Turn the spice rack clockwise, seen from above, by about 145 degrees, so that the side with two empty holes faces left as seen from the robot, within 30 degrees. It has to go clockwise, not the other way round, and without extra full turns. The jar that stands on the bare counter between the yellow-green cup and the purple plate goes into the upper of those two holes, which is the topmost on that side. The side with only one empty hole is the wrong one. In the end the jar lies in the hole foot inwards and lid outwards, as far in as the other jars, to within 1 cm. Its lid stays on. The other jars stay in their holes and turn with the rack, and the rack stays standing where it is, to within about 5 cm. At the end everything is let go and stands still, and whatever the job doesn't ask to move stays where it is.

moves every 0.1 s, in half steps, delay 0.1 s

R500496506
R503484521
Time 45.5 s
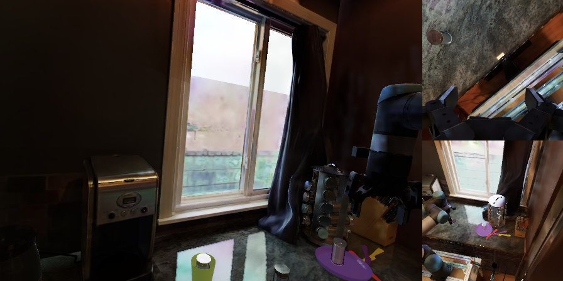C505 R608549367498600502597502478085

R507468547500496500500
R511452576500494500500
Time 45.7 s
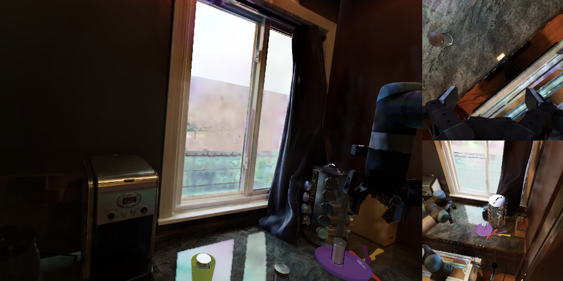C505 R608547370498600502598502478085

R515440602502492499500
R522434622502492499500
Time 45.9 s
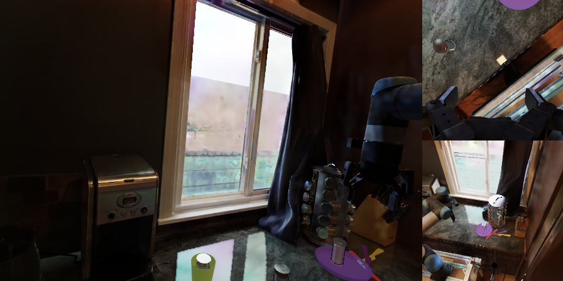C505 R609541379498600502598502481085

R528432641502490499500
R535434655500490500500
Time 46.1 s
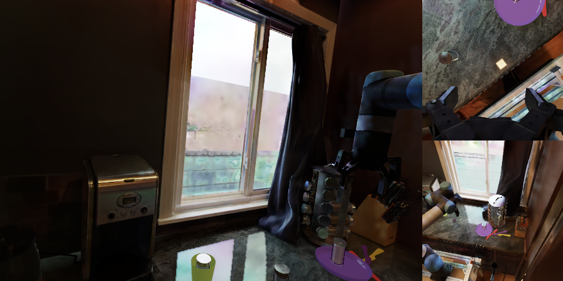C505 R611535391499600503599502484085

R543438667502490499500
R553446675502490499500
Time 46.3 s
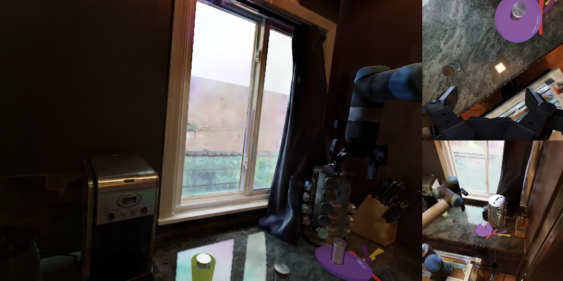C505 R615528406499600504599502487085

R559458679502488499500
R566472681502488499500
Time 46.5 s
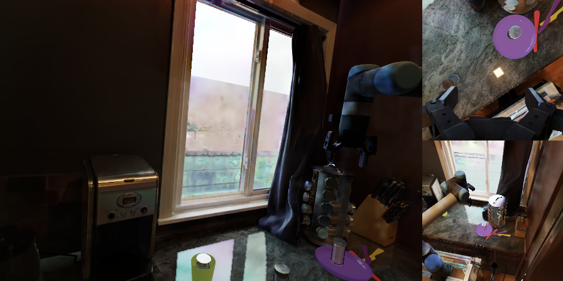C505 R620524423499600505600501490085

R571486675502488499500
R575498663502488499500
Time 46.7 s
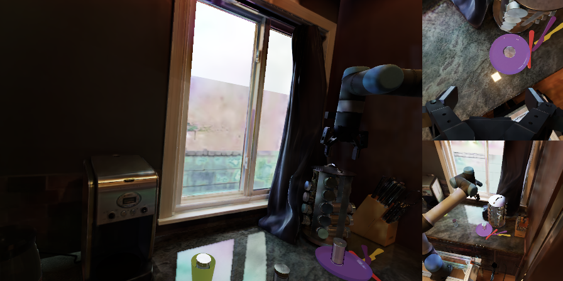C505 R628522443500600506600501495085

R577508651500488500500
R575518637500490500500
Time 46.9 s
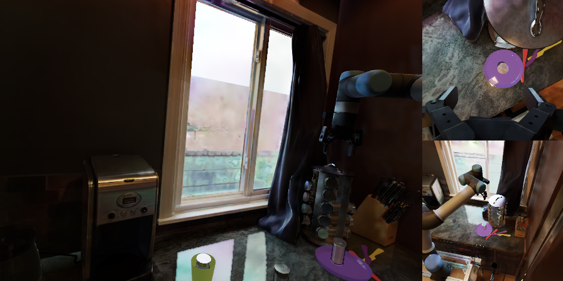C505 R633522453500600506600500498085

R570524619500492500500
R563528599500494497500
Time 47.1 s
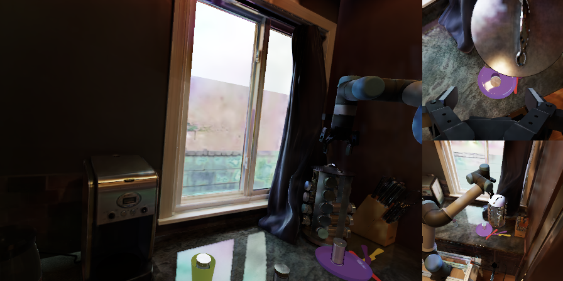C505 R639523465500600507600500501085

R555526577500494497500
R540524555
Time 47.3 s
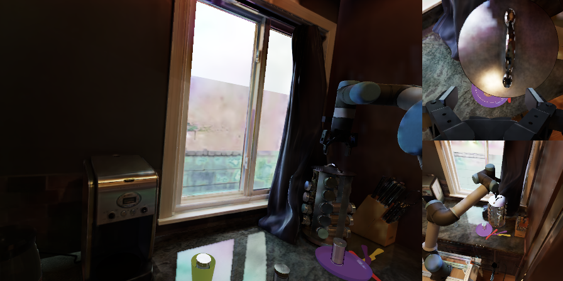C505 R645526474501600507600499503085

R526516533
R512510514
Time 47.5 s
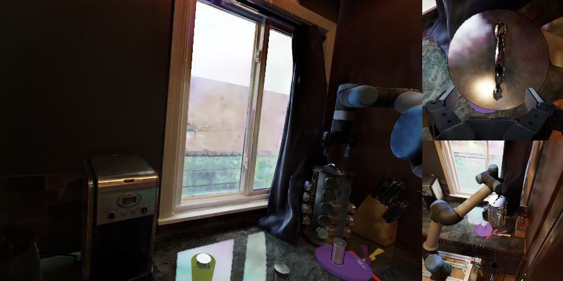C505 R647527477501600507600499504085

R505506503
R502506499
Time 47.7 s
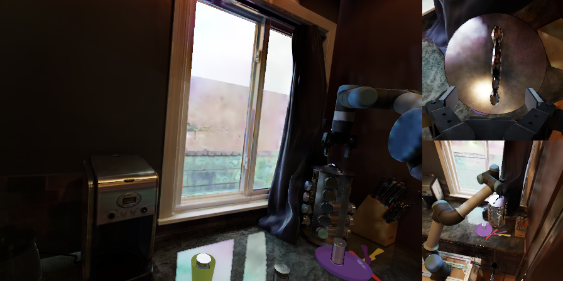C505 R648527477501600507600499504085

R502506499
R502504499
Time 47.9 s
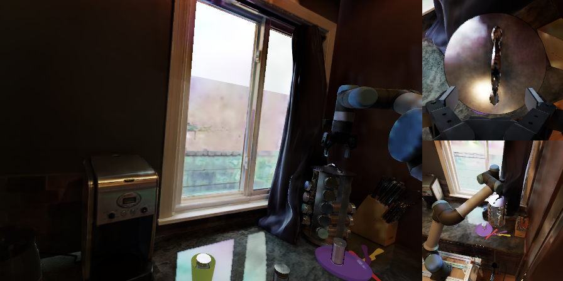C505 R648527477501600507600499504085

hold
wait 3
R501510507500498500479
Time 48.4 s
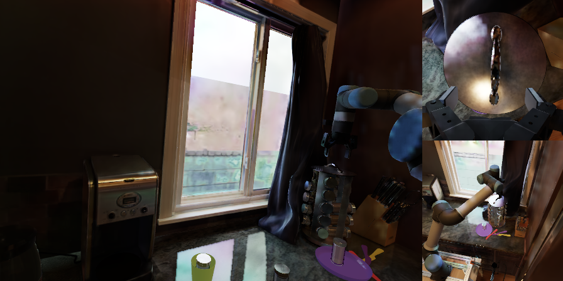C505 R648528477501600507600499504084

R502518517500500500479
R504524523500500500480
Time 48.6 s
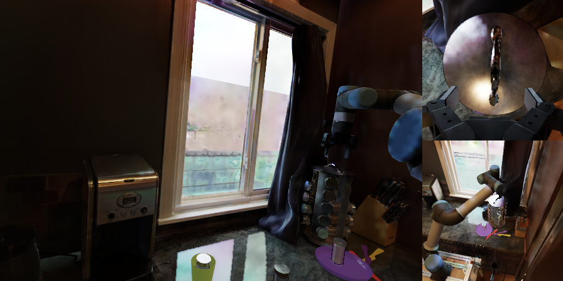C505 R648530479501600507600499504067

R504522523500502500474
R503520521501502502478
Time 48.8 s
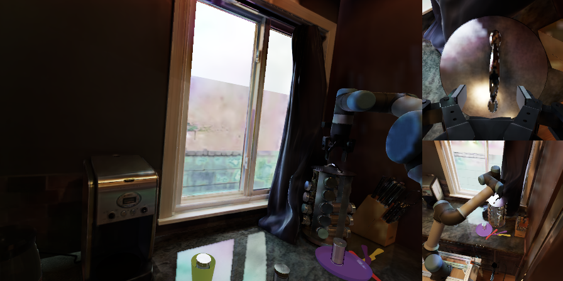C505 R649531480501600506600499504062

R502516520501502502480
R502512517500502500495
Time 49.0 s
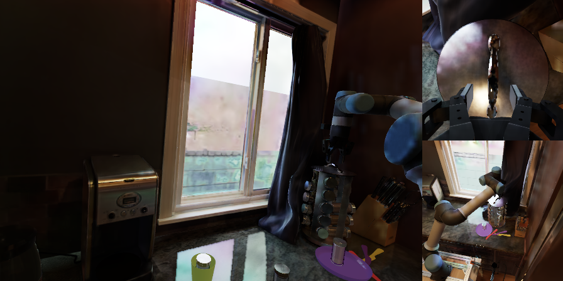C505 R649533482500600507600500503042

R501514510500500500492
R500514506500500500492
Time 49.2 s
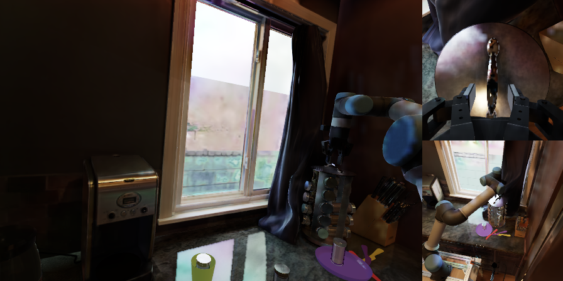C505 R649534483500600506600500503042

R497516503502500499492
R498508501502500499495
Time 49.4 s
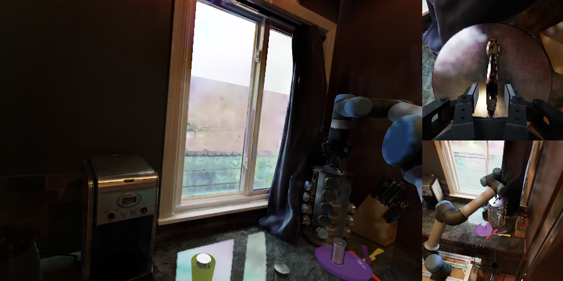C505 R649536483500600506600500503034

R498510501502500499495
R497502500501500502467
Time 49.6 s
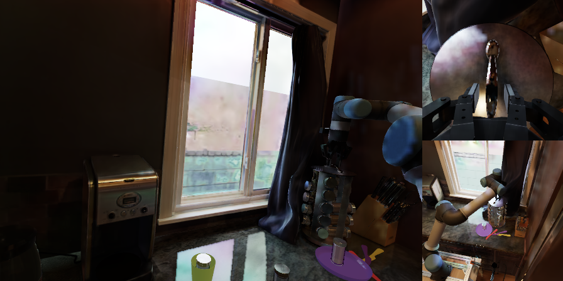C505 R649538483500600506600500503030

R497498500500500500470
R499492498500500500472
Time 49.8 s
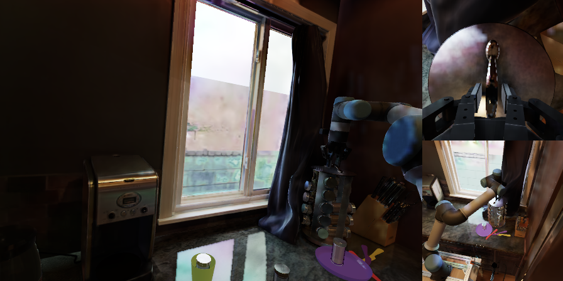C505 R649538483500600506600500503014

R499492498502500499486
R499492498503500500485
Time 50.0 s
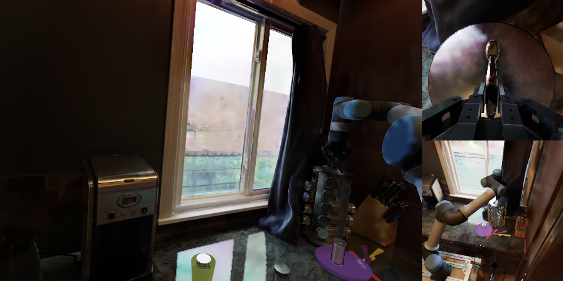C505 R649538483500600506600500503015

R499492498503500500485
R499492498
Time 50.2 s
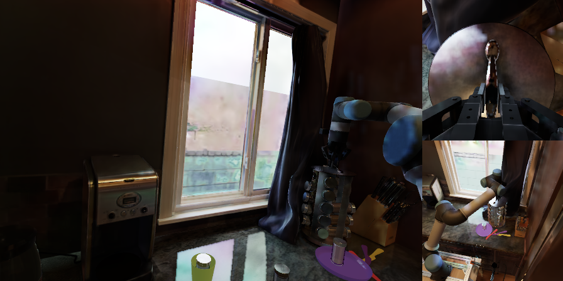C505 R649538483500600506600500503015

R499492498
R500494500
R500494500
R500494500500516500490
R500492500501530502490
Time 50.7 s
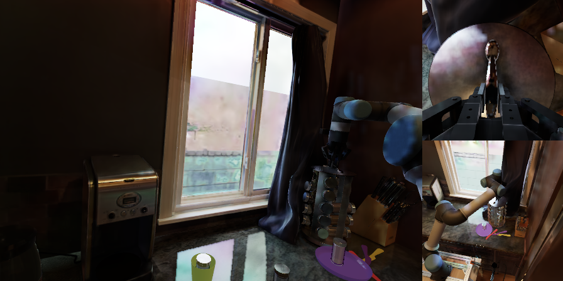C505 R649538483500600506600500501015

R500494500501558504490
R498494501501576504490
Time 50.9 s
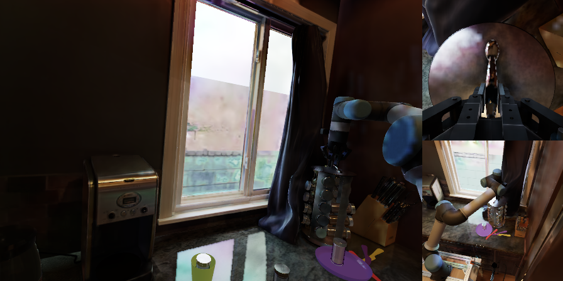C505 R649538483500600506598501480015

R500494503502598506490
R501494502502606506490
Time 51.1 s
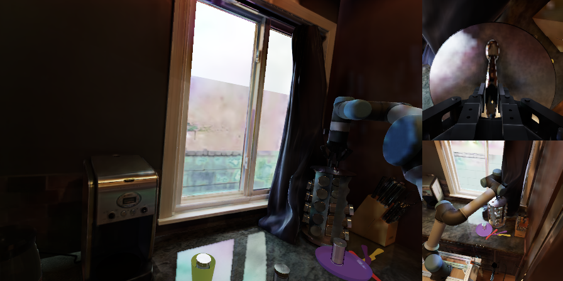C505 R649538483500600506591502458015

R501494502502610506490
R501494502501610507490
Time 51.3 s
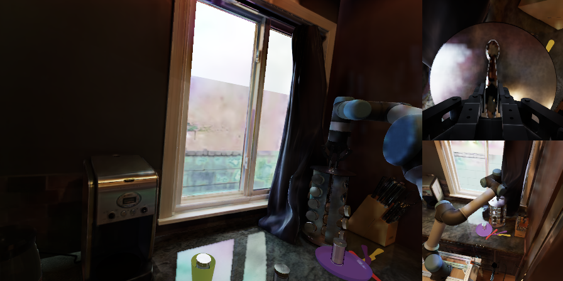C505 R649538483500600506564504424015

R501494502501610507490
R501494502501610507490
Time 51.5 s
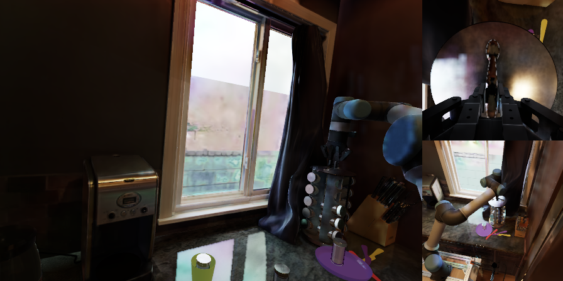C505 R649538483500600506534505406015

R503494503501610507490
R503494503502610506490
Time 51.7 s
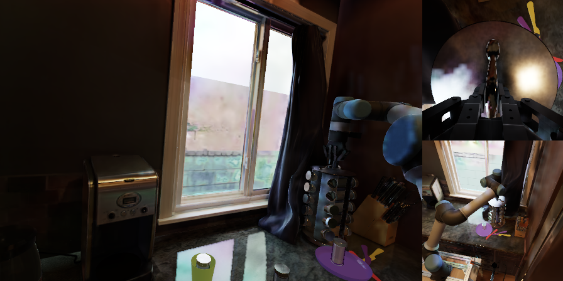C505 R649538483500600505509505401015

R501494504502612506490
R503494503502612506490
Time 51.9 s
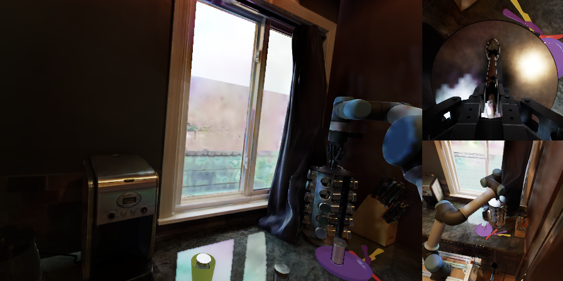C505 R649538483500600506474506404015

R501494502501598507490
R501494502502582506490
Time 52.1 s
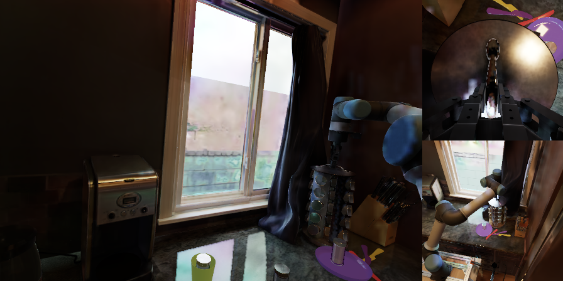C505 R649538483500600505443505418015

R500494503503556503490
R501494504503540503490
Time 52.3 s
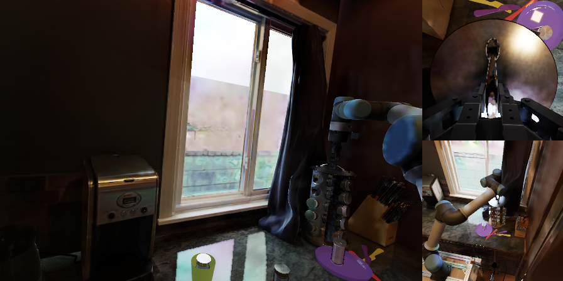C505 R649538483500600506426504433015

R501494502501518502524
R501494502501508502524
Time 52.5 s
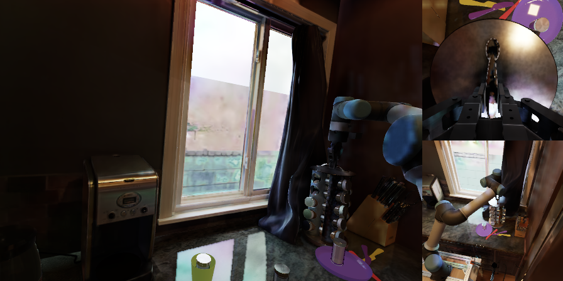C505 R649538483500600506422503438015

R503494503502500499524
R503496503502500499515
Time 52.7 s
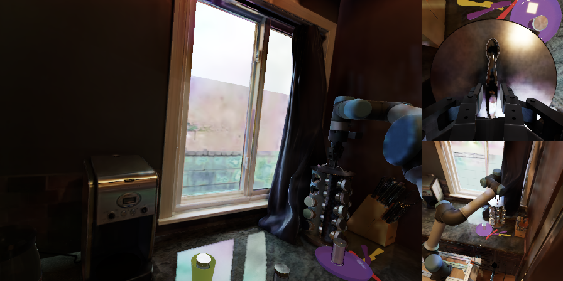C505 R649537483500600506422504438035

R501500502
hold
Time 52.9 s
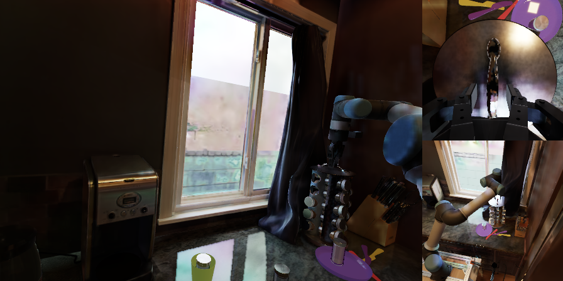C505 R649537483500600507422504438039

R498506501
R500506500
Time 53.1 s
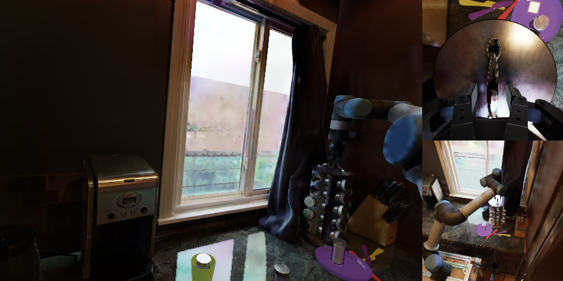C505 R649537483500600507422504438039

R500506500
R501504502
hold
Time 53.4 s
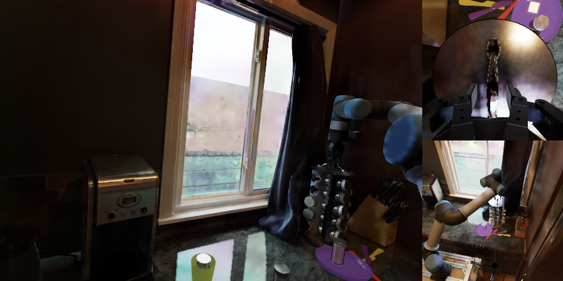C505 R649537483500600507422504438039

hold
R500492500500500500525
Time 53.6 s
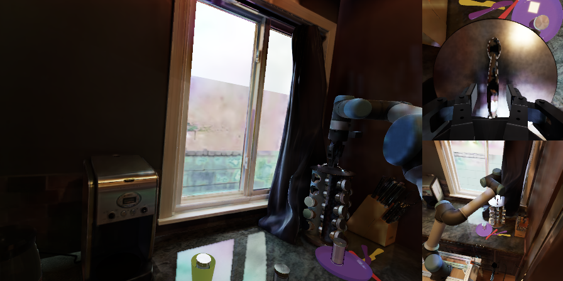C505 R649537483500600507422504438039

R500478500500500500525
R500468500500500500524
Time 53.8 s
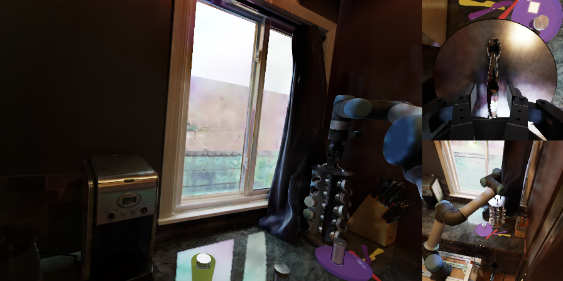C505 R649535483500600507422504438057

R500468500498500501512
R500480500
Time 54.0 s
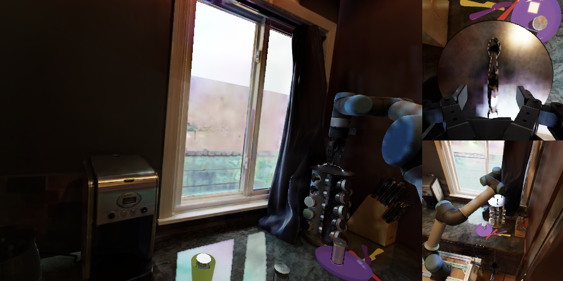C505 R649532483500600507422504438064

R501492502
hold
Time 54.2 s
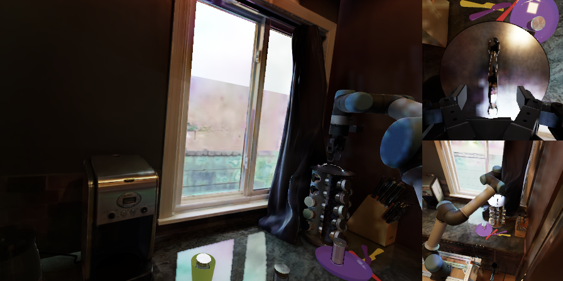C505 R649531483500600506422504438064

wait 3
R489498491500496500500
R457492463500484503500
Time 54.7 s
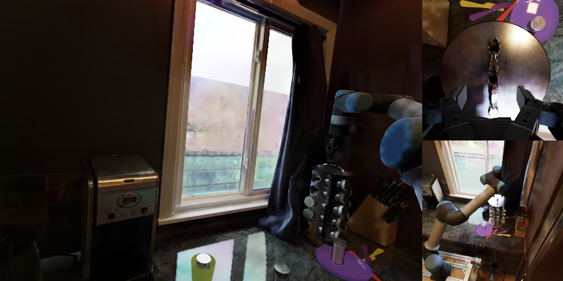C505 R649531483500600506422504437064

R418488425501470507500
R391488391501460510500
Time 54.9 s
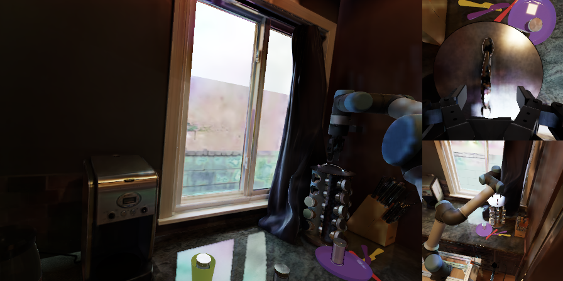C505 R643531477498600506427502431064

R385492372502458511500
R399498379502462509500
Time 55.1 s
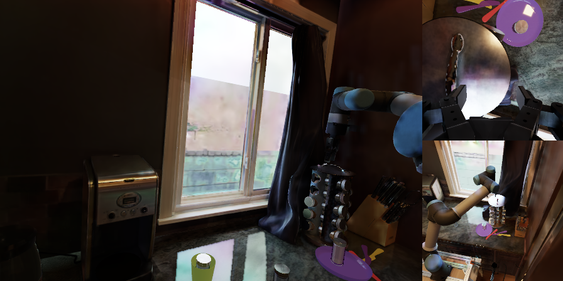C505 R632530466493600505437500422064

R430500412502472506500
R466500458503486503500
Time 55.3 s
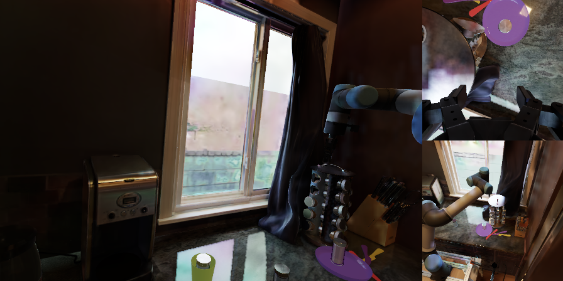C505 R625530457491599505445499416064

R489498488
R496498498
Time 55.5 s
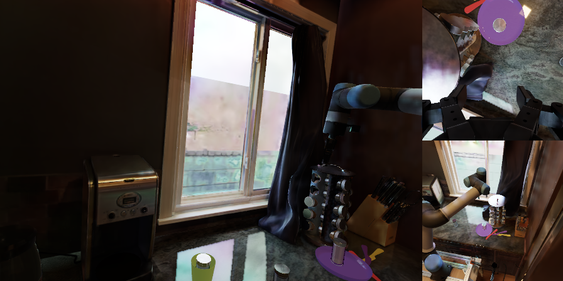C505 R624531456490599506447499415064

R497498497
R497498497
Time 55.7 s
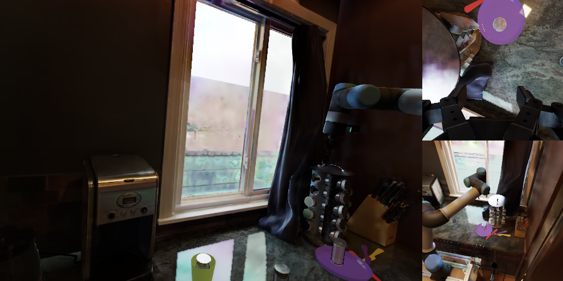C505 R624530456490599506447499415064

hold
hold
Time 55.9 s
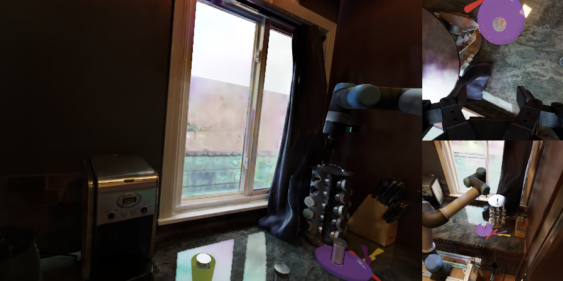C505 R623530455490599506447499415064

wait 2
R493506498498498501500
R474528491498488501500
R447558480498476504500
R420592467498464507500
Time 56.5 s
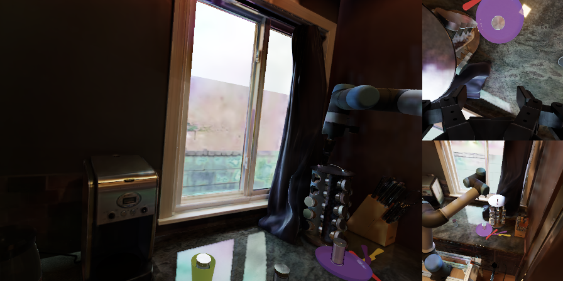C505 R617537453488599504455498411064

R400614450498454510500
R383634430499446511500
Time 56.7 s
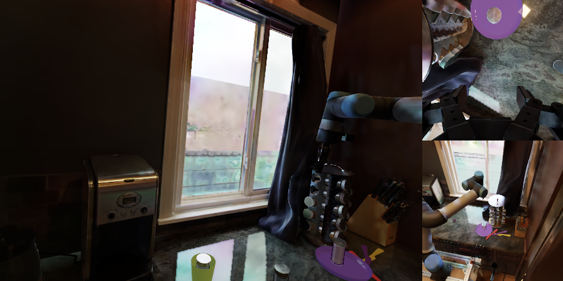C505 R608548448484599501469496405064

R376646407501440513500
R375652386500438516500
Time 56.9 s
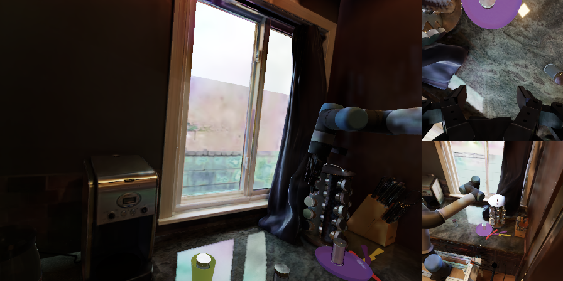C505 R597561440480598498488495401064

R381650368500436516500
R392642356500438516500
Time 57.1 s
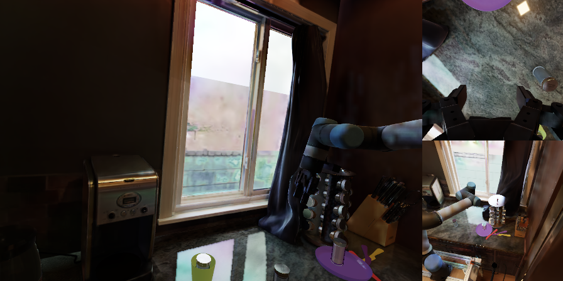C505 R588572431476597495503495400064

R406632351502442514500
R423616355502450514500
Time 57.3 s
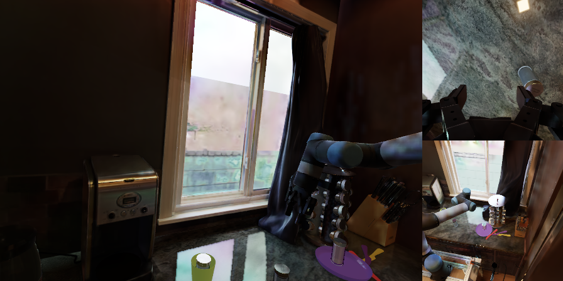C505 R578587414473596489526497403064

R440594372501458513500
R458568398501468510500
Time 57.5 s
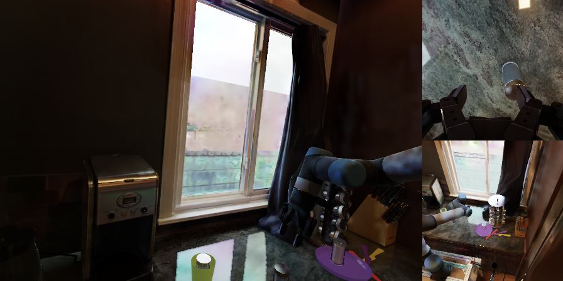C505 R573594404471595487536498407064

R476542436501480507500
R490518471501492502500
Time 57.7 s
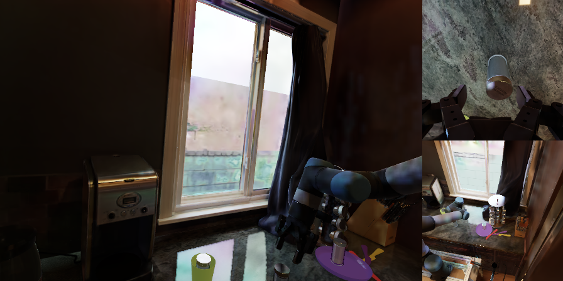C505 R570598397470594485543499410064

R496504493
hold
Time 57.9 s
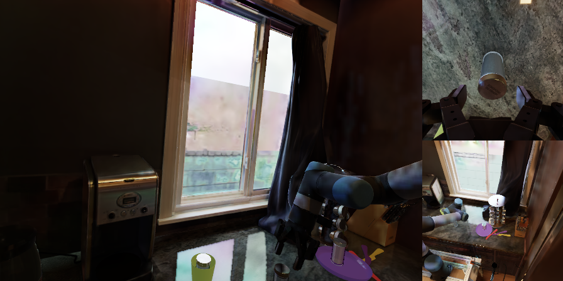C505 R570599396470594485544499410064

hold
hold
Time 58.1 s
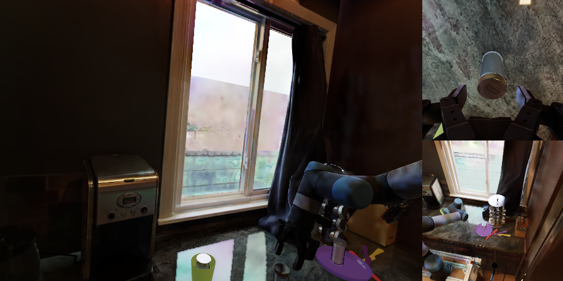C505 R570599396470594485544499410064

hold
R497510500
R493522498
R489532494
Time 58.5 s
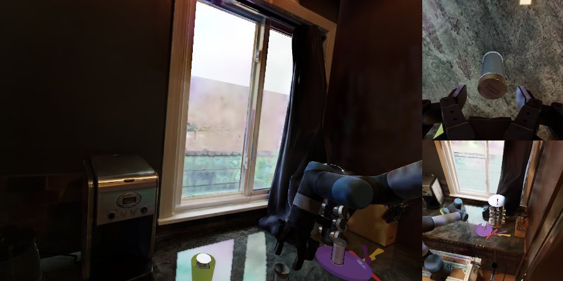C505 R570600396470594485544500410064

R491532492
R491530492
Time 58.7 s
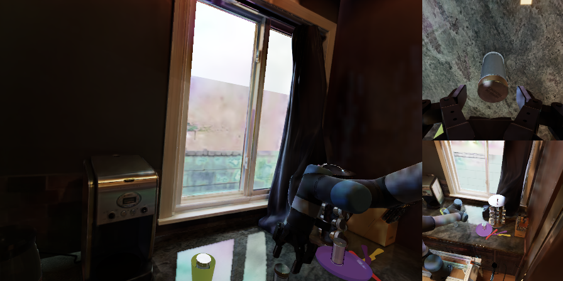C505 R568603396470594485544500410064

R492528494
R492526494
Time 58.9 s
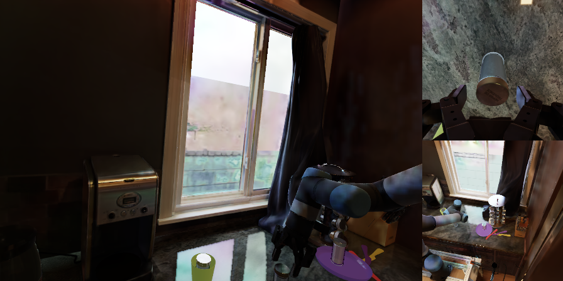C505 R568605395470594485544500410064

R495526494
R495522494
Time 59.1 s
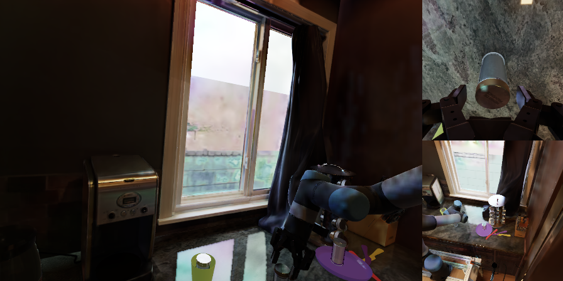C505 R567607395470594485544500410064

R496520495498500501495
R496516495498500501495
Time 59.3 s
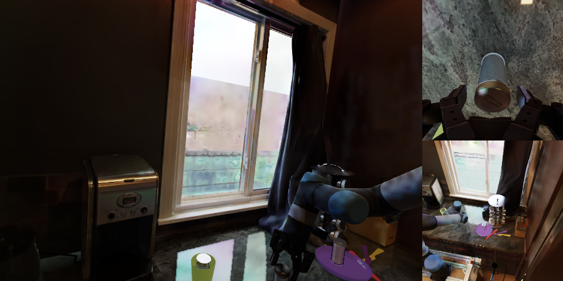C505 R567608395470594485544500410063

R499512496498500501460
R500508497499500498460
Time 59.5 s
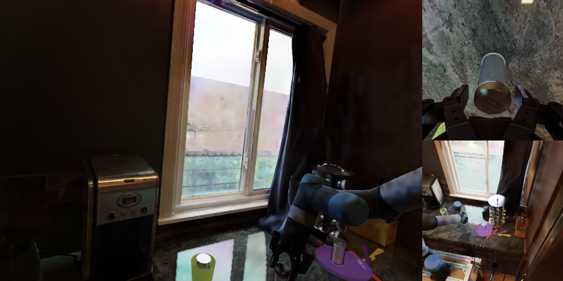C505 R566609395469594485544500410057

R500506497499500498460
R500506497500500500460
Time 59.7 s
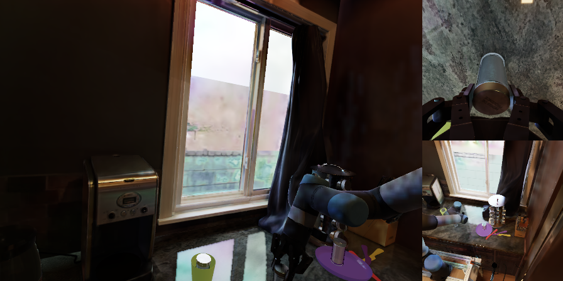C505 R566609395470594485544500410041

R500506497498500501460
R500506497498500501460
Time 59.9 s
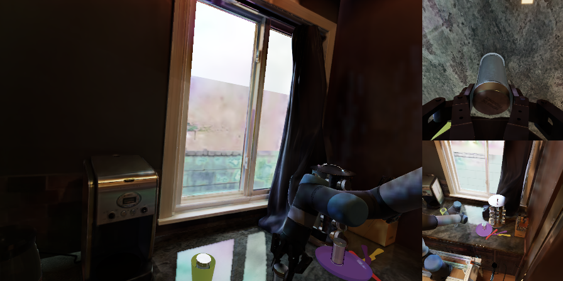C505 R566609395469594486544501410042

R503506497497500500460
R503506497
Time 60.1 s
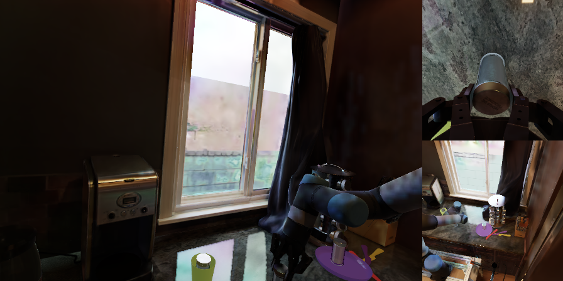C505 R566609395469594485544500410042

R503506497
R502506499
R502506499
R502494499
R503482497
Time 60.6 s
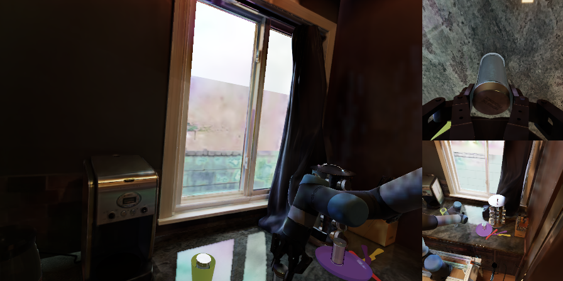C505 R566609394469594485544500410041

R502470499
R501466502
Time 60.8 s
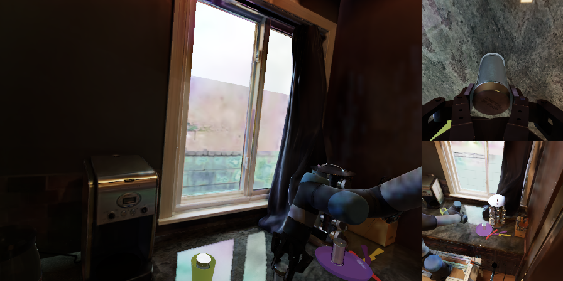C505 R566606394469594484544499410041

R501474504
R501486504
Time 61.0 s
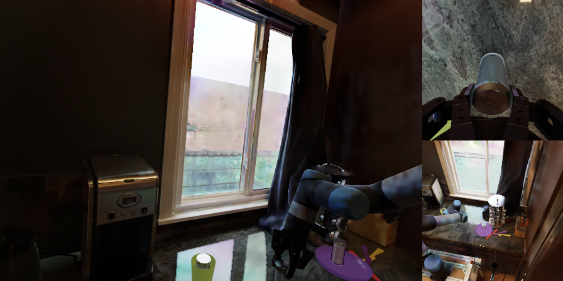C505 R566604394469594484544499410041

R500496503
R500496503
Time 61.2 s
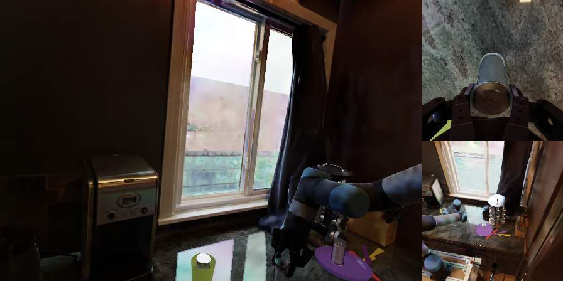C505 R566603394469594484544499410041

R501496504
hold
hold
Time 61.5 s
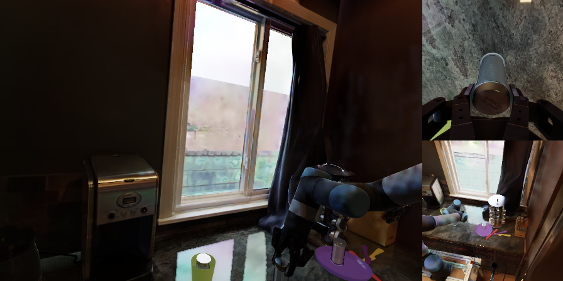C505 R566603394469594484544499410041

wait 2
R502498506500500497490
R513496523505498490490
R527492551510498481490
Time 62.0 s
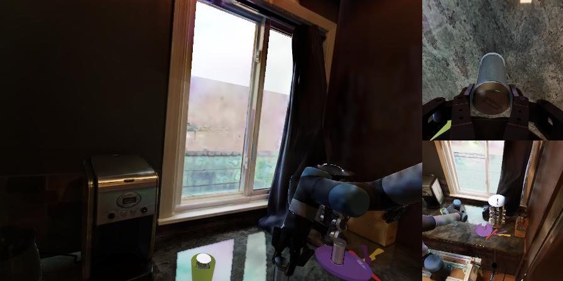C505 R567603396471595485544499410041

R542486578513496472490
R552478601516496464490
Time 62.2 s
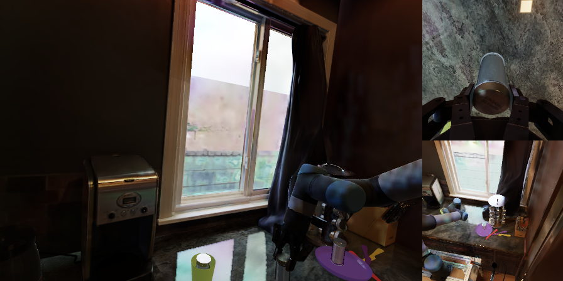C505 R572601405482598490545500411041

R562466619521494457490
R571452635524496452490
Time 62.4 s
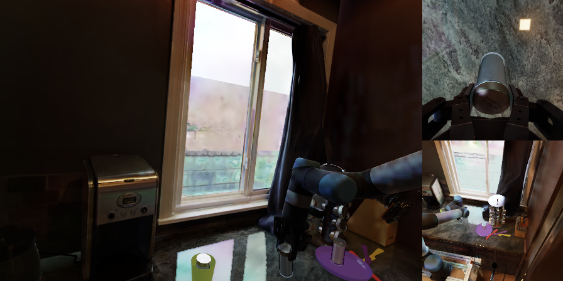C505 R576598413492600495546500411041

R577436642526496448490
R579420647526498445490
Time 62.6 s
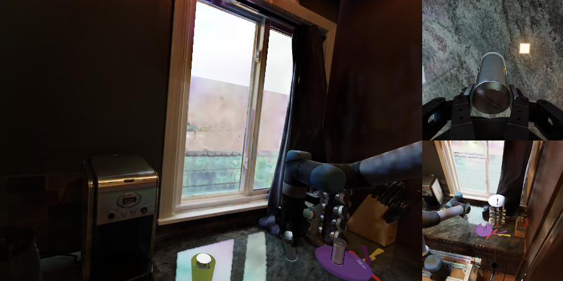C505 R585591429512599506547500412041

R577406645528500444490
R573394641528500444490
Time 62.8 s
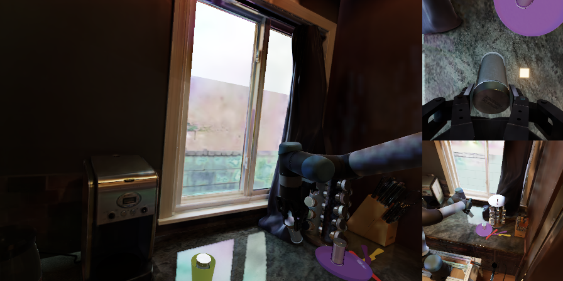C505 R591584440526596513547499412041

R567386630527502446490
R559382616524502449490
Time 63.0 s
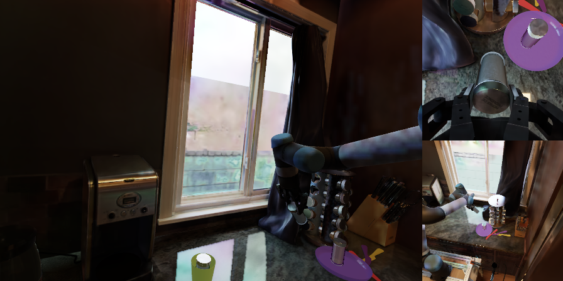C505 R597573452542588521547499412041

R550384600524504455490
R539394580521504460490
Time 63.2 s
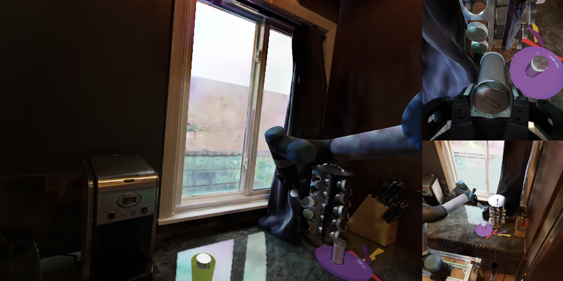C505 R603561462555579527545499411041

R529410563518502466490
R518432545513502475490
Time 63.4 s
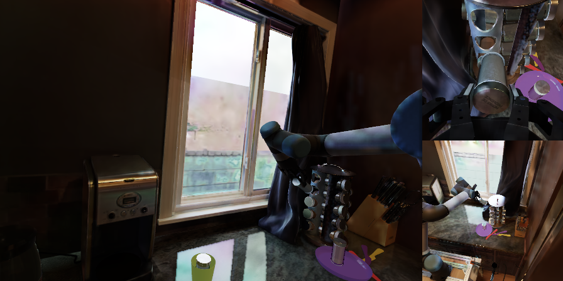C505 R606552468564571531544500410041

R511460528508502485490
R502488511503500495490
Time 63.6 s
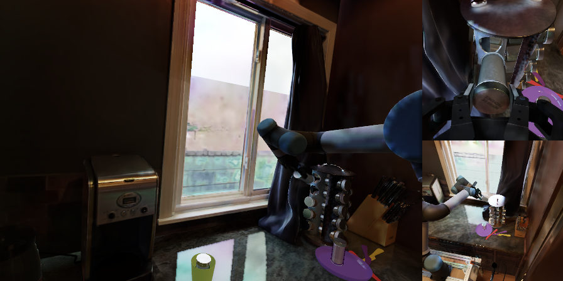C505 R607546471568565533544501410041

R497504503
R496508501
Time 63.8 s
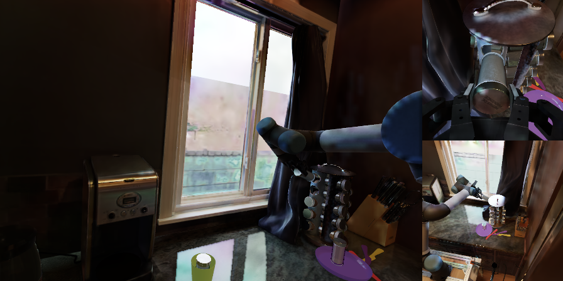C505 R607546471568565534544500410041

R497504500
R497506500
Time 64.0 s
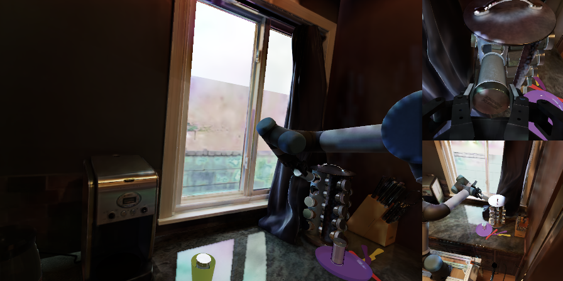C505 R607547471568565534544500410041

R497506500
R497506500
R499504498
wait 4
R510506505
R519510510500500497490
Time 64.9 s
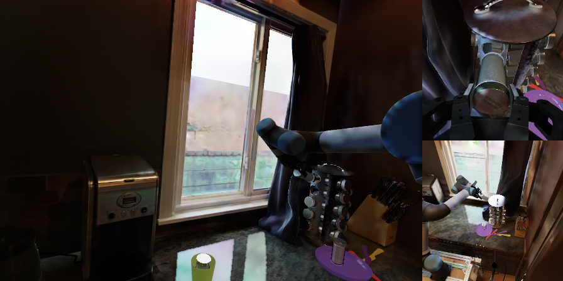C505 R607547471568565534544500410041

R518508511
R519508510
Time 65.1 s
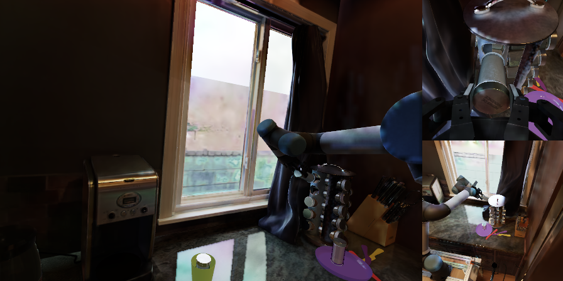C505 R609548472569564534544500410041

R519506510
R518506508
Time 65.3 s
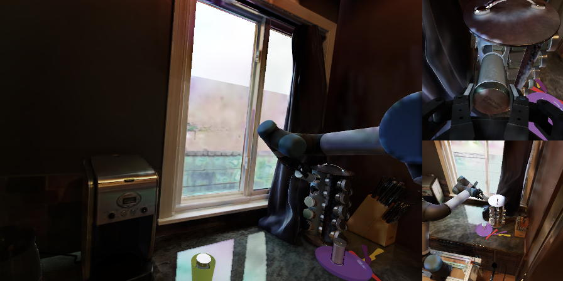C505 R611549473569564534544500410041

R517506507
R518506508
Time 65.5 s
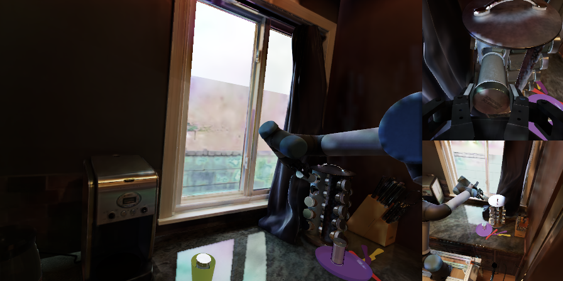C505 R611549474569564534544500410041

R517506507
R510502505502502496490
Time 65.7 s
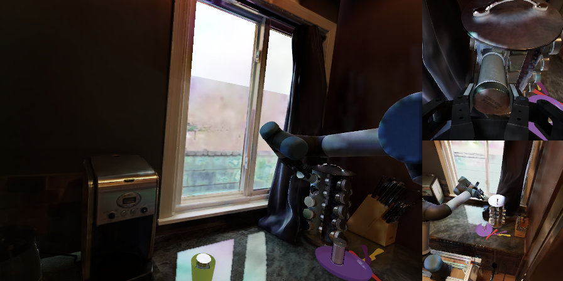C505 R613549474569564534544500410041

R507498502503502495490
R507498502507500486490
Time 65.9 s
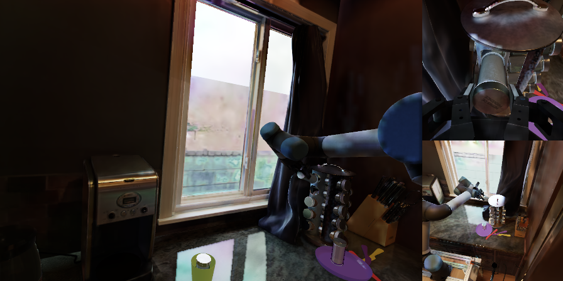C505 R613549474570563534544500410041

R505502503508500482490
R504508502510500478490
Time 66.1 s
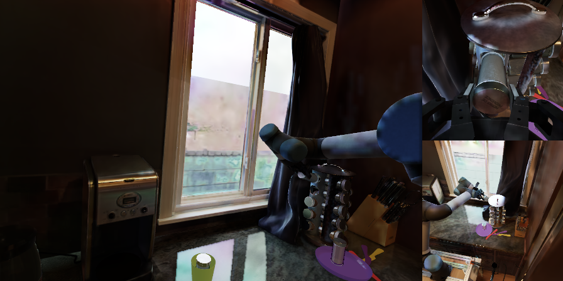C505 R614549475573558536544500410041

R504510502511500479490
R504508502508500485490
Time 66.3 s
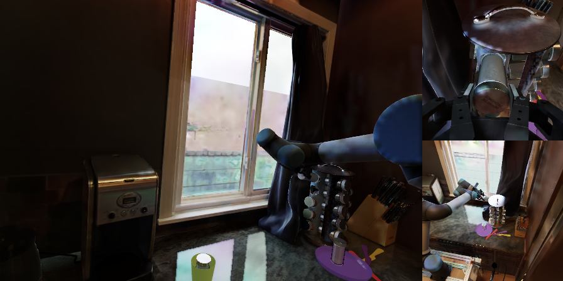C505 R614550475577552538544500410041

R504508502507500486490
R505508503505500488490
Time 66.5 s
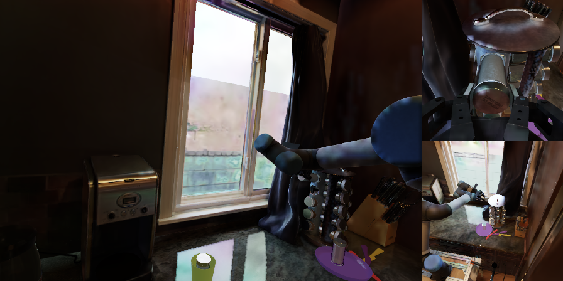C505 R614551475579549538544500410041

R504508502507500486490
R504506502505500488490
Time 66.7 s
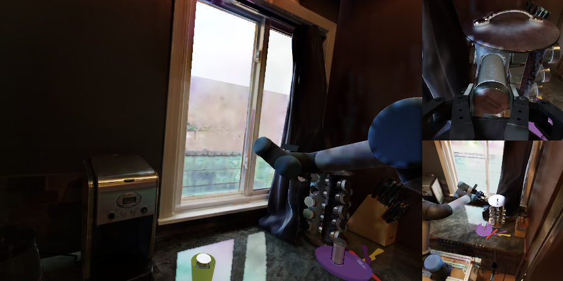C505 R614552475580544540544500410041

R504506502504500489490
R507506502503500492490
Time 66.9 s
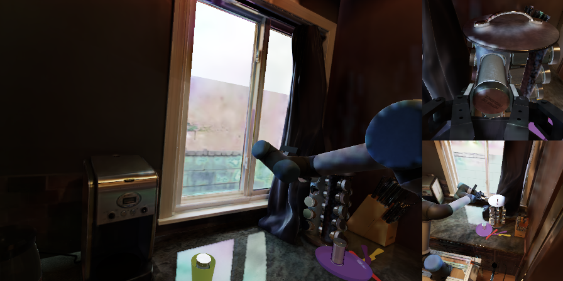C505 R615553475582541540544500410041

R507504502503500492490
R507504502505500493490
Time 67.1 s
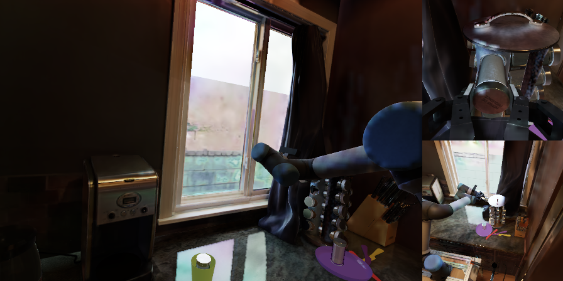C505 R615553475583539541544500410041

R505504503502500493490
R504504502503502495490
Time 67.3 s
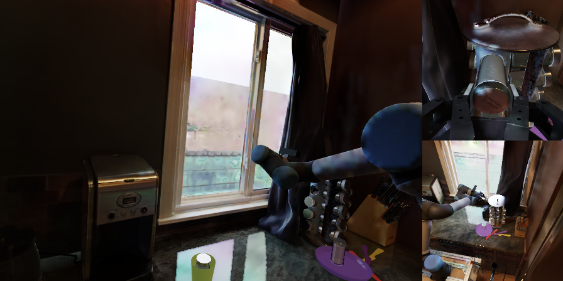C505 R616553476583537541544500410041

R504504502
R504502502
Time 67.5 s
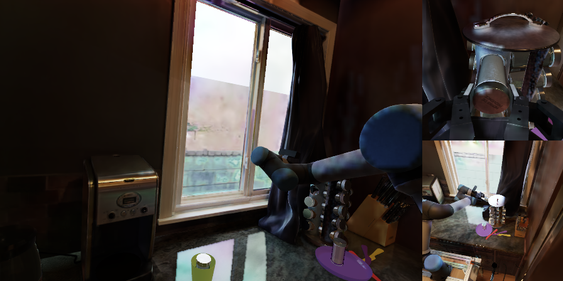C505 R616554476584535541544500410041

R505500503
R507500502
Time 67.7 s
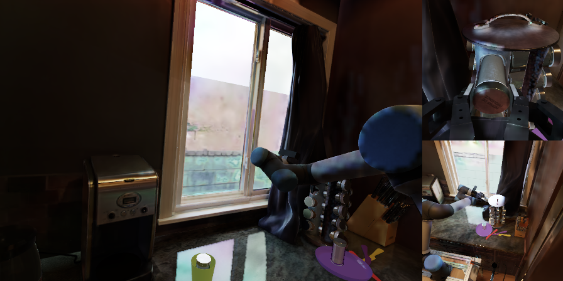C505 R616554476584535541544500410041

R508502503
R508502503
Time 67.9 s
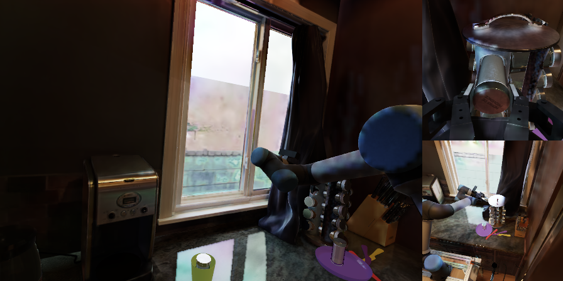C505 R616554476584535541544500410041

R508502503
R508502503
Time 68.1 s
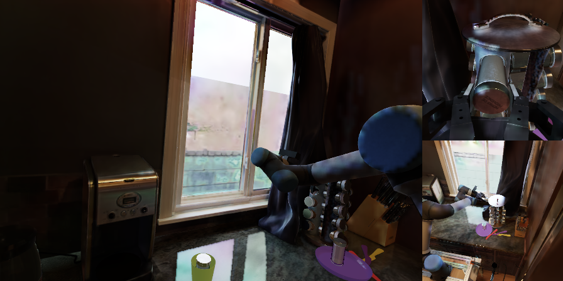C505 R617554476584535541544500410041

R508502503
R507502502
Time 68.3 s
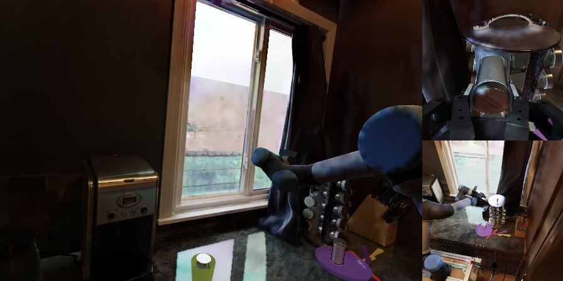C505 R617554476584535541544500410041

R504502502
R504502502
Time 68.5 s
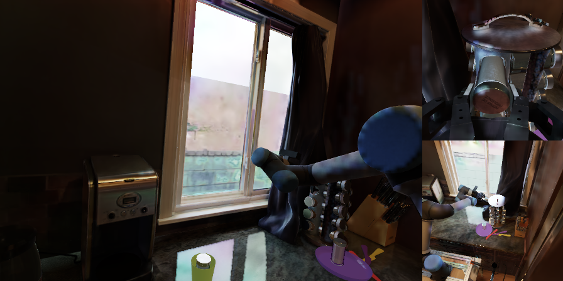C505 R617554476584535541544500410041

R504502502
R504502502
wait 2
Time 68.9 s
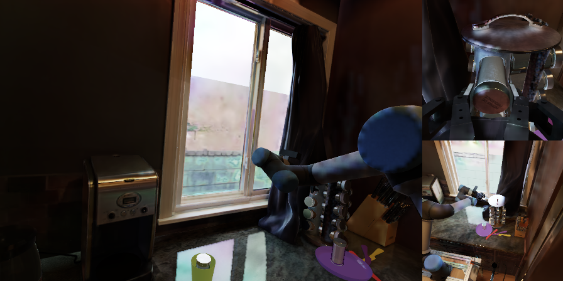C505 R618554477584535541544500410041

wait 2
R510502505
R519502510
R528500513
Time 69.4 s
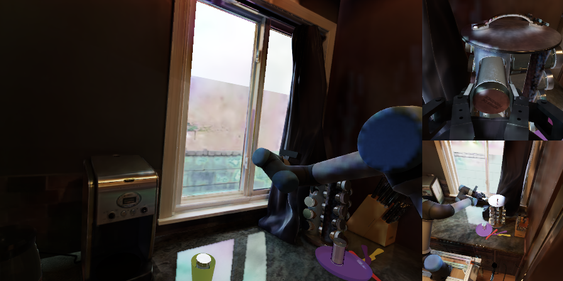C505 R619554477584535541544500410041

R528500513
R528500513
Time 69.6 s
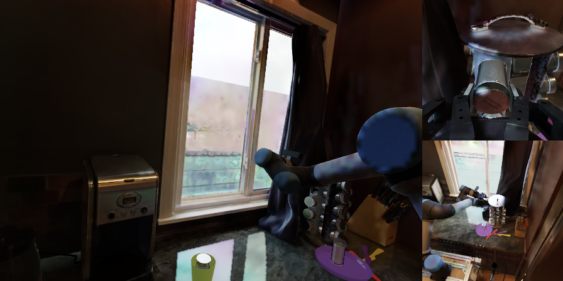C505 R622554478584535541544500410041

R528500513
R526500514
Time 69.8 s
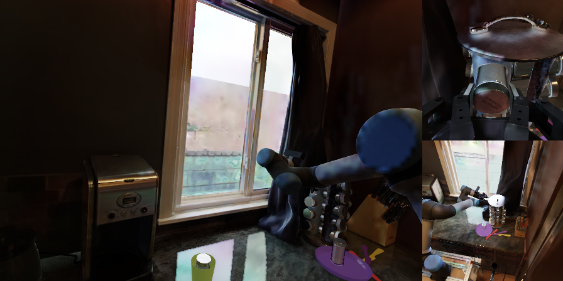C505 R624554480584535541543500410041

R525500513
R521502511
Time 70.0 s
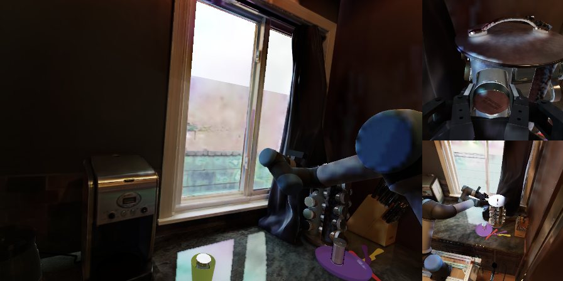C505 R627554481584535541543500410041

R516502510
R509502508
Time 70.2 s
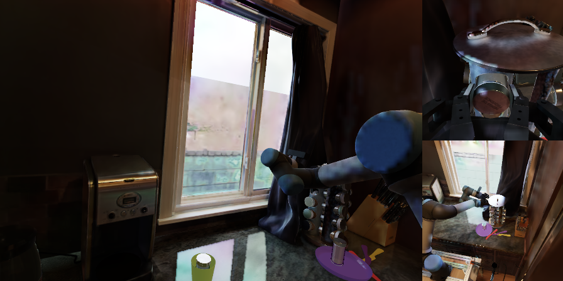C505 R628554482584535541543500410041

R507502505
R504502502499498498520
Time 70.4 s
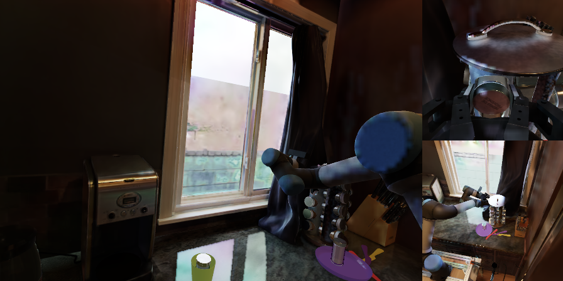C505 R629554482584535541544500410041

R504502502499500498520
R503502500499500498520
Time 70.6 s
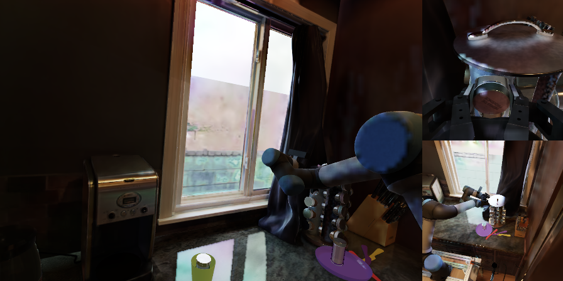C505 R629554482584534542544500410048

R503502500500500500514
hold
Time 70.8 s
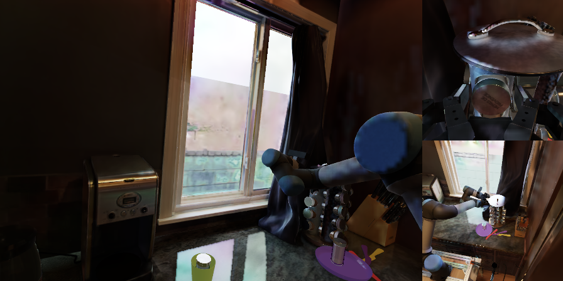C505 R629554482584534541544500410061

hold
hold
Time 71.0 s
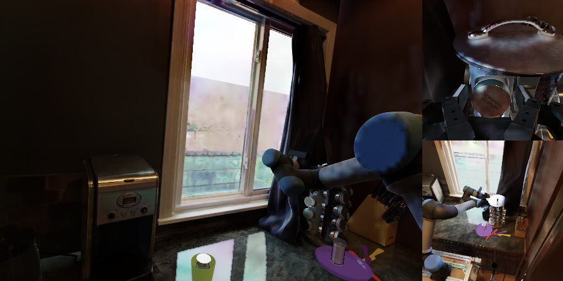C505 R629554482584534541544500410061

hold
hold
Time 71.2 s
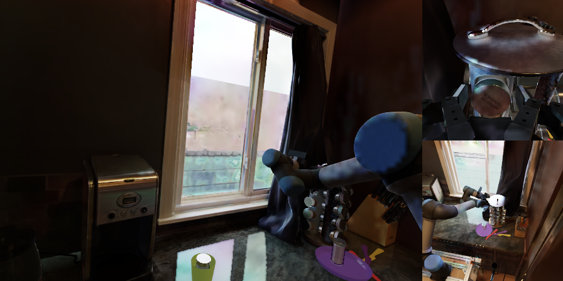C505 R629555482584534541544500410061

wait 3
R490496495
R481494490
R477494489
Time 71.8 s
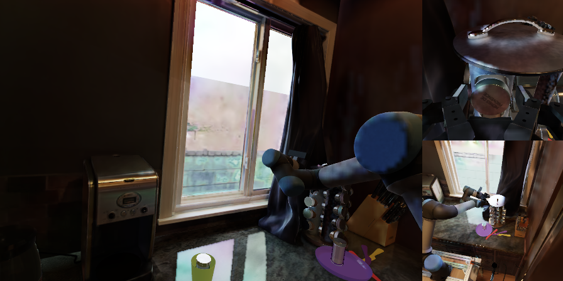C505 R628554482584534541544499410061

R477486489500500500507
R477480489500500500507
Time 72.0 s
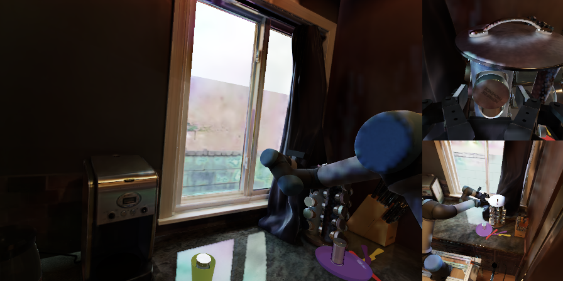C505 R626554480584535541544499410065

R472474487501500502506
R472472487
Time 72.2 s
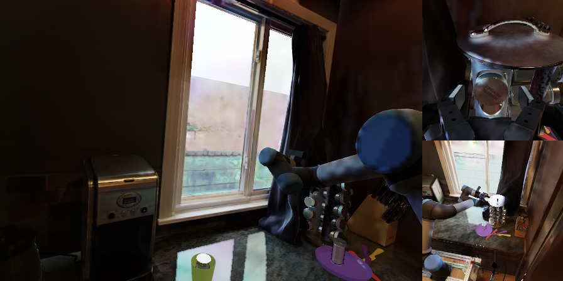C505 R624552479584535541544499410068

R474470488
R474468488
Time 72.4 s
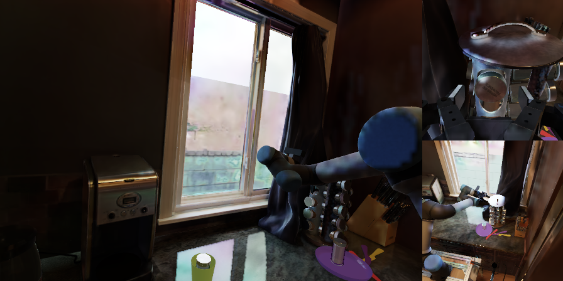C505 R622551478584535541544499410068

R474468488
R479474492
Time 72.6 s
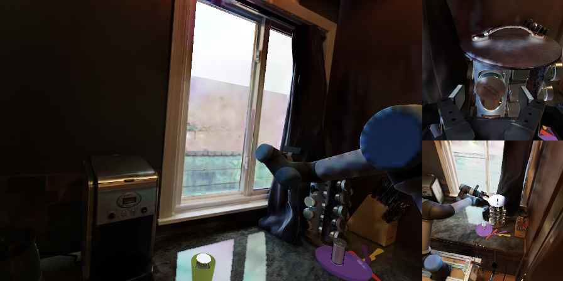C505 R620549477584535541544499410068

R489482496
R494488500
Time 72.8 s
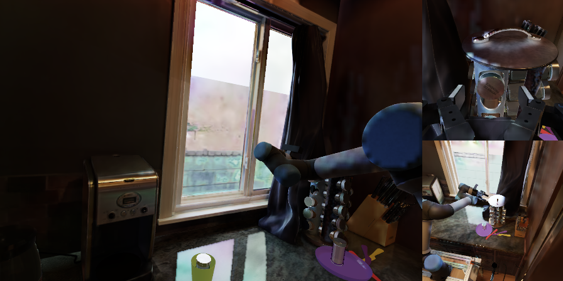C505 R619548477584535541544499410068

R497490500
R497490500
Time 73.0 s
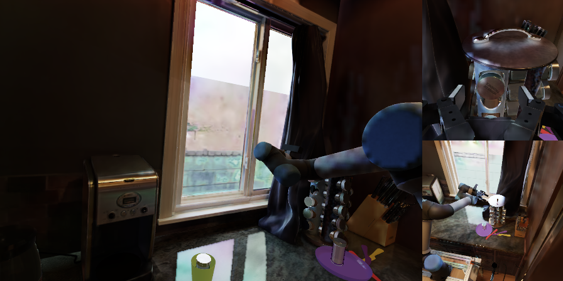C505 R619548477584535541544499410068

R497492500
R497494500
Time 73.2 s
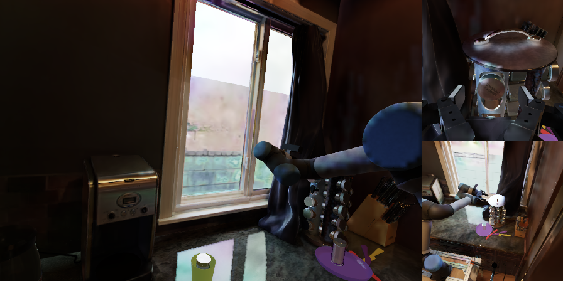C505 R619547477584535541544500410068

hold
hold
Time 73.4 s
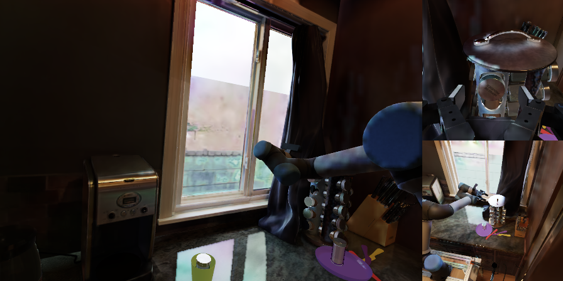C505 R618547477584535541544500410068

hold
hold
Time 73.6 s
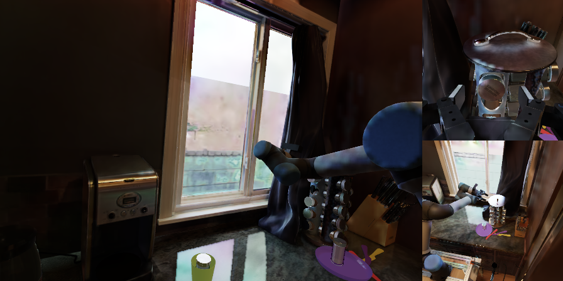C505 R618547477584535541544500410068

hold
hold
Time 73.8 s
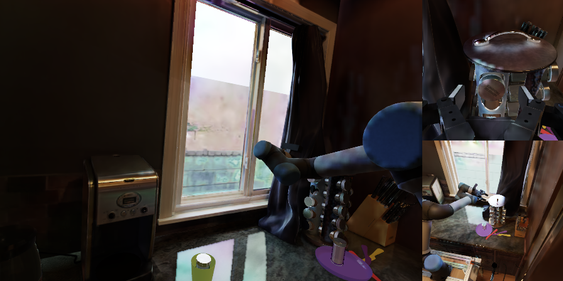C505 R618547477584535541544500410068

hold
hold
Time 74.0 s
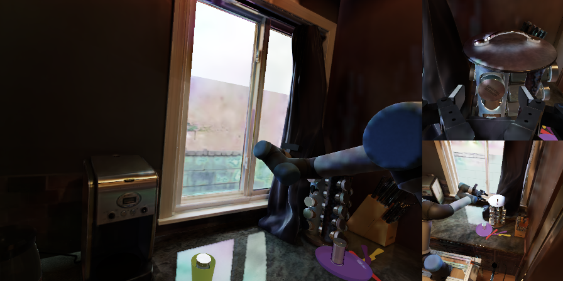C505 R618547477584535541544500410068

hold
hold
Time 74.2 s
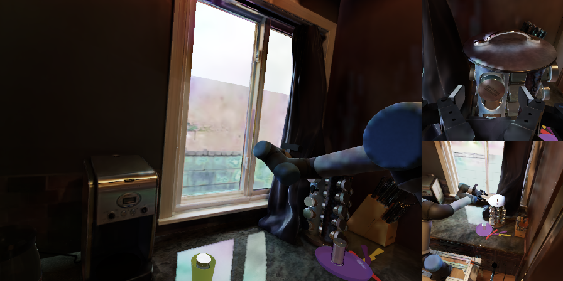C505 R618547477584535541544500410068

hold
hold
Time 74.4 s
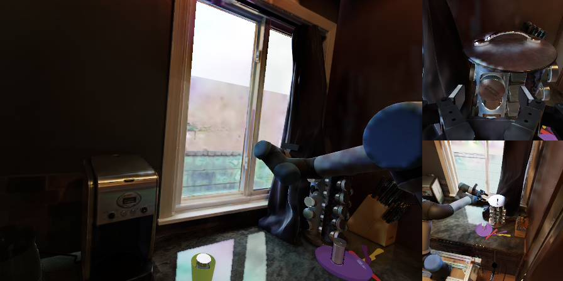C505 R618547477584535541544500410068

hold
hold
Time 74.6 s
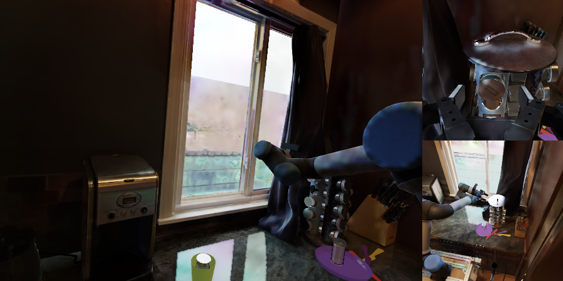C505 R618547477584535541544500410068

done
